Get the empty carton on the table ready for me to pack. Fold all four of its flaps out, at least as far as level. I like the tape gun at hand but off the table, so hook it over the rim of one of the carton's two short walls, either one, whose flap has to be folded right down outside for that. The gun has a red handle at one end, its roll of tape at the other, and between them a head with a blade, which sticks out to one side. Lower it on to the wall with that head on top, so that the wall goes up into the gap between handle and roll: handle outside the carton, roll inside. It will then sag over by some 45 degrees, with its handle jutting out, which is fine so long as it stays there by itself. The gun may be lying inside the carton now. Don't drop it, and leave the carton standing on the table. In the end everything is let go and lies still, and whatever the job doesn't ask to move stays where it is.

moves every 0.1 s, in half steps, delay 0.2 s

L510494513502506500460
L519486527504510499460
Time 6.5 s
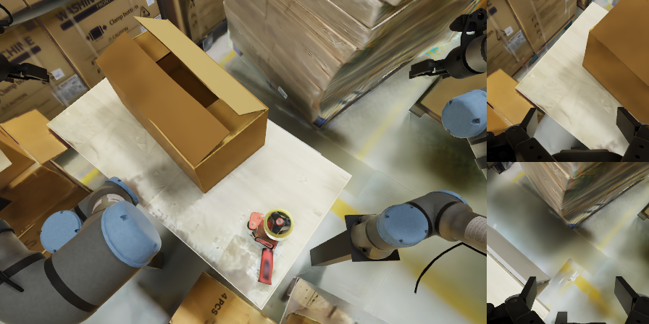C567 R628655382498589546600501502087 L360655378500589545600500500088

L545476556508522499460
L563470574512528498460
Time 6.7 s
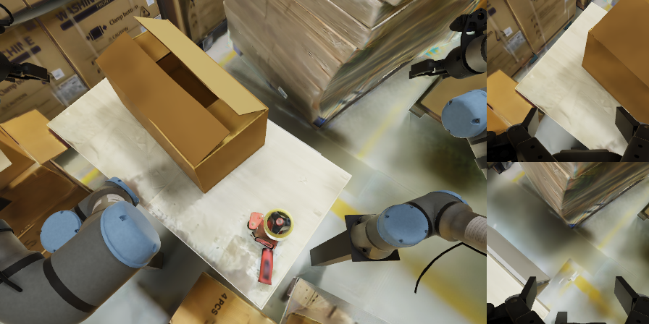C567 R628655382498589546600501502087 L361654380501589546600500498078

L591474592517538496460
L605478594517542496460
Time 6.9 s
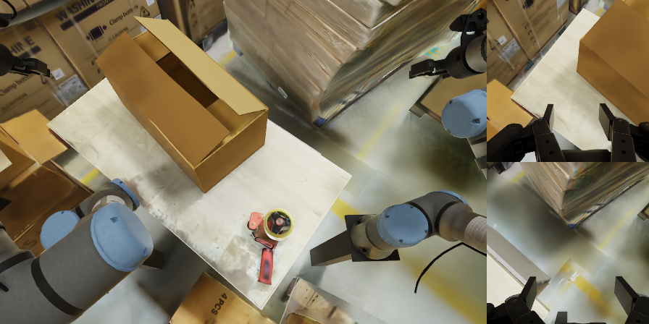C567 R628655382498589546600501502087 L365652385505588548600499491049

L622494588517544496471
L627506581517542494487
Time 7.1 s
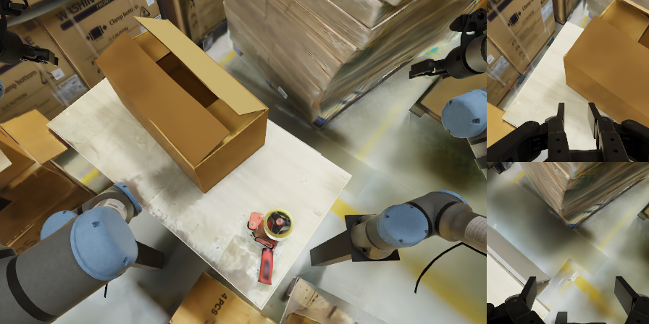C567 R628655382498589546600501502087 L374650393512585551598499479021

L633524565515540492500
L638534554513540492500
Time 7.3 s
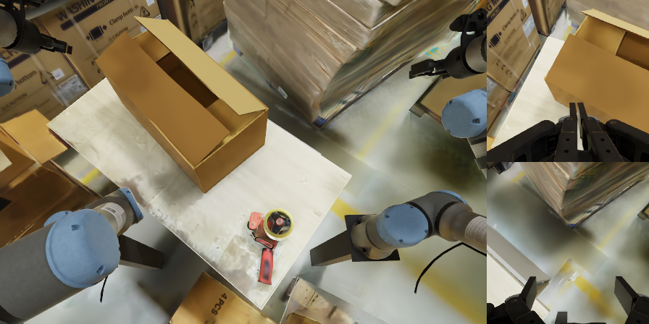C567 R628655382498589546600501502087 L385649402521582554594499465002

L640544538513538494500
L639552530513538494500
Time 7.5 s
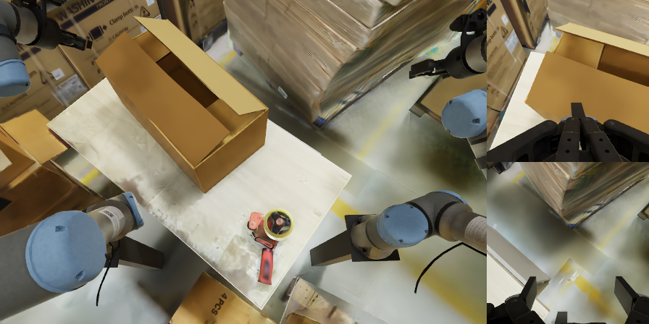C567 R628655382498589546600501502087 L397652408530579554589499454000

L635560519511536493500
L631566513511534493500
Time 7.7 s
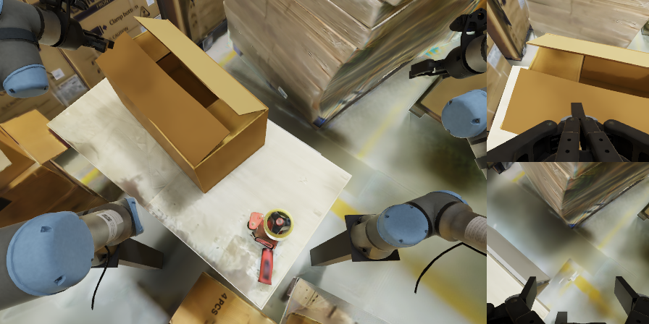C567 R628655382498589546600501502087 L410656411538576553582499443000

L613568512509526493500
L599568514507520495500
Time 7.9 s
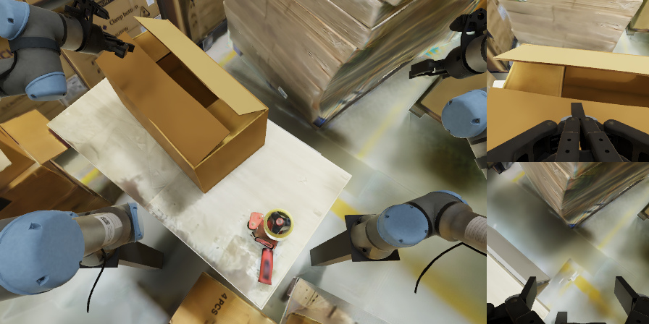C567 R628655382498589546600501502087 L423661413546573551575499434000

L574564523502510496500
L561562530
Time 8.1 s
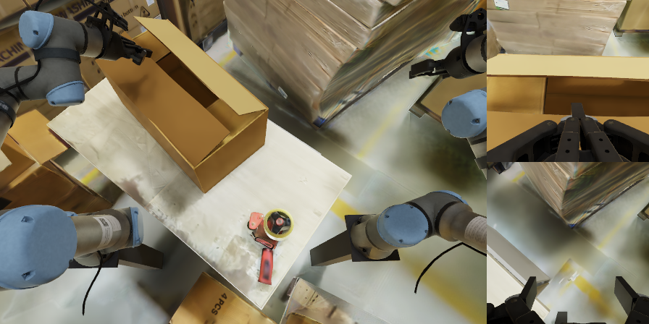C567 R628655382498589546600501502087 L433668414551570549569500428000

L546556538
L546552538
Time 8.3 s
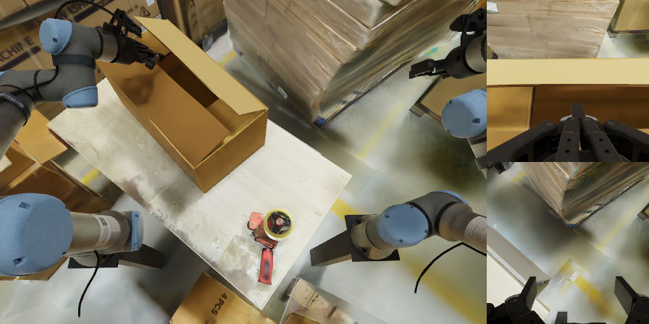C567 R628655382498589546600501502087 L440674416554569548567500426000

L542528536
L540508533
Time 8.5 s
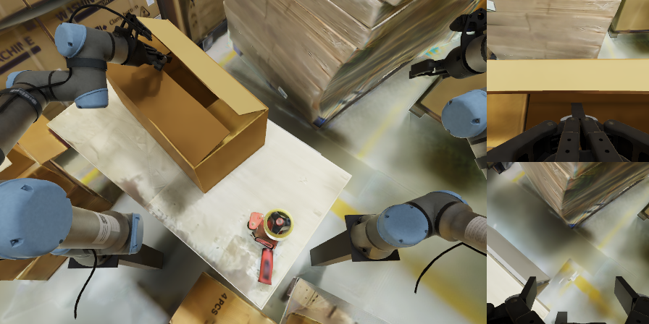C567 R628655382498589546600501502087 L444679420554569548567500426000

L538472535500500502500
L538450535498500504500
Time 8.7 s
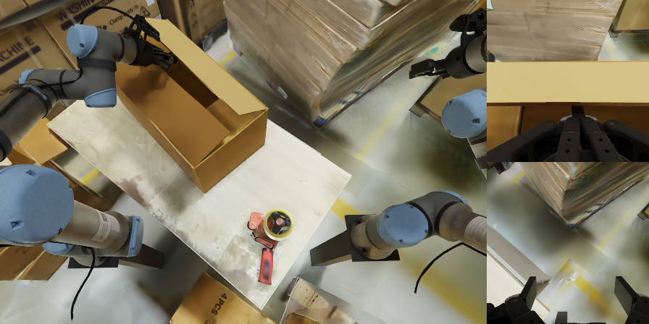C567 R628655382498589546600501502087 L448681423554569548567500426000

L547432542493502507500
L554432549491500511500
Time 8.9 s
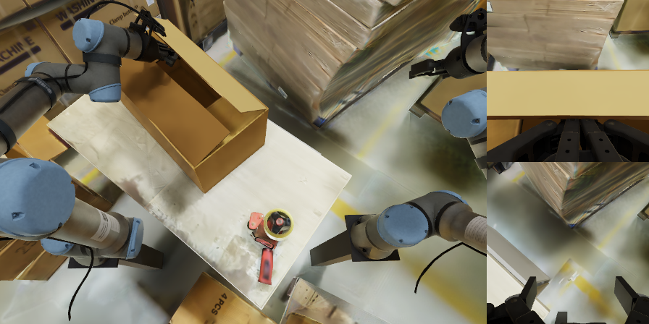C567 R628655382498589546600501502087 L451679426553570548567500426000

L571444563486500514500
L582456571484500518500
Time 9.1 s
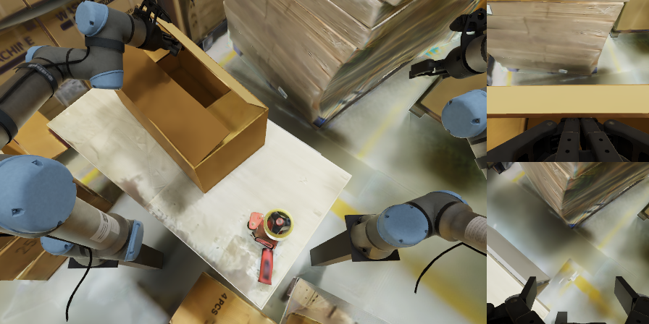C567 R628655382498589546600501502087 L455673430552572546567500425000

L591484578481500520500
L591502580483500520500
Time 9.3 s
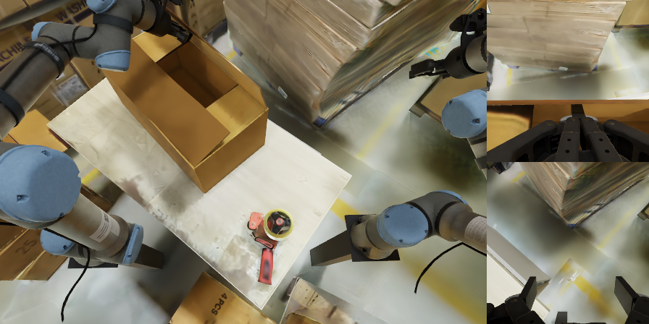C567 R628655382498589546600501502087 L462667436548577543567500426000

L587534577483500520500
L585550575483500520500
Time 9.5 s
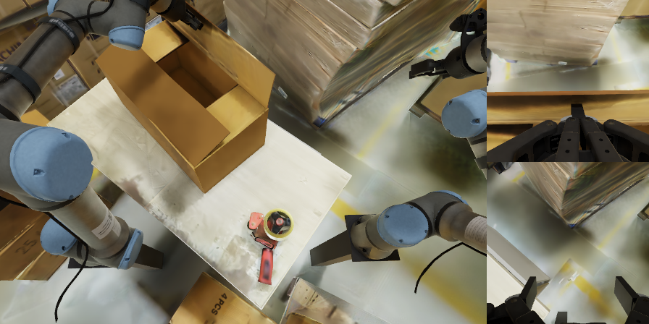C567 R628655382498589546600501502087 L470666443543582538567500426000

L575576564481500520500
L565590557481500520500
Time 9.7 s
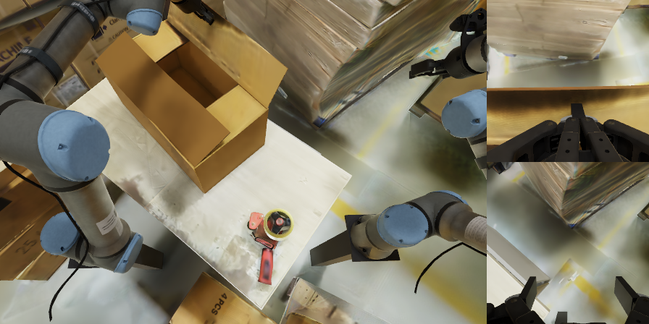C567 R628655382498589546600501502087 L478669451537586534567500426000

L543608540481500520500
L531616528483500520500
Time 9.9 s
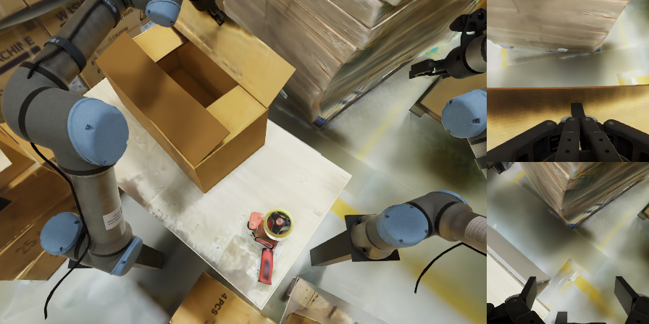C567 R628655382498589546600501502087 L485676456532591528567500426000

L509612507484500518500
L501604496486500516500
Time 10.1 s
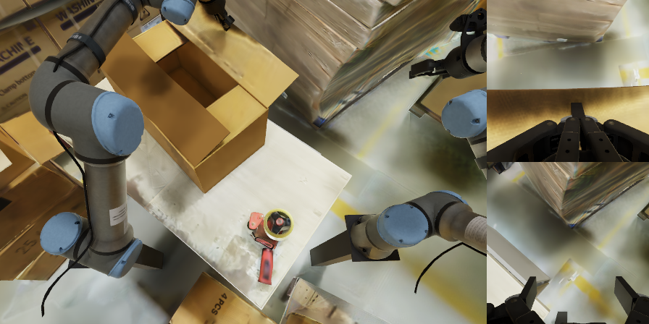C567 R628655382498589546600501502087 L489686460526594523567500426000

L491576489488500513500
L489556489491500509500
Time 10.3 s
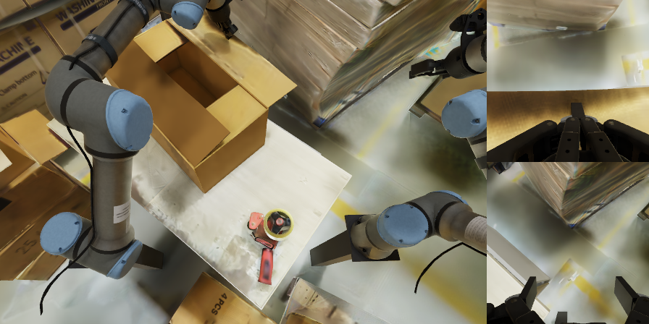C567 R628655382498589546600501502087 L490696461520596518567500426000

L493526493
L496512498
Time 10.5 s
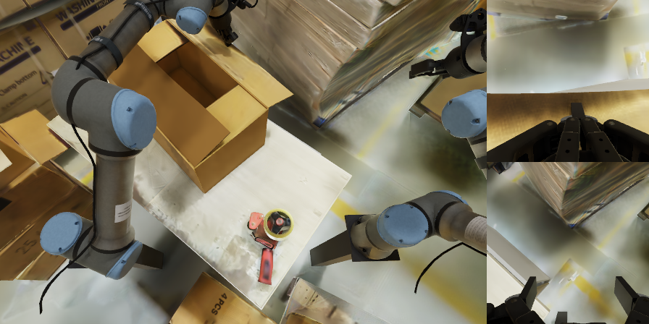C567 R628655382498589546600501502087 L489703460516597515567500426000

hold
hold
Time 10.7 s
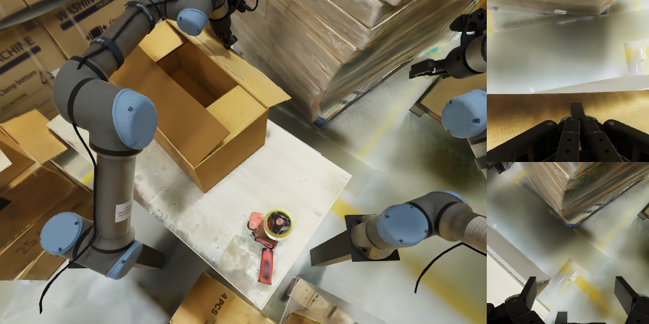C567 R628655382498589546600501502087 L488705459515598513567500426000

hold
L502484502
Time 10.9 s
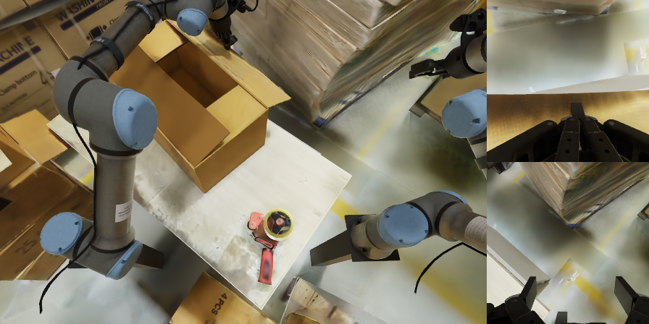C567 R628655382498589546600501502087 L488705459515598513567500426000

L503466504
L502440498498500502500
L497428490495500505500
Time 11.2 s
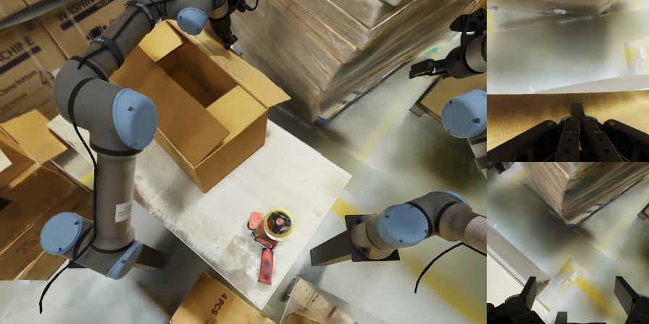C567 R628655382498589546600501502087 L488703459515598513567500426000

L479438461484498516500
L463456439475496525500
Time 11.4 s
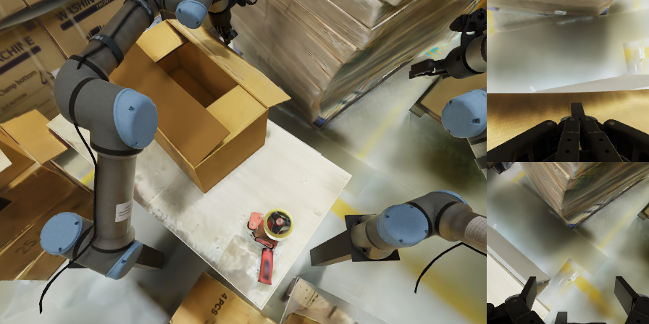C567 R628655382498589546600501502087 L488698459515598512567500426000

L439484408463494536500
L425498390459496541500
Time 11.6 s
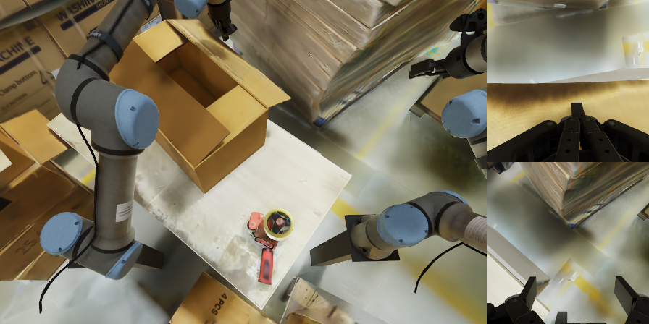C567 R628655382498589546600501502087 L486692456509599507567499426000

L415498376456498545500
L415484378458500545500
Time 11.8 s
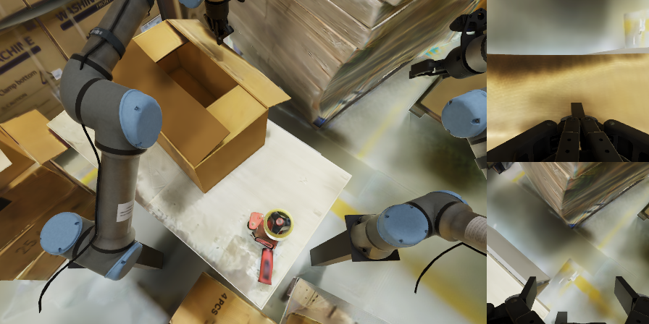C567 R628655382498589546600501502087 L480690447497600495569498427000

L414468382460502545500
L416460387462504544500
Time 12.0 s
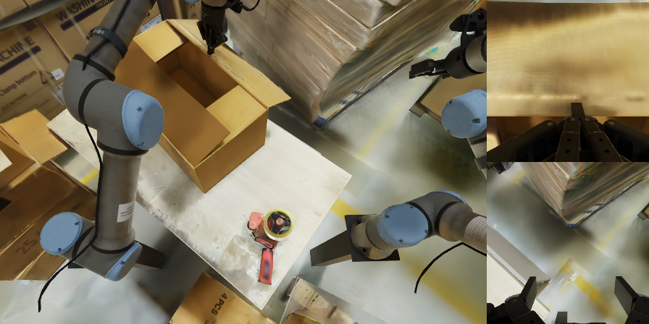C567 R628655382498589546600501502087 L472690435483597481569498428000

L422468399467506538500
L429480410472506531500
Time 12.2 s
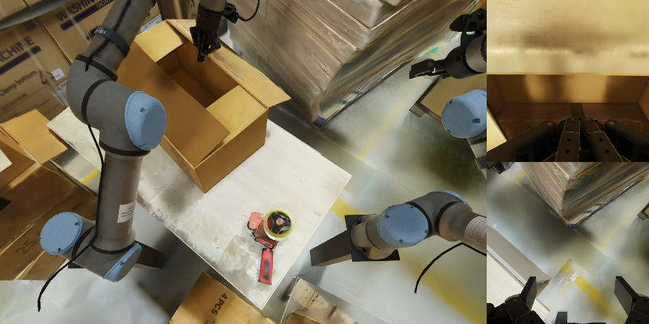C567 R628655382498589546600501502087 L463687424469590469569499428000

L439514428483504520500
L447540439490502513500
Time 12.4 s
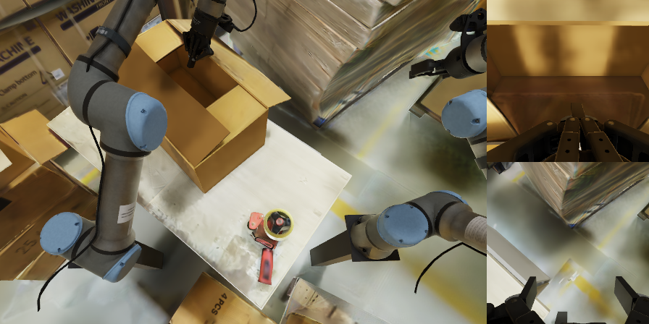C567 R628655382498589546600501502087 L456685415458582460568499426000

L455550454
L458542462
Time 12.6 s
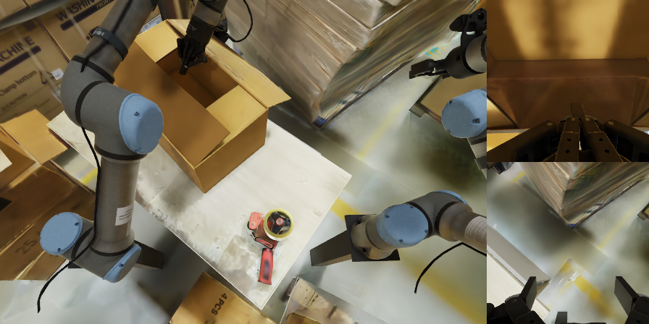C567 R628655382498589546600501502087 L451686409452576456567499426000

L464508469
L466482469
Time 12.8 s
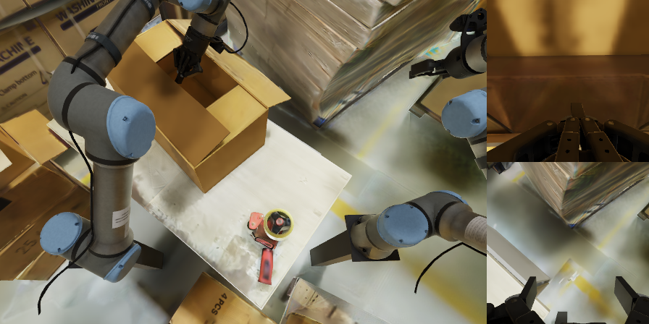C567 R628655382498589546600501502087 L447691405451575456567500425000

L469446472
L469432472
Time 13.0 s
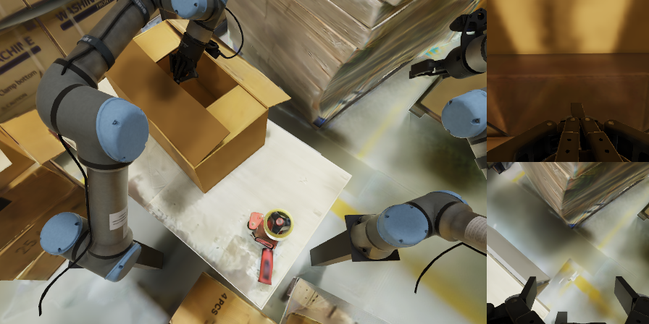C567 R628655382498589546600501502087 L443692402451575456567500426000

L464416467502500496500
L457412460505500495500
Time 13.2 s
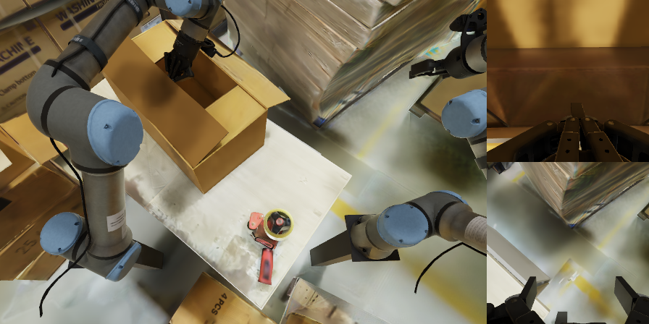C567 R628655382498589546600501502087 L440687399451575456567500426000

L442416446509500489500
L433424437514500486500
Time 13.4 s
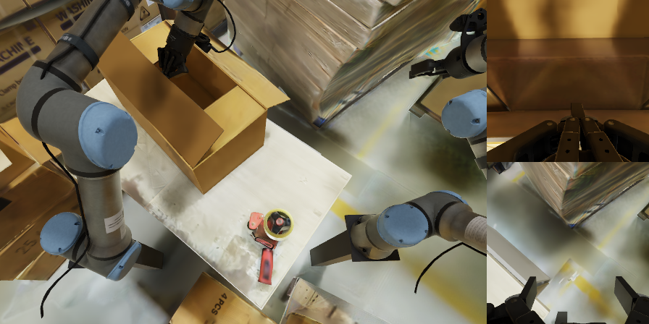C567 R628655382498589546600501502087 L437680396452576456567499426000

L420444427519500480500
L417460423521500478500
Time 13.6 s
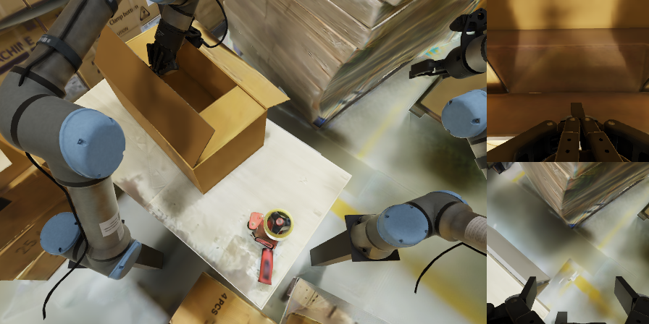C567 R628655382498589546600501502087 L432672391454579459567499425000

L411488420521500476500
L413504421521500476500
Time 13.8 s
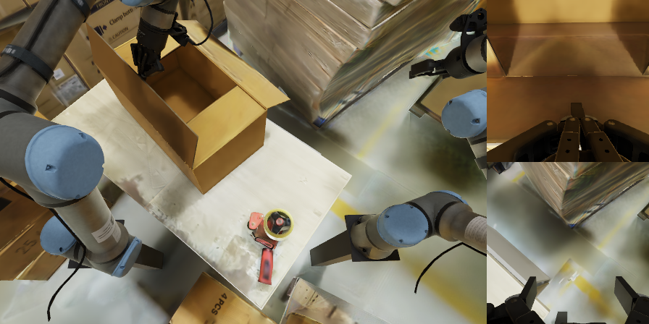C567 R628655382498589546600501502087 L424667385460584463567500425000

L417532423521500476500
L421548425521500476500
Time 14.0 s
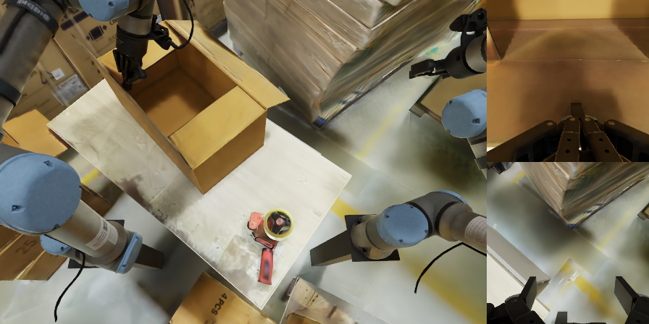C567 R628655382498589546600501502087 L416666377466589469567500425000

L431572437521500476500
L441586444521500476500
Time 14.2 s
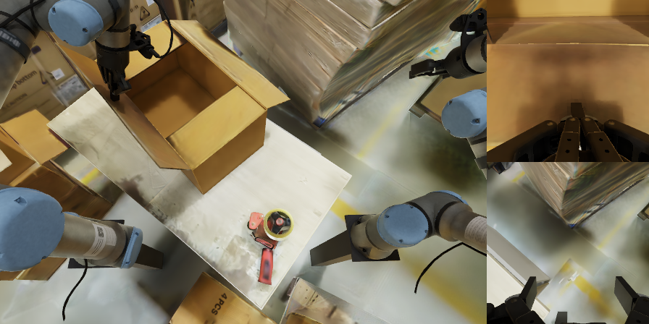C567 R628655382498589546600501502087 L408670370473593475567500425000

L460604463521500476500
L473612474521500476500
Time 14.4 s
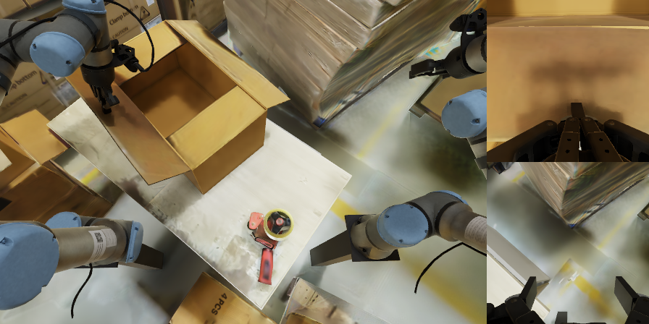C567 R628655382498589546600501502087 L402676365480596482567500425000

L493608493519500478500
L504598502519500480500
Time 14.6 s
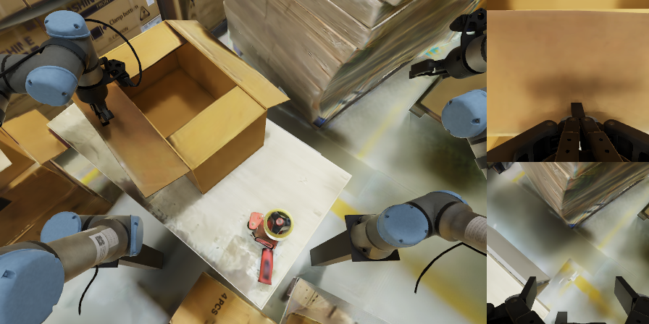C567 R628655382498589546600501502087 L398686361488599488566500425000

L513572510514500486500
L511550509509500491500
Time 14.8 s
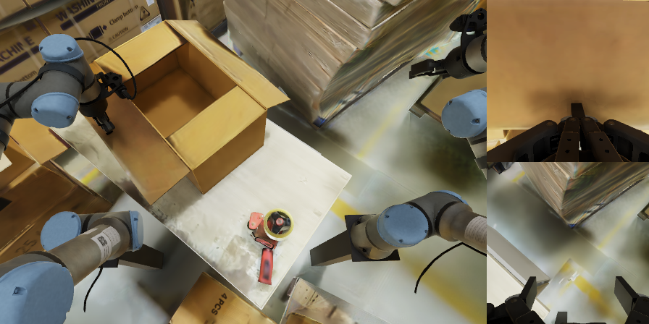C567 R628655382498589546600501502087 L398696361494600494566499425000

L507522505
L504510502
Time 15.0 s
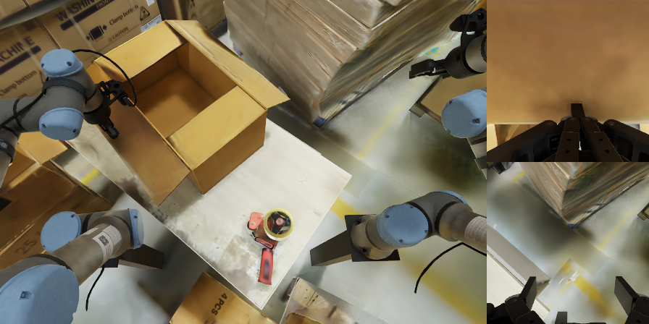C567 R628655382498589546600501502087 L399703362499600499566500425000

hold
hold
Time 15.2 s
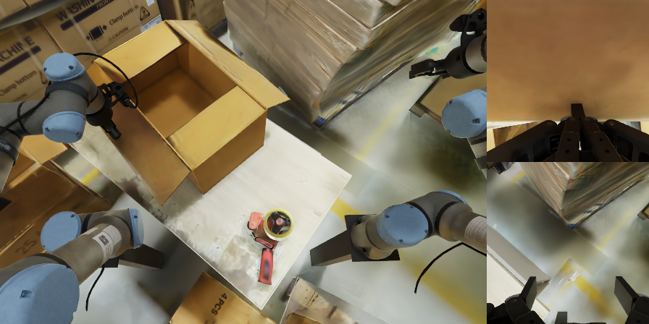C567 R628655382498589546600501502087 L399705362500600500566500425000

hold
hold
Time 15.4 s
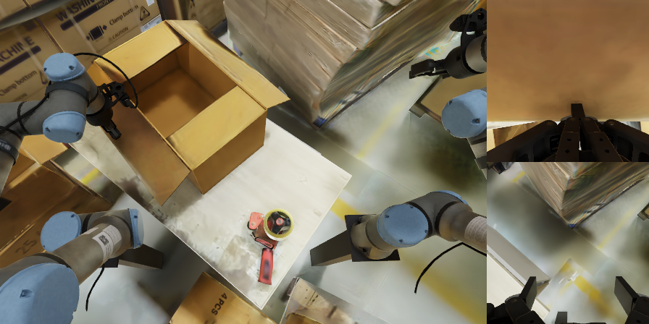C567 R628655382498589546600501502087 L399705362500600500566500425000

L498484498
L497466496
L502436498501506496500
L510422501501510492500
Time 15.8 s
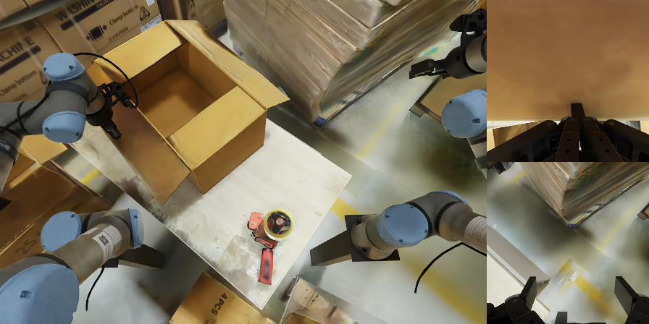C567 R628655382498589546600501502087 L399703362500600499566500425000

L540428515499530478500
L565444526498544468500
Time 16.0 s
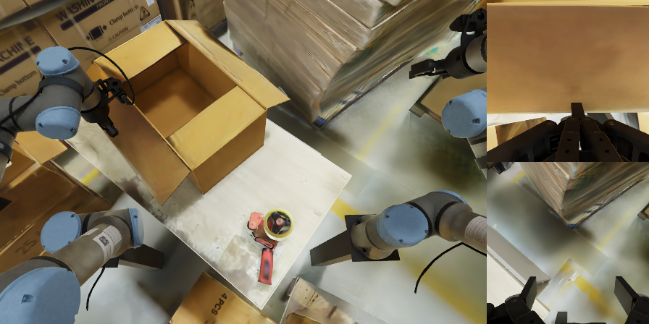C567 R628655382498589546600501502087 L400698362501600500565499424000

L599476543498564451500
L617496549499574445500
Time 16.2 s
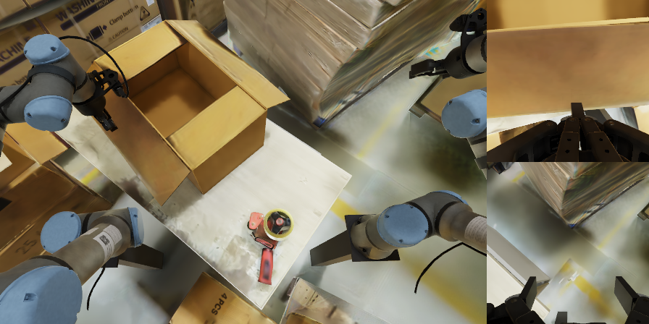C567 R628655382498589546600501502087 L404691363509600499557494418000

L630512555498582439500
L632510555498582439500
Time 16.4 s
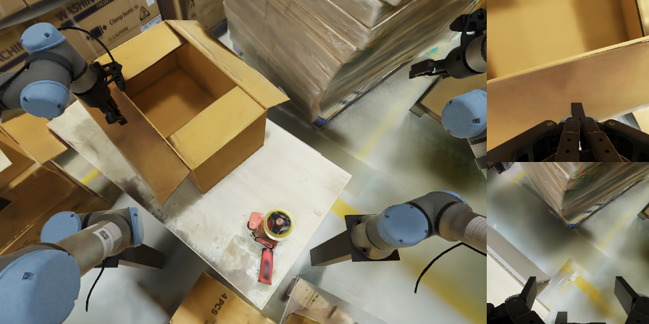C567 R628655382498589546600501502087 L413689367523597495537486408000

L632510555496582439500
L630510555498582439500
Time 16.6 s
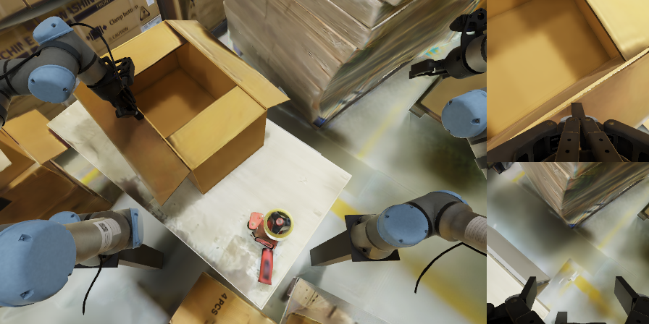C567 R628655382498589546600501502087 L425690372539591486508481402000

L628512552497582441500
L625514550497580441500
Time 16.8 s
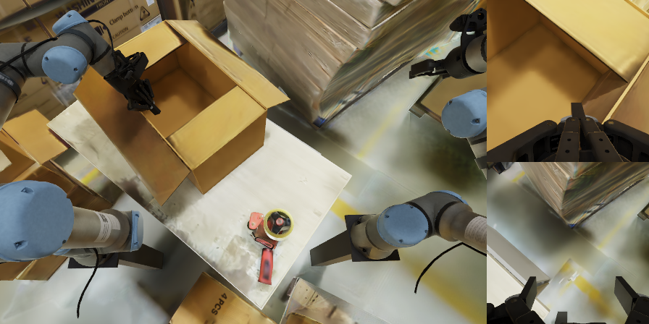C567 R628655382498589546600501502087 L437691377551581472479481404000

L613526530498566453500
L599536513499552462500
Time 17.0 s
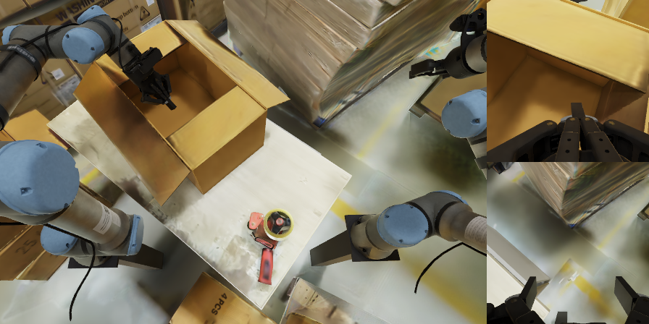C567 R628655382498589546600501502087 L449692382556571458451487414000

L579550484499530478500
L565558468500516488500
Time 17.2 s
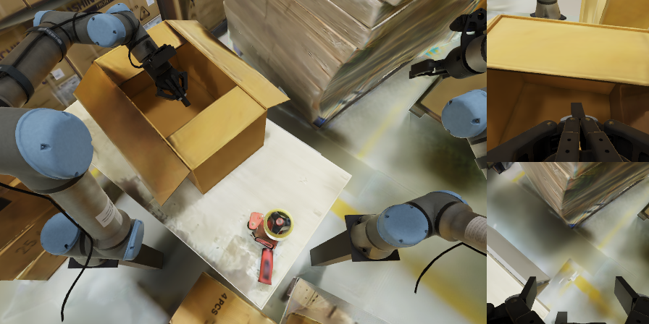C567 R628655382498589546600501502087 L459695385556562445433495426000

L548542458
L539522461
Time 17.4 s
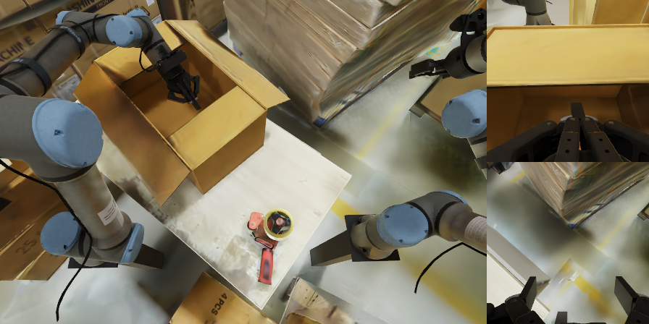C567 R628655382498589546600501502087 L467699383555558440426500432000

L526478473
L519452480502500502500
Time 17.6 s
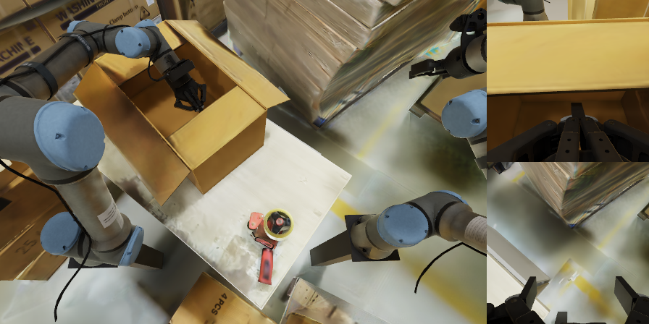C567 R628655382498589546600501502087 L471703379555557439426500433000

L514420484505500505500
L514412482509500507500
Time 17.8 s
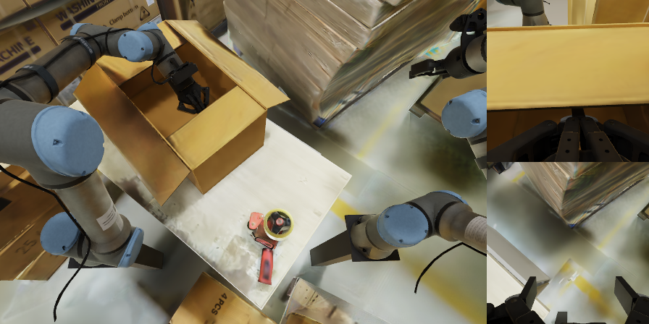C567 R628655382498589546600501502087 L473701377555558439426500433000

L524400473515500512500
L531400466518500516500
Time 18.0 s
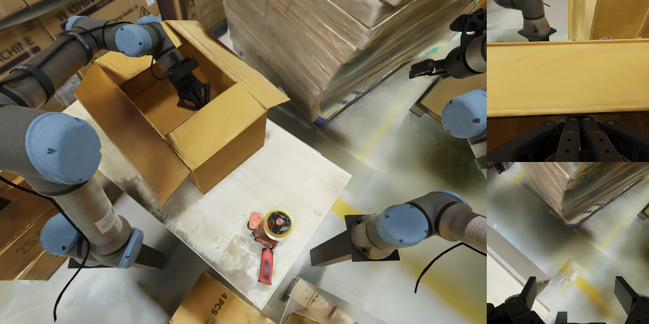C567 R628655382498589546600501502087 L475694375554560440426500433000

L547404447524500521500
L556414439525500523500
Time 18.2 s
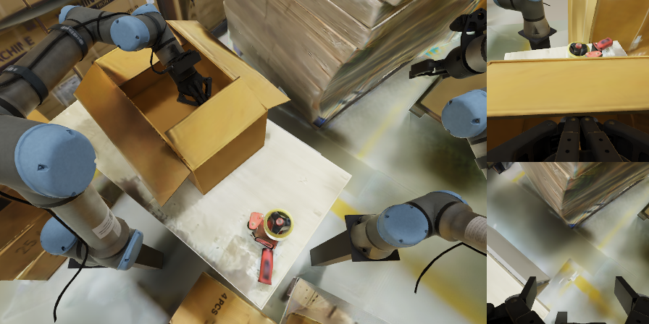C567 R628655382498589546600501502087 L477685373551564443426500433000

L568434424529500526500
L573450418531500528500
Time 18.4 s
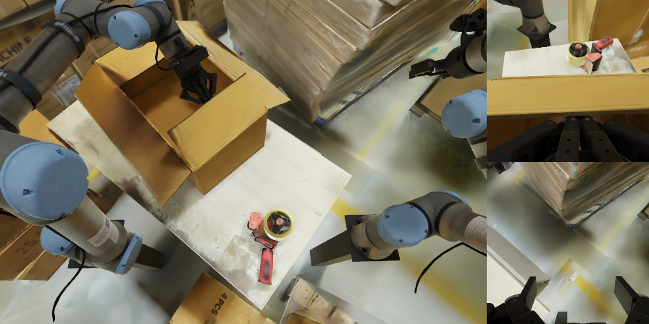C567 R628655382498589546600501502087 L481677368547572448426500433000

L578480411533500528500
L580498411533500528500
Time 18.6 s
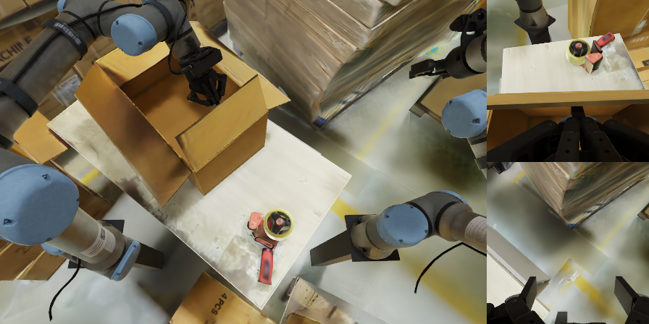C567 R628655382498589546600501502087 L488671361540580455426500433000

L577530415533500528500
L573548418533500528500
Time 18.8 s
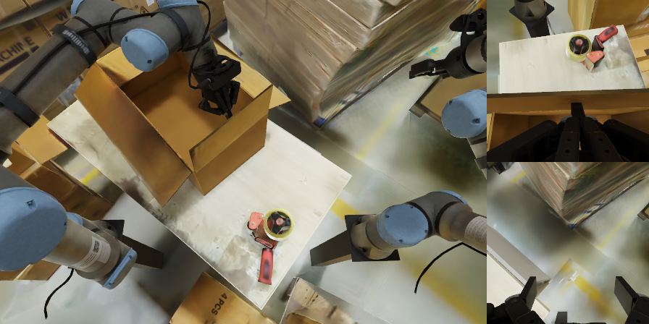C567 R628655382498589546600501502087 L495669353532588464426500433000

L561578431531500528500
L552592440530500530500
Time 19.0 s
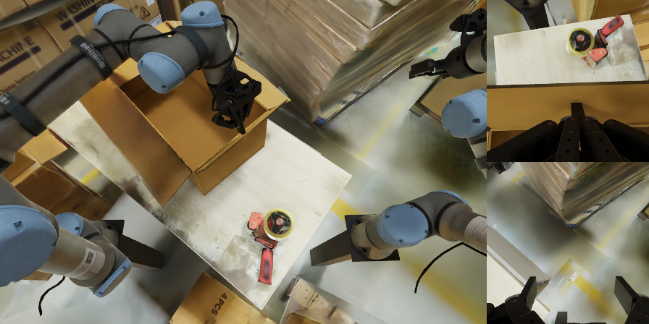C567 R628655382498589546600501502087 L502672345524593474426500433000

L533608462532500530500
L521614476532500530500
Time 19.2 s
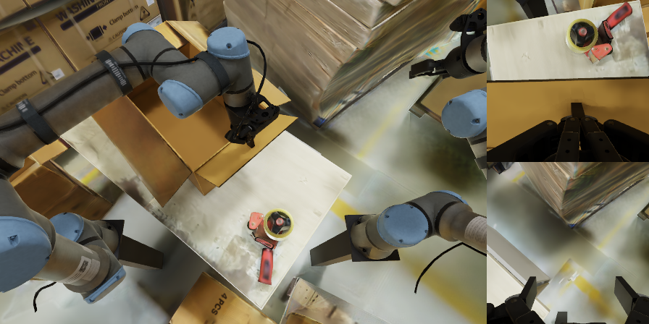C567 R628655382498589546600501502087 L508679339515597483426500433000

L497620506534500531500
L483618520534500531500
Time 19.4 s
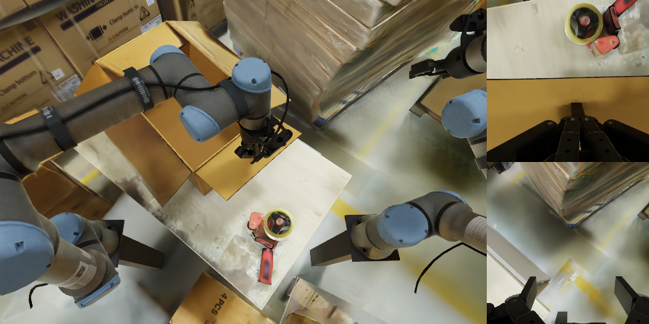C567 R628655382498589546600501502087 L511689335506600494426500433000

L462602542534500531500
L451588552532500530500
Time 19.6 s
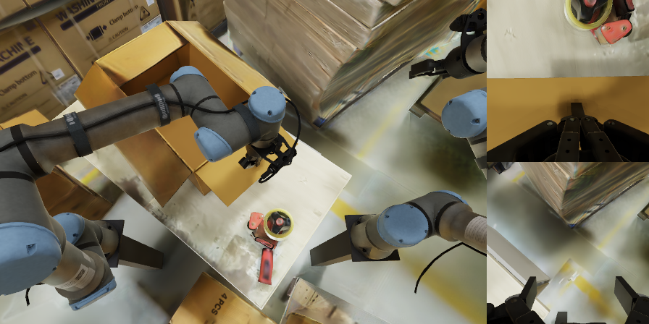C567 R628655382498589546600501502087 L510700336496600505426500433000

L449564556529500528500
L453550553525500523500
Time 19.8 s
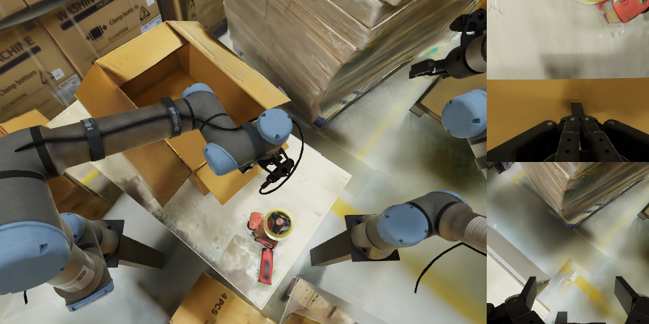C567 R628655382498589546600501502087 L507709340486598516426500433000

L467528536518500516500
L477518525513500512500
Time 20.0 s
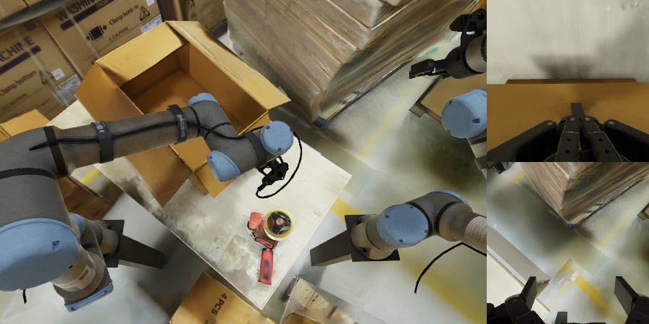C567 R628655382498589546600501502087 L502715345478594525426500433000

L491506511505500505500
L495504505
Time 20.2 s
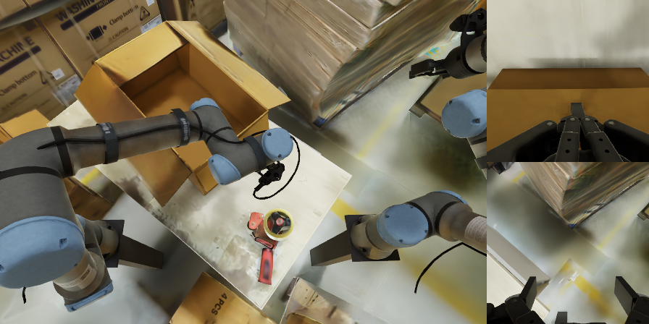C567 R628655382498589546600501502087 L499718348473592530426500433000

hold
hold
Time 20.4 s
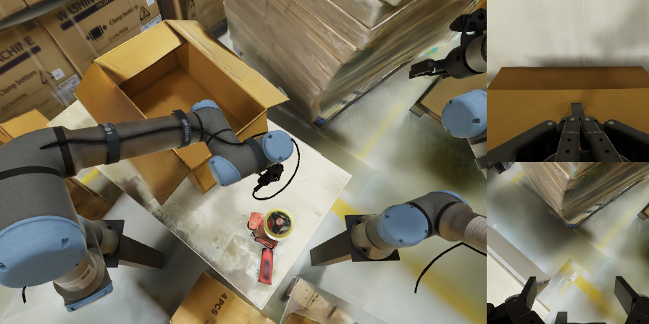C567 R628655382498589546600501502087 L498718349472591531426500433000

hold
L500484500
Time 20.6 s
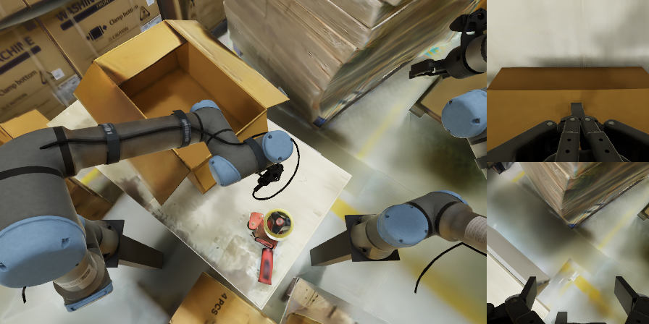C567 R628655382498589546600501502087 L498718349472591531426500433000

L502466498
R482502502498500502486 L507424493
R465504504496500503486 L512396487
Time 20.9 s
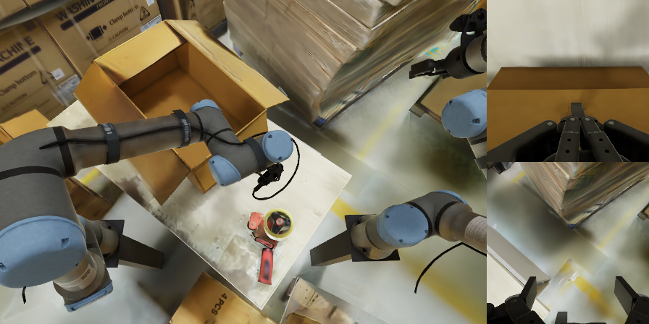C567 R628655382498589546600501502087 L498717349472591531426500433000

R426510509493500507487 L511376491
R402514512491500509500 L506376499502500502500
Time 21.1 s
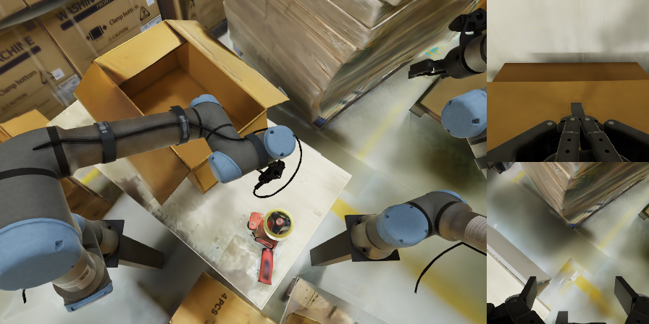C567 R626655382497589545600502502081 L499710348471591531426499433000

R370522508487500510500 L482404528505500505500
R361524503485500510500 L463432554509500507500
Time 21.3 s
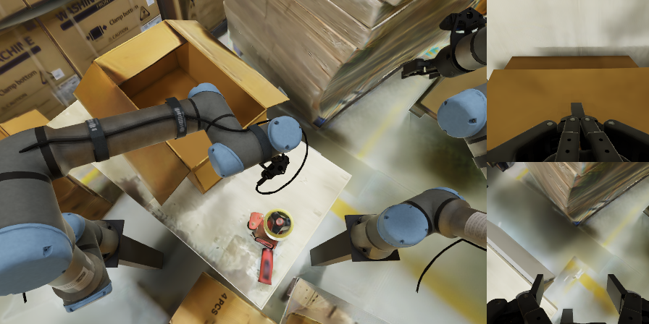C567 R619656383495590543600504502074 L500699348471591531426499433000

R352530489485500510500 L434472590513500510500
R353530481485500508500 L422492609514500514500
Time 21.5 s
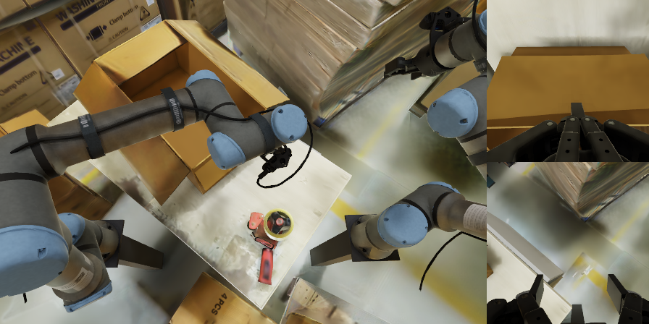C567 R607658384492592539600508502074 L498690350470589533426499433000

R357534468485500506500 L412506624516500514500
R360538460483502504500 L414508624516502514500
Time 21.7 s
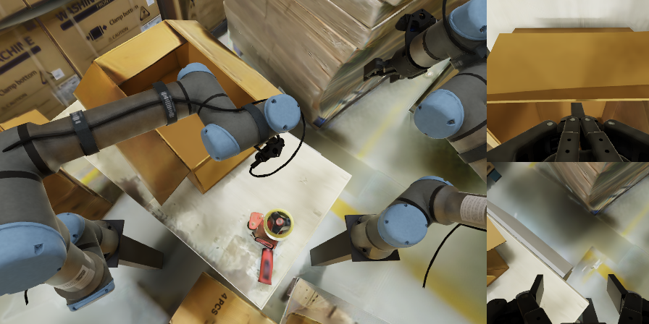C567 R593661383489593535599511501074 L492688359467587536426499433000

R366540447486502502500 L412508624516500514500
R369544437486502500500 L412510624516500514500
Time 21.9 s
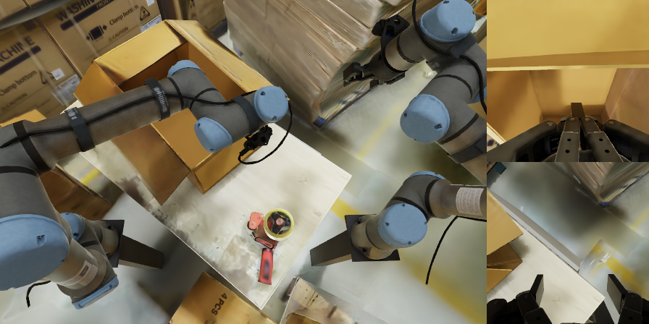C567 R580664380487594530599513501074 L484689370463583541426499433000

R376544426488502500500 L412510624516500514500
R381548420486502498500 L412512624516502514500
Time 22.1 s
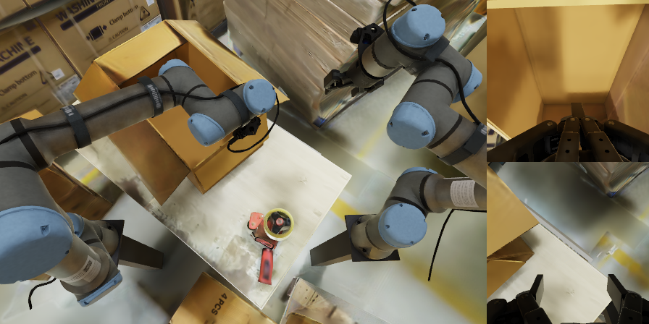C567 R567668375487596526599514499074 L476690382459579545426500433000

R388550411488502497500 L412510624516500514500
R395552404489502495500 L412510624516500514500
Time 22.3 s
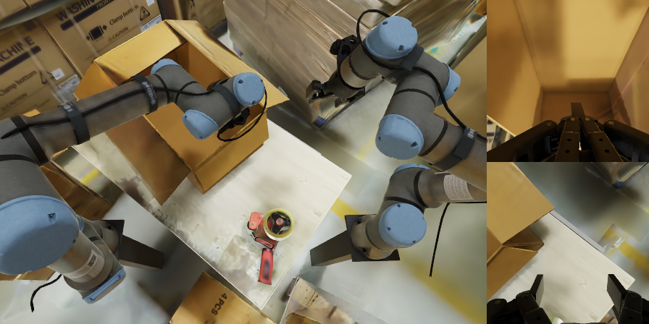C567 R556672368487597522599514498074 L468691394456575549426500433000

R406554395491504495500 L412512624514500514500
R413556392491504495500 L410514622514500516500
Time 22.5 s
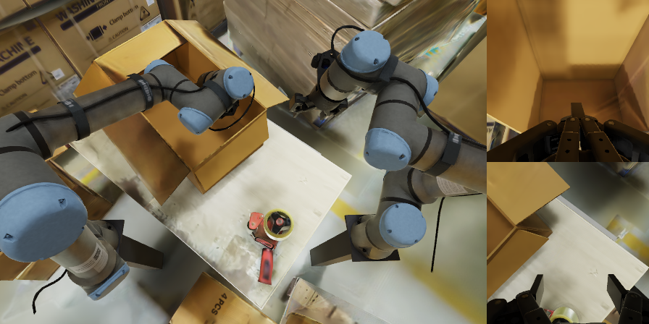C567 R545676360488598518599513497074 L459692405453570553425500433000

R422558385493502495500 L415522614512500514500
R428558382495502493500 L422530605511500511500
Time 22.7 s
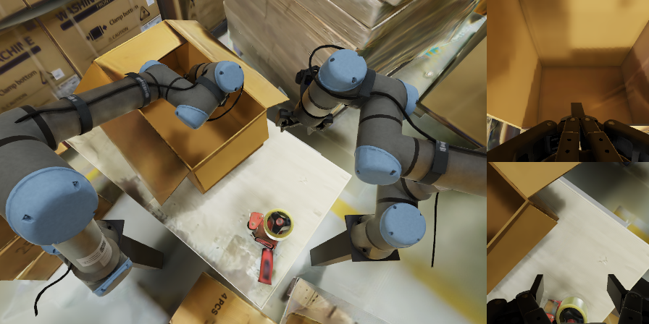C567 R537681350490598515599511495074 L451693417450565557425500433000

R439562375497504492500 L432546588507500507500
R447564374497504492500 L438558575505500505500
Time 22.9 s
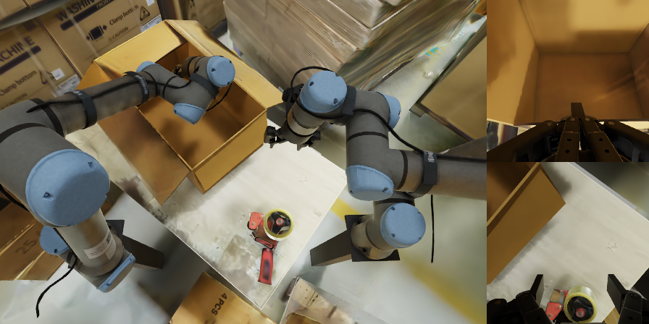C567 R530686340492599513599509494074 L443695427447560559425500433000

R460566370499504494500 L451550556
R466566369499502494500 L458534547
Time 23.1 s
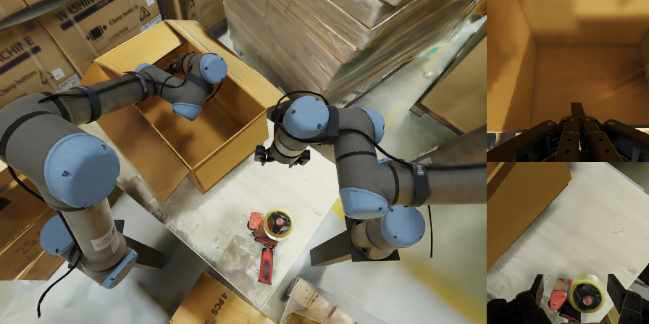C567 R524692328494599512600506493074 L437699435446558561425500433000

R478568368503504492500 L472496533
R484570369503504492500 L479468526498500498500
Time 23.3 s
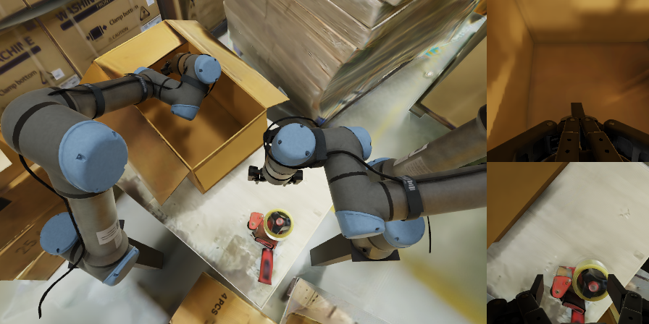C567 R520698316497599512600504492074 L433704440445557561425500433000

R498574369505504493500 L488432519495500495500
R504576370505502495500 L488414515493500493500
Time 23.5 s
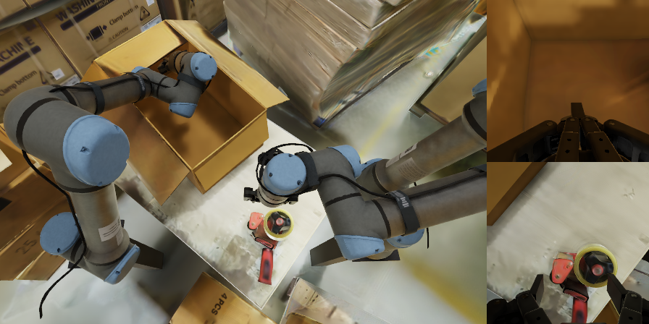C567 R518704304499599513600502491074 L430703443445557561425500433000

R513572381505502495500 L481398522489500491500
R514566393504502497500 L474396527487500488500
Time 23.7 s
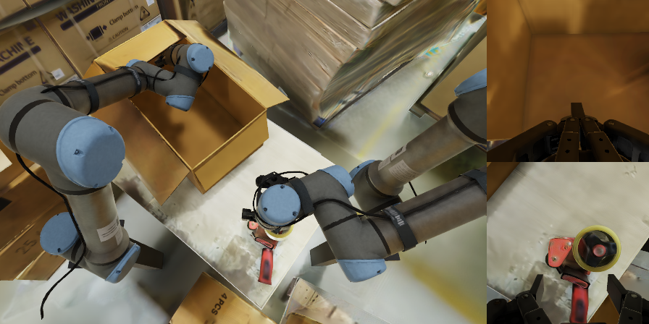C567 R518711292501599514599500490074 L429697445446559560425500433000

R512548423504502497500 L460398545482500484500
R509534445 L451404556480500479500
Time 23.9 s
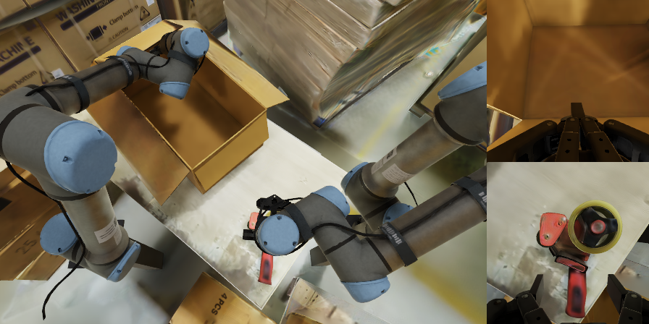C567 R519718281503599516599499489074 L427688447448563557426499433000

R505516476 L436422573475500477500
R503508490 L430436578475500477500
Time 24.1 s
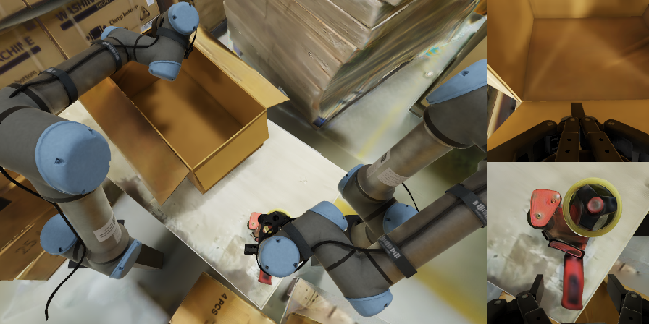C567 R520722274504598517599498489074 L423679451452569553425499433000

L423466585473500476500
L420488589473500474500
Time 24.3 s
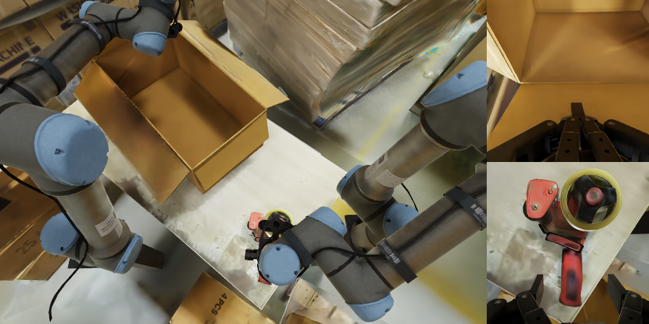C567 R520723271504598517599498489074 L417672458457577548426500433000

L420520589471500474500
L424538587471500474500
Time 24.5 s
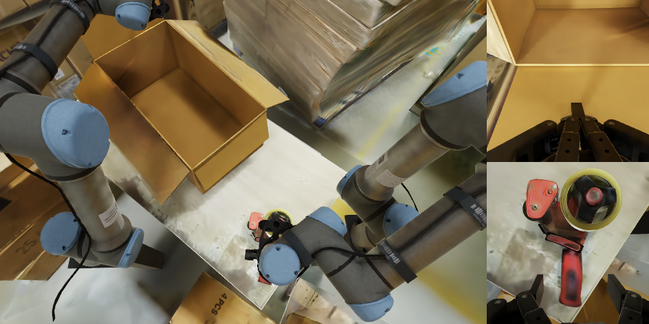C567 R521723271504598517599498489074 L410669466463584541426500433000

L434566574471500474500
L441582567473500474500
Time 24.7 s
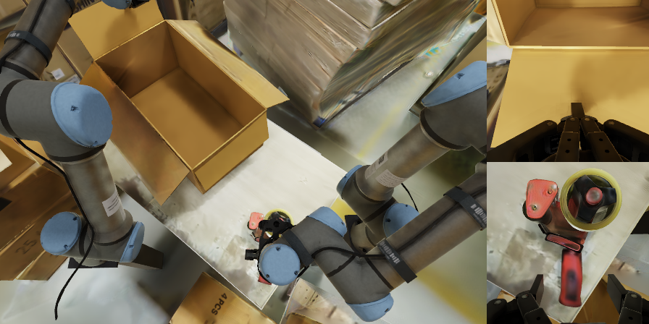C567 R521723271504598517599498489074 L403671474471590532426500433000

L456604547473500474500
L467612536471500474500
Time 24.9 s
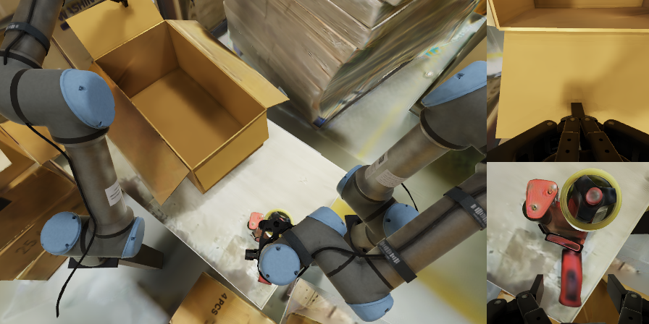C567 R521723271504598517599498489074 L397677481478595524426500433000

L488610515473500476500
L500604502476500479500
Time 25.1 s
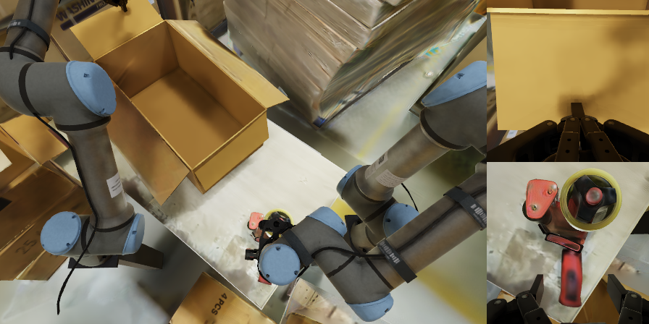C567 R521723272504598517599498489074 L393687485486598515426500433000

L509576491484500486500
L509554491487502488500
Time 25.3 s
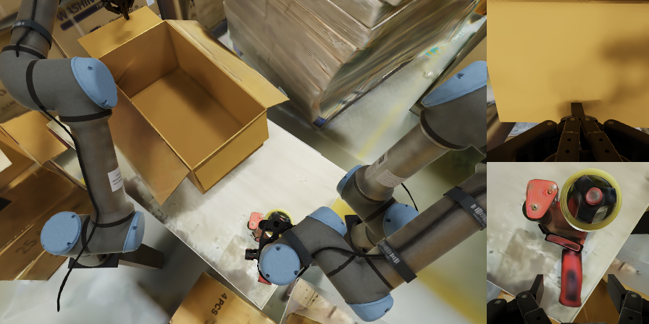C567 R521723272504598517599498489074 L391697486494600507426500433000

L507526495495502495500
L502510498
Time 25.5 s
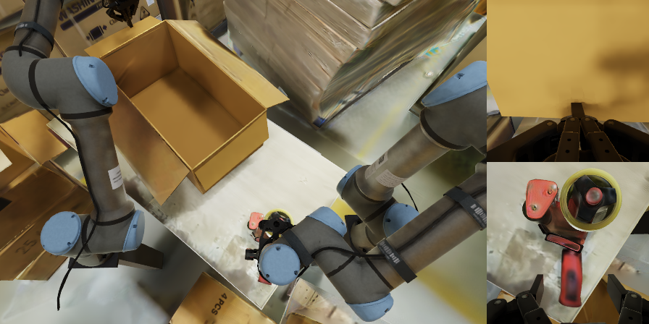C567 R521723272504598517599498489074 L392704485498600502426500433000

hold
L502496500
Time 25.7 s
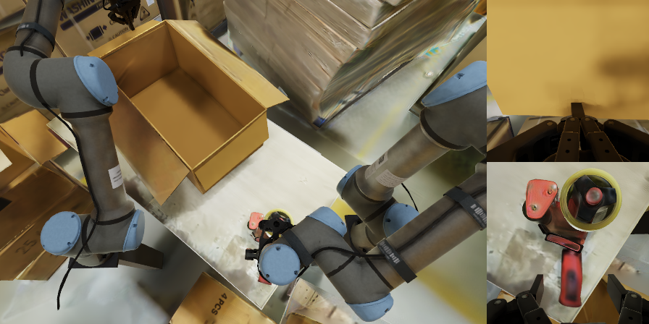C567 R521723272504598517599498489074 L393706485500600500425500434000

hold
hold
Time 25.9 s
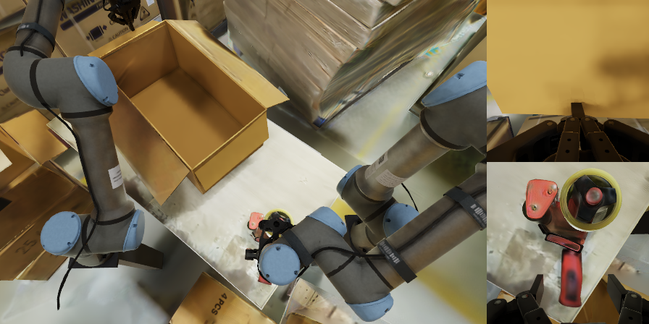C567 R521723272504598517599498489074 L393706485500600500425500434000

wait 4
R500512500
R500524498
R500550498
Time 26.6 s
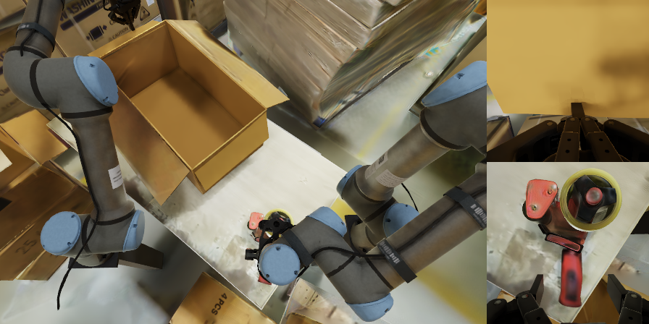C567 R521723272504598517599498489074 L393706485500600500425500434000

R500566498
R500582498
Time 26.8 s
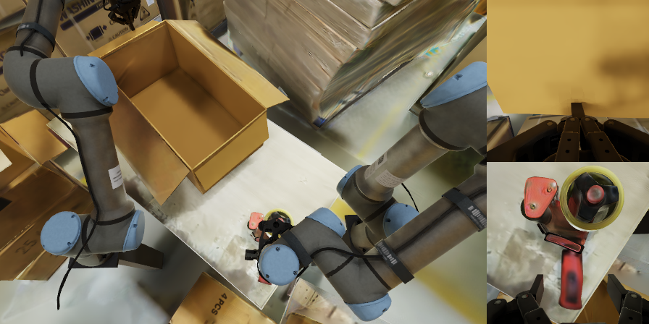C567 R521726271504598517599498488074 L393706485500600500425500434000

R500586498
R500580498
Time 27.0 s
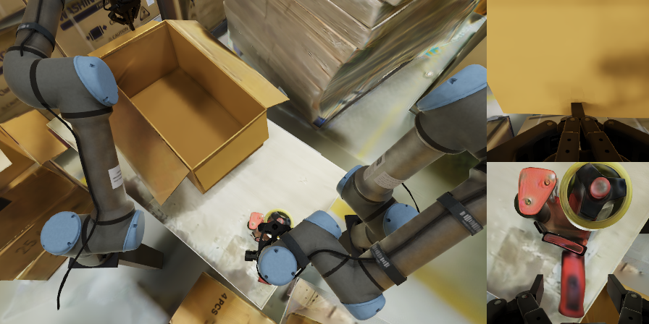C567 R521733271504598517599498488074 L393706485500600500425500434000

R500572498
R500556498
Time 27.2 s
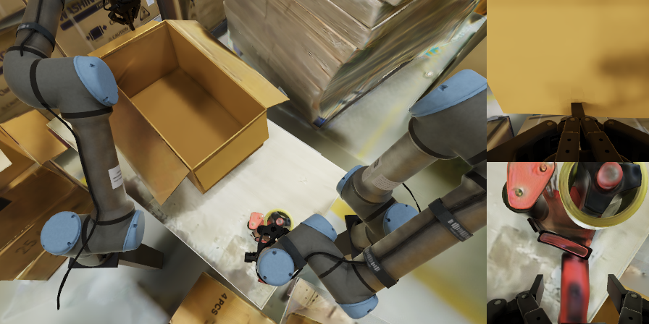C567 R521741271504598517599498488074 L393706485500600500425500434000

R500550500
R500534500
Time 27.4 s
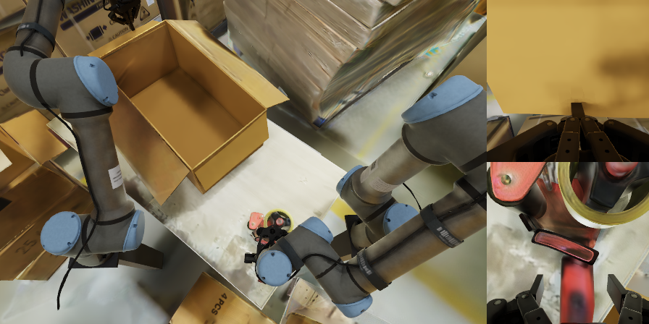C567 R520747271504598517599498488074 L393706485500600500425500434000

R500524500
R500510500502502500460
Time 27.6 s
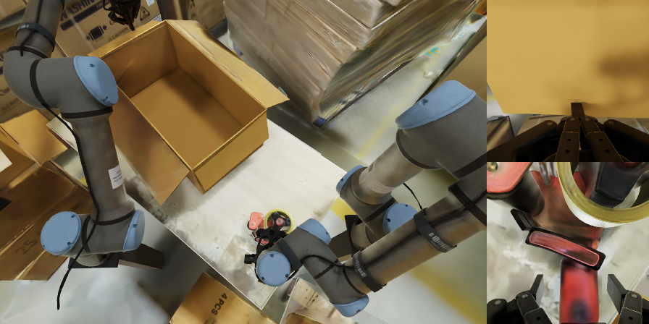C567 R521751271504598517599498488074 L393706485500600500425500434000

R500502500502502500460
R500500500500500500460
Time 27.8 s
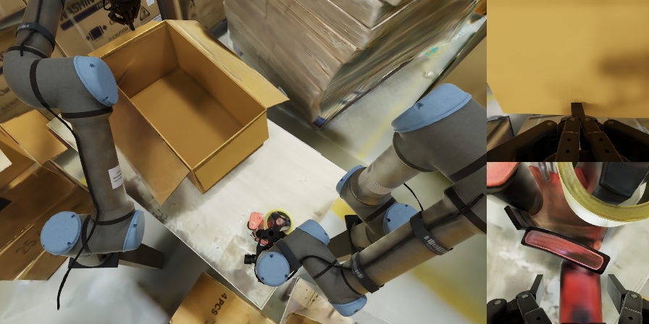C567 R521753271504598517599498488074 L393706485500600500425500434000

R498500498500498500460
R498500498500500500460
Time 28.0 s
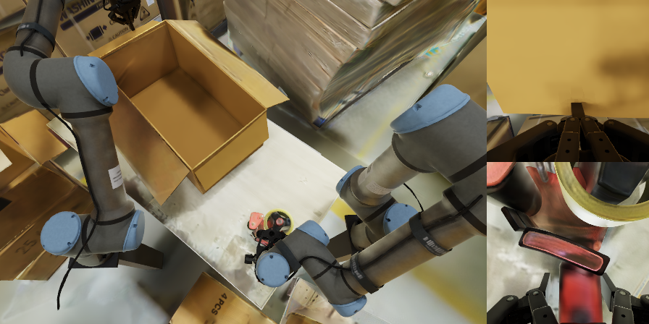C567 R521754271504598518599498487051 L393706485500600500425500434000

R498500498500500500460
R498498500500500500460
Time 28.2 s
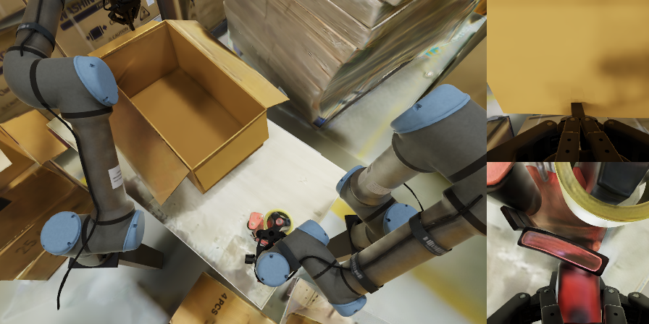C567 R521754271504598518599498488042 L393706485500600500425500434000

R498500500500500500460
R498500500
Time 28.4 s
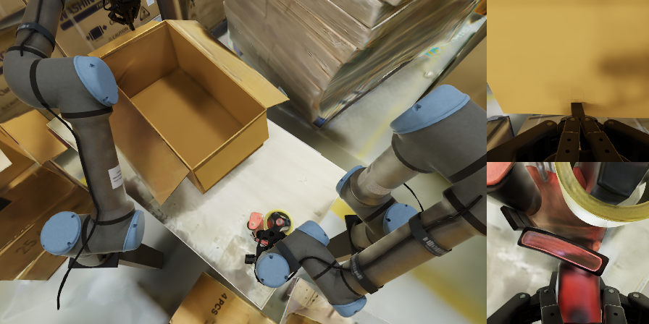C567 R521754271504598518599498488042 L393706485500600500425500434000

hold
hold
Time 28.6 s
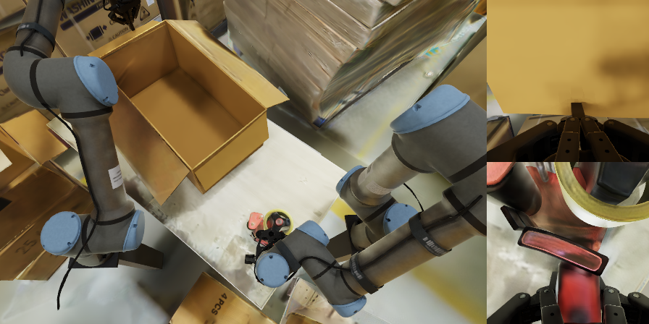C567 R520754271504598518599498488042 L393706485500600500425500434000

hold
R500490500496500501490 L498482502
R502482502490500501490 L496464503
R501462504482500502490 L484436500498498500500
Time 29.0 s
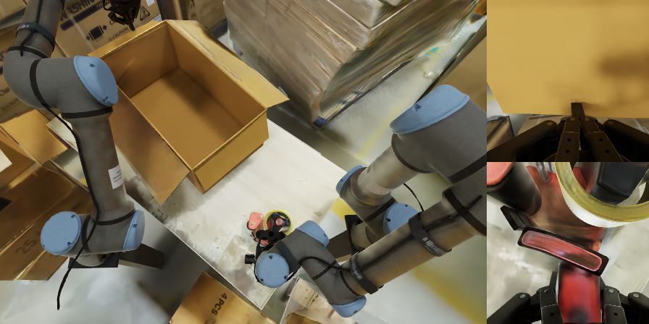C567 R520754271504598518599498488042 L393705485500600500425500434000

R503450508475500503490 L472426496
R503434510469500504490 L442428481498492500500
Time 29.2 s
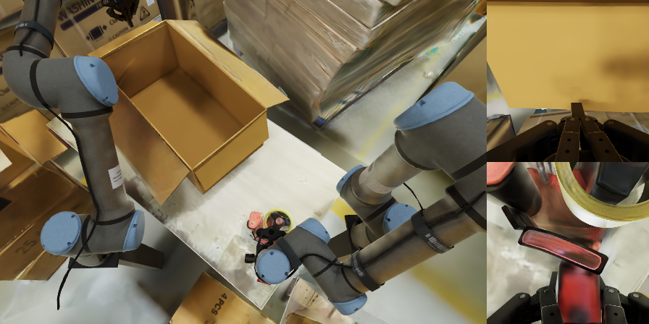C567 R520751271504599514599498488042 L393701485500600501425500433000

R503428510465500504490 L419440468500488500500
R501424510463502503490 L390464444500482500500
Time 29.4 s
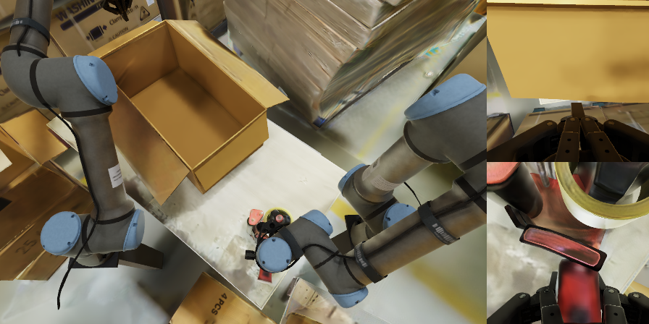C567 R520746272503600506599498488042 L390693485500600500426500433000

R501422508463502505490 L377476434500482500500
R501420510465502506490 L366488425500480500500
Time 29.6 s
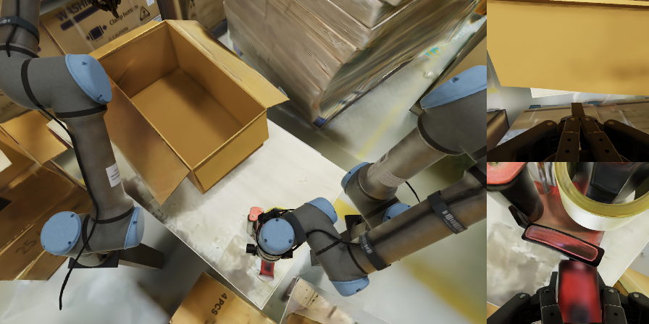C567 R521740273502600494599497488042 L382688481500600500429500429000

R501414510467500506490 L366488427500480500500
R501400510475500503490 L378490430500480500500
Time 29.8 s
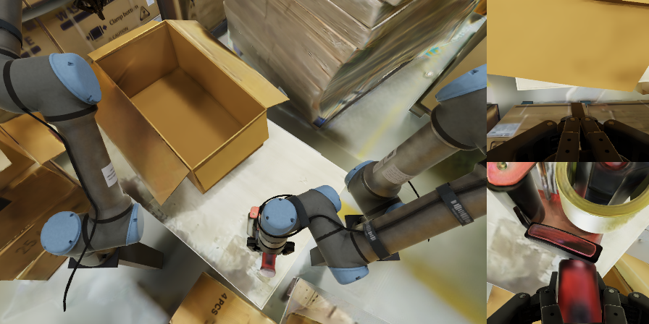C567 R521733274500598483599497488042 L370686475500600500434500425000

R501386508481500504490 L387490437500482500500
R501366506490500503490 L417494453500488500500
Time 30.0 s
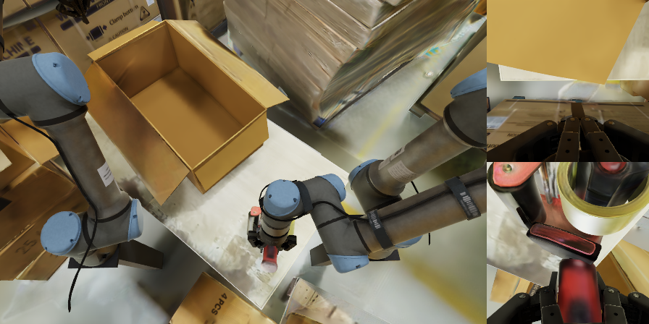C567 R521725275499596473599498488042 L358685468500600500439500421000

R501356506494500501490 L440496468500492500500
R501346506 L474500485
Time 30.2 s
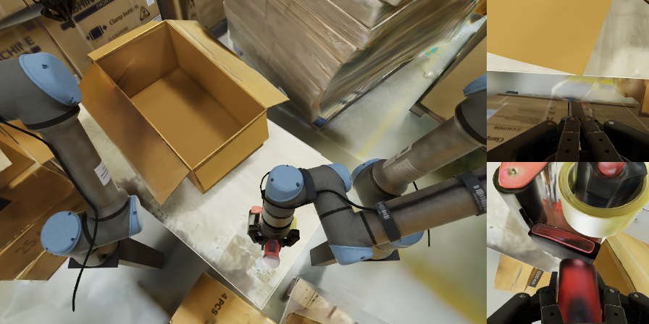C567 R521714275498595468599498488042 L348684462500600500443500418000

R499346508 L487500492
R501356506
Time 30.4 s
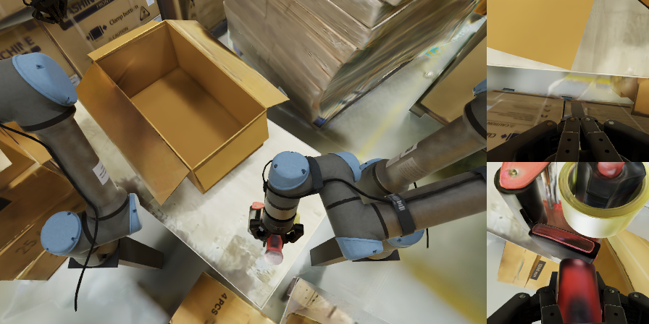C567 R521701276498594466599498488042 L344684460500600500445500417000

R501370506
R501404504
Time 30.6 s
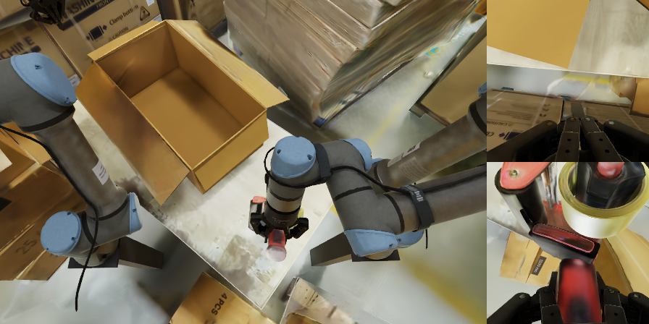C567 R521687277498594466599497488042 L343683459500600500445500416000

R499432504
R500470500
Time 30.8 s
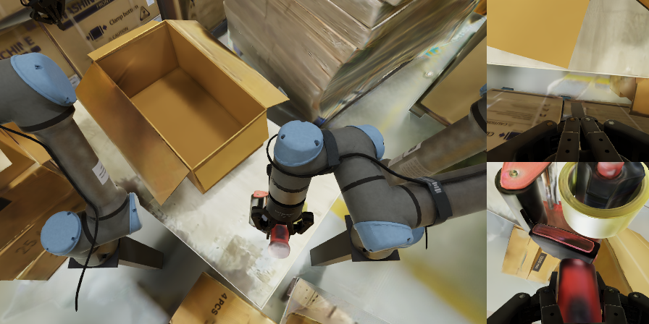C567 R521675277498594466599498488042 L343684459500600500445500416000

R500486500
hold
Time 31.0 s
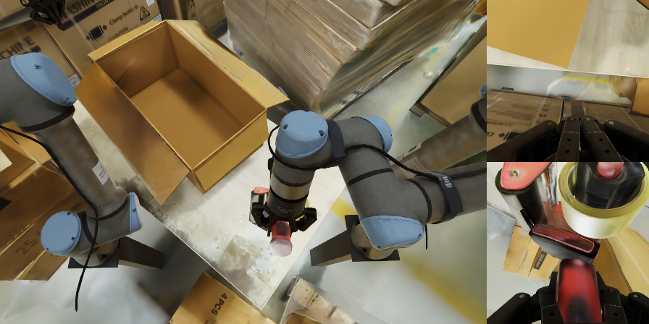C567 R521670277498594466599498488042 L343684459500600500445500416000

hold
R485492504499500506490
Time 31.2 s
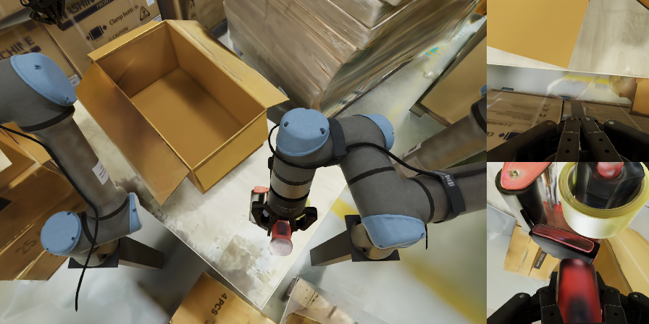C567 R521669277498594466599498488042 L343684459500600500445500416000

R471482508498500512490
R435466520495500526490
R412454529494502533490
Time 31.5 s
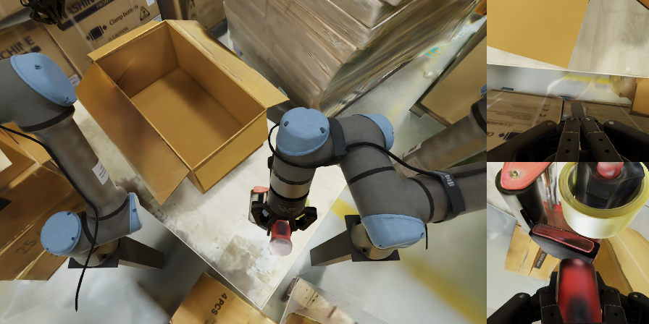C567 R520668278496594466599499488042 L343684459500600500445500416000

R385446548492502547490
R378444559495502554490
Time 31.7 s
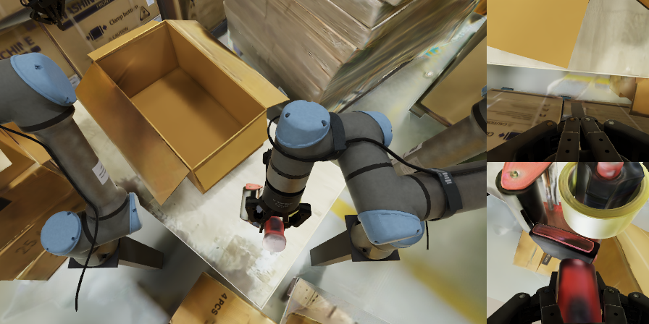C567 R514665279489593465599507488042 L343684459500600500445500416000

R381448580498500562490
R390454591504502563490
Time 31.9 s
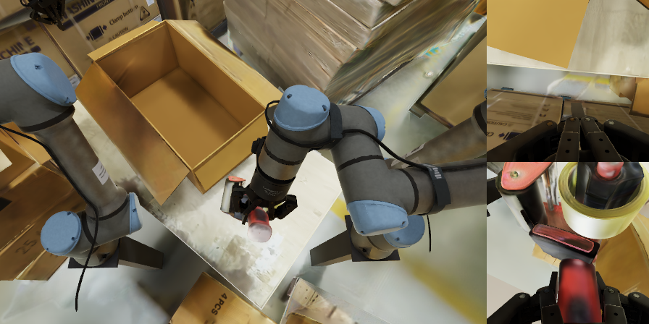C567 R503660284474589463597522487042 L343684459500600500445500416000

R411466612509502570490
R426474624515504574490
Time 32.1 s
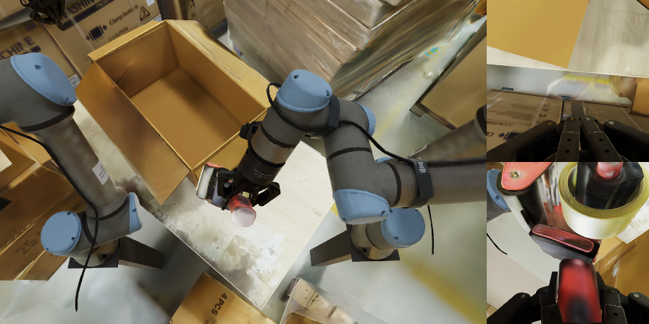C567 R492655291457582463590541487042 L343684459500600500445500416000

R463494636522506577490
R484506639528508578490
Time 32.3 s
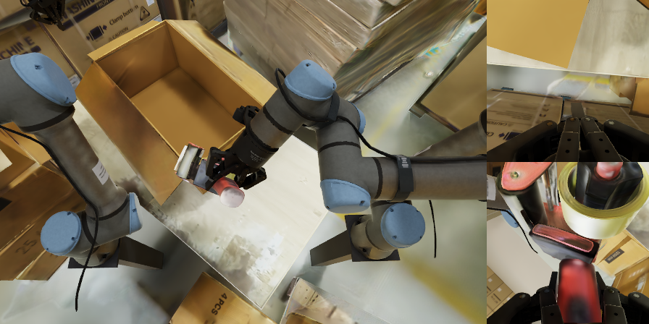C567 R483652302439571466578561487042 L343684459500600500445500416000

R522528630535510573490
R539538620538510567490
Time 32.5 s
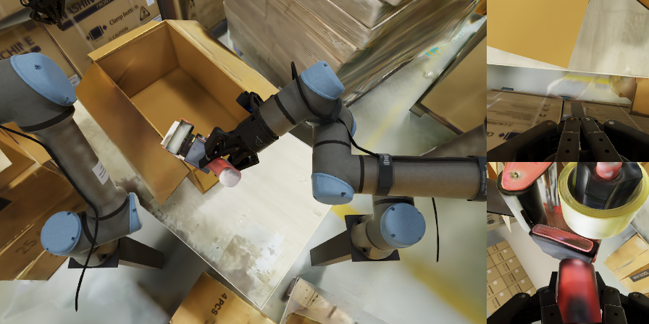C567 R480651314422556472560579491042 L343684459500600500445500416000

R555548594535510555490
R555548577530510546490
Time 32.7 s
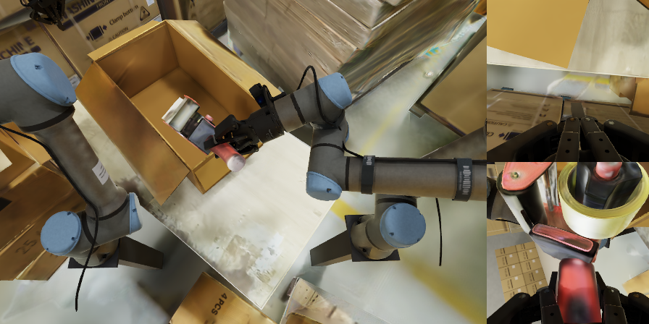C567 R482654326410539480540592499042 L343684459500600500445500416000

R545540546522506531490
R532530532516506520490
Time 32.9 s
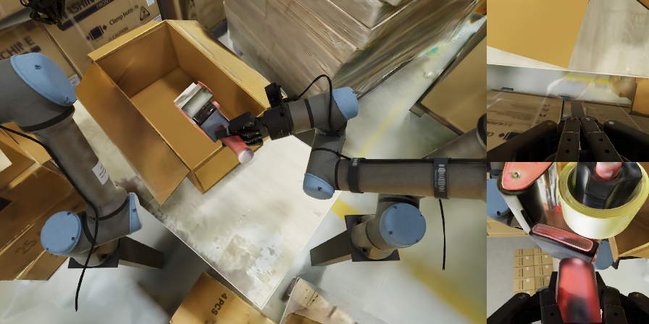C567 R487658335404524486523597509042 L343684459500600500445500416000

R515512512507502509490
R507504505
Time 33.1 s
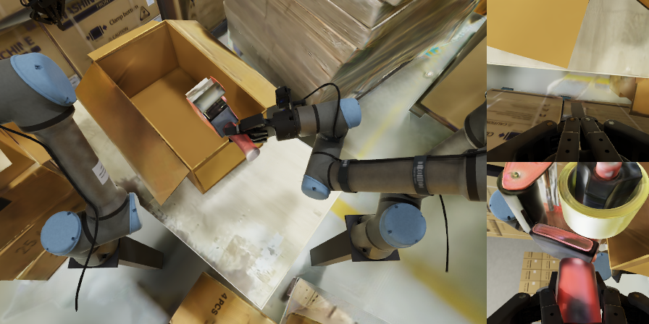C567 R491662339402516490514598515042 L343684459500600500445500416000

R502498500
hold
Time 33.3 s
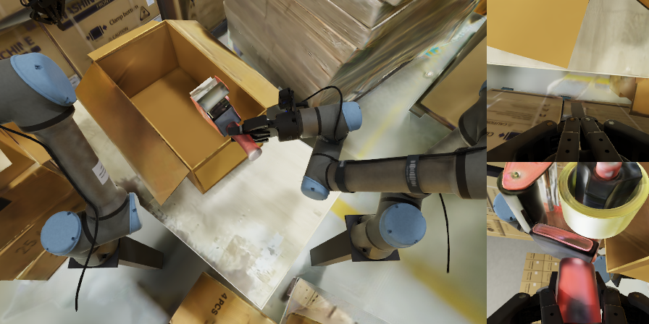C567 R492663340401514491512598517042 L343684459500600500445500416000

hold
R504506499
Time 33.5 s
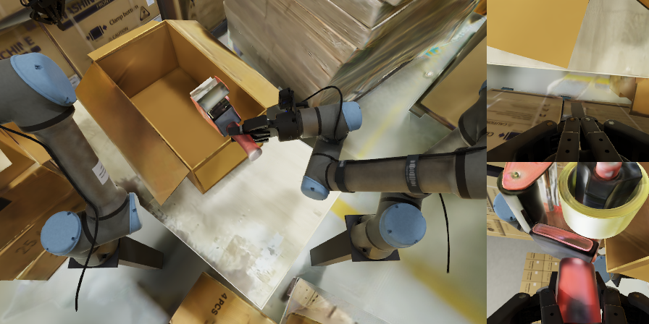C567 R492663340401514491512598517042 L343684459500600500445500416000

R506516499
R506538497
R506550497502500502490
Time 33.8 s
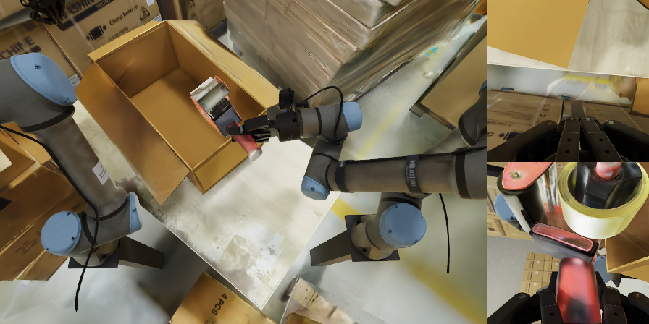C567 R492664340401513491512598517042 L343684459500600500445500416000

R506562497
R504564499
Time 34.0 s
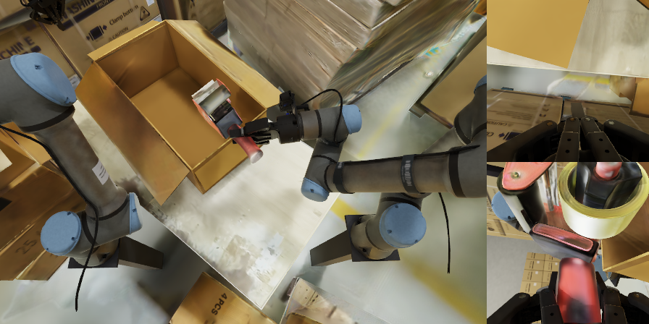C567 R493667340401513491511598517042 L343684459500600500445500416000

R502560500
R500552500
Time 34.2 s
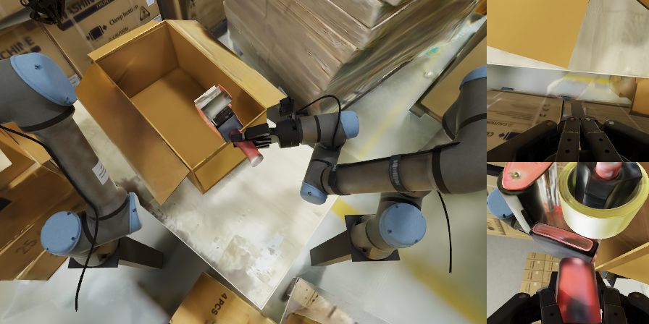C567 R493673340401512491510598518042 L343684459500600500445500416000

R500538500
R500532500
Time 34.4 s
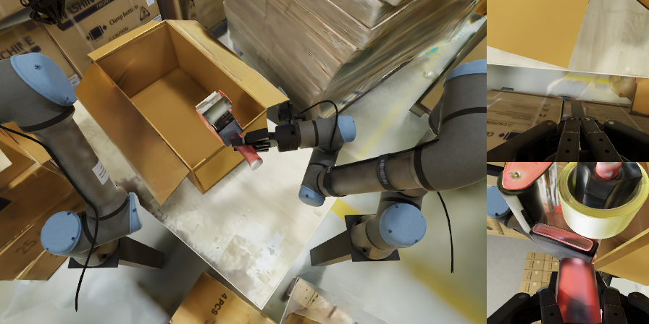C567 R493678340401512491510598518042 L343684459500600500445500416000

R500520500
R502516498
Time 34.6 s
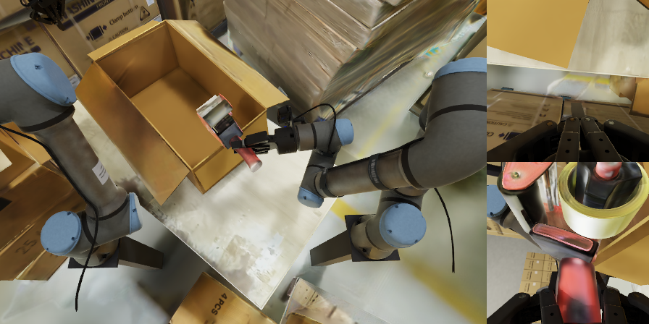C567 R493681340401512491510598518042 L343684459500600500445500416000

R502508498
R500508498
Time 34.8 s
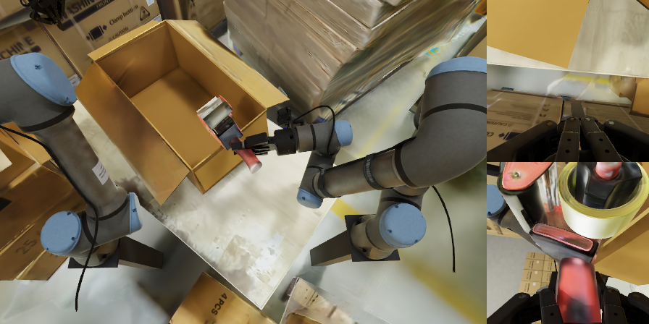C567 R493683340401512491510598518042 L343684459500600500445500416000

R500506500
R500506500
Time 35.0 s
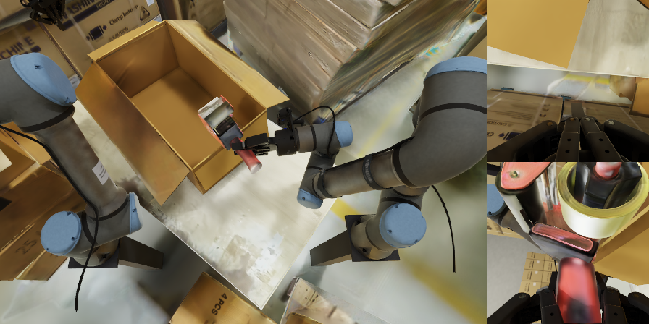C567 R494683340401512491510598518042 L343684459500600500445500416000

R500506500
R500504500
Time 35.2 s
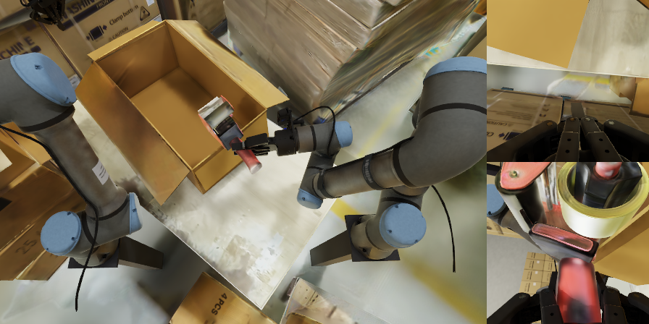C567 R493683340401512491510598518042 L343684459500600500445500416000

R500504500
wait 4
R500502500500500500540
R500502500500500500540
R500502500500500500540
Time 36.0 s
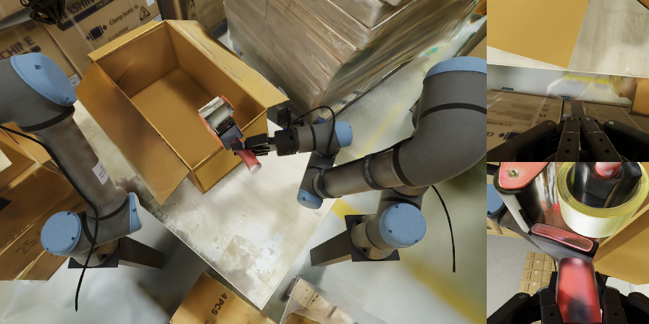C567 R493684340401512491510598518042 L343684459500600500445500416000

R500500500500500500540
R500498500500500500527
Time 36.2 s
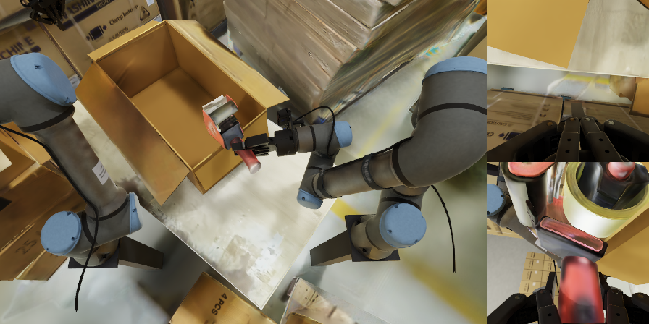C567 R493684340401512491510598518054 L343684459500600500445500416000

R500498500500500500516
hold
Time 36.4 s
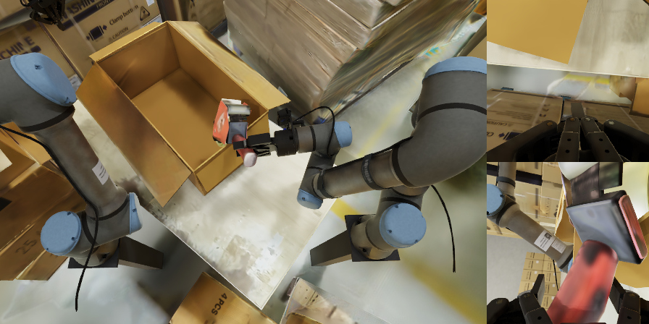C567 R493684340401512491511598518077 L343684459500600500445500416000

hold
hold
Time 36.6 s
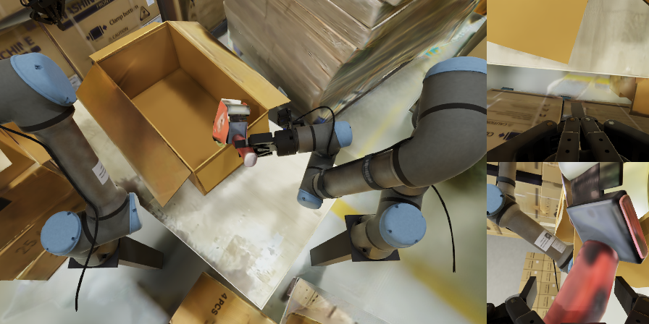C567 R493684340401512491511598518087 L343684459500600500445500416000

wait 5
R508500501
R518498502
R538496503
R552492505
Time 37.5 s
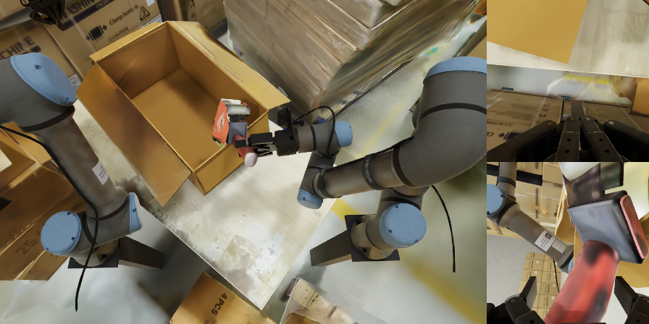C567 R494684340401512491510598518087 L343684459500600500445500416000

R570488507
R578482508
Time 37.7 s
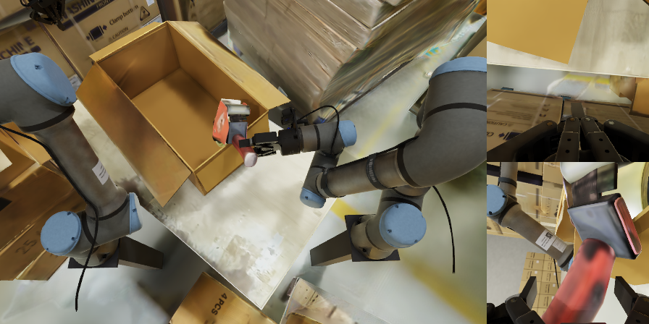C567 R498683340401512491510598518087 L343684459500600500445500416000

R580478506
R576474506
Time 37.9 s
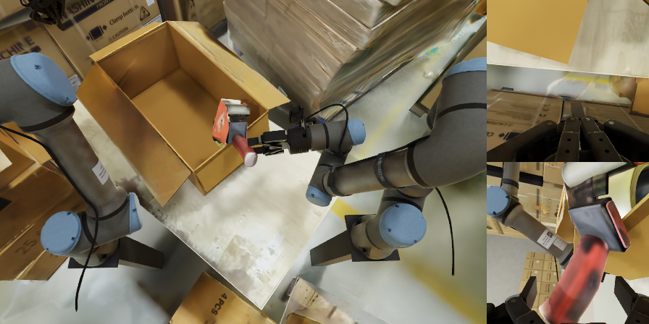C567 R504682341401512491510598518087 L343684459500600500445500416000

R558480505
R542484505
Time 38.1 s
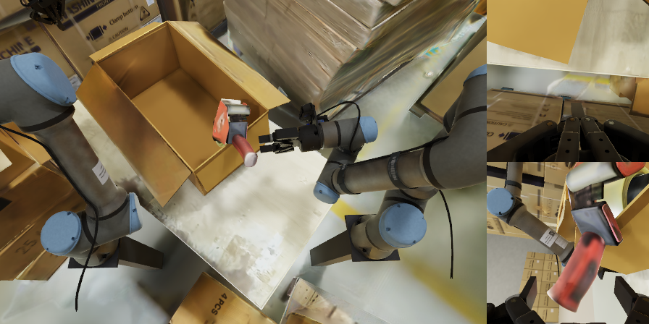C567 R511680341401512491510598518087 L343684459500600500445500416000

R518496502
R508498501
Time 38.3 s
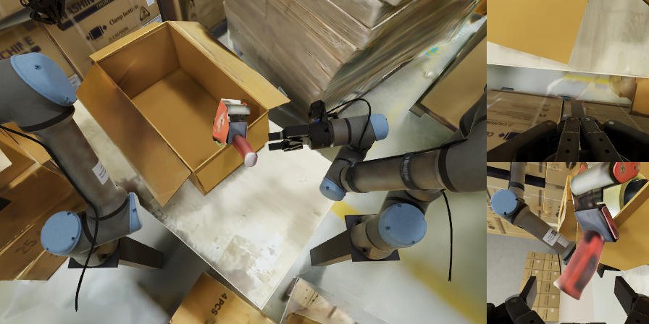C567 R516677342401512491510598518087 L343684459500600500445500416000

hold
hold
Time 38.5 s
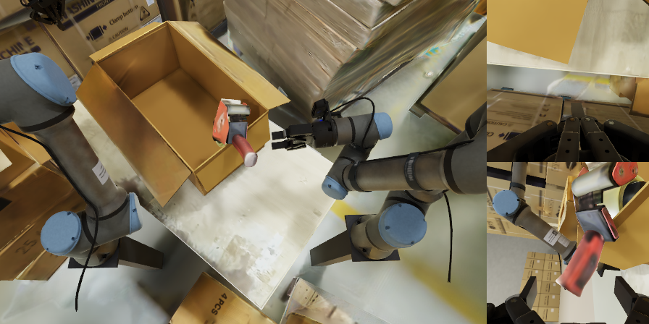C567 R518677342401512491510598518087 L343684459500600500445500416000

hold
L500500500500500500540
L500500500500500500540
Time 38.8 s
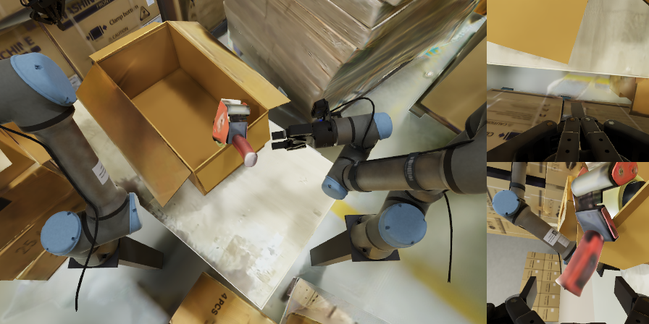C567 R518677342401512491510598518087 L343684459500600500445500416000

L500500500500500500540
L500500500500500500540
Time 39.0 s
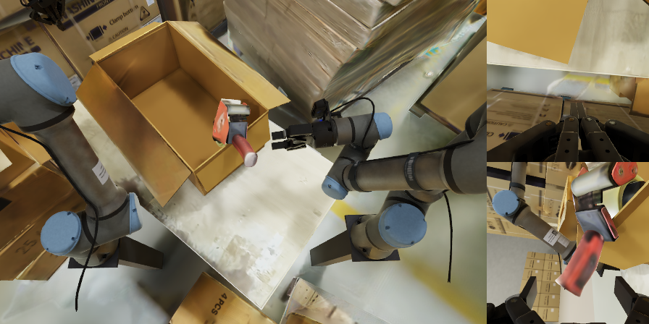C567 R518677342401512491510598518087 L343684459500600500445500416008

L500500500500500500540
L500500500500500500540
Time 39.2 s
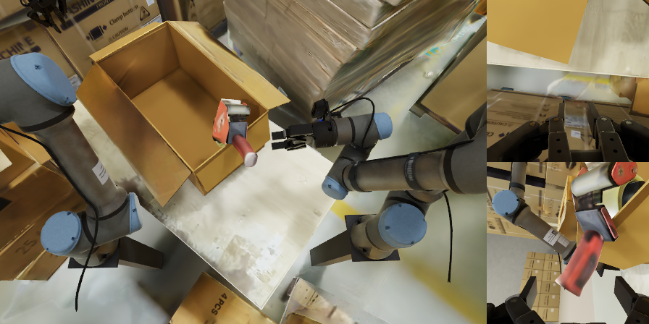C567 R518677342401512491510598518087 L343684459500600500445500416034

L500500500500500500535
L500500500500500500522
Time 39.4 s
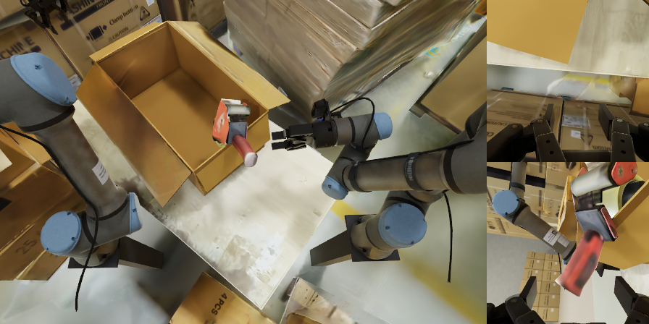C567 R518677342401512491510598518087 L343684459500600500445500416059

L500500500500500500509
hold
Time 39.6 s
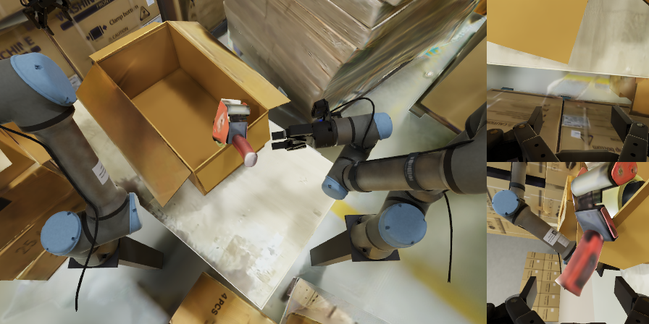C567 R518677342401512491510598518087 L343684459500600500445500416083

hold
hold
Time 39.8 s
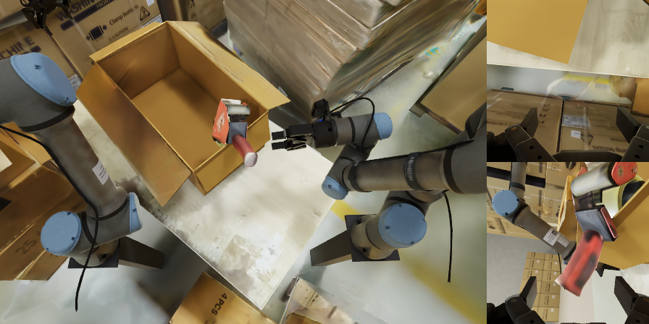C567 R518677342401512491510598518087 L343684459500600500445500416087

hold
hold
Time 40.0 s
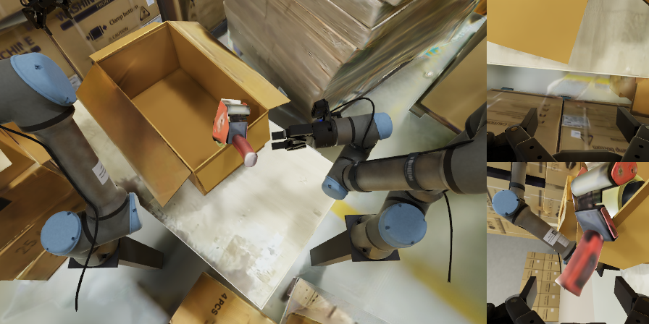C567 R518677342401512491511598518087 L343684459500600500445500416087

hold
hold
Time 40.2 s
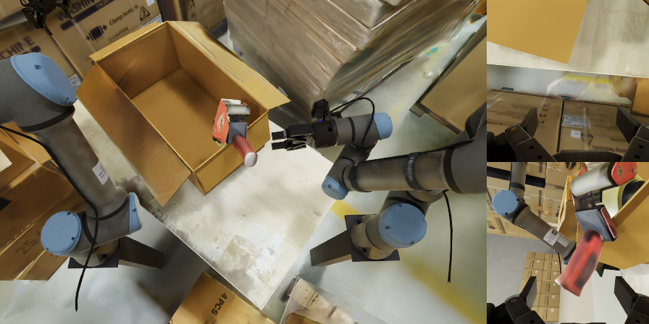C567 R518677342401512491511598518087 L343684459500600500445500416087

hold
hold
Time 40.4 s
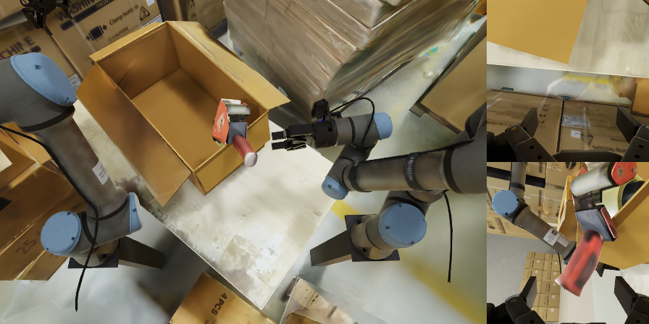C567 R518677342401512491511598518087 L343684459500600500445500416087

hold
hold
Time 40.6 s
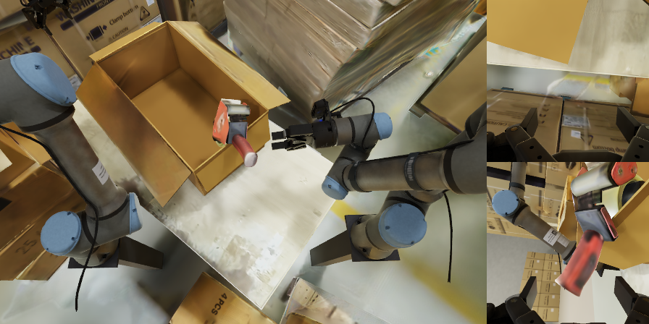C567 R518677342401512491511598518087 L343684459500600500445500416087

hold
hold
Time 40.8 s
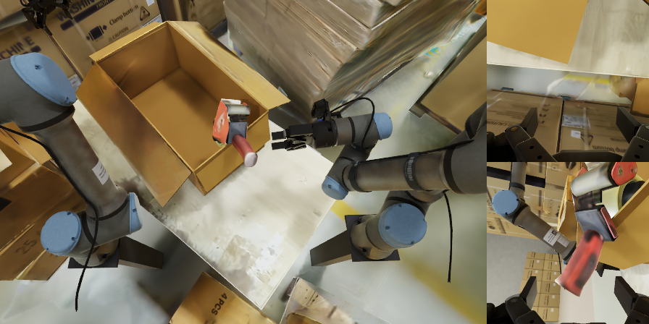C567 R518677342401512491511598518087 L343684459500600500445500416087

done
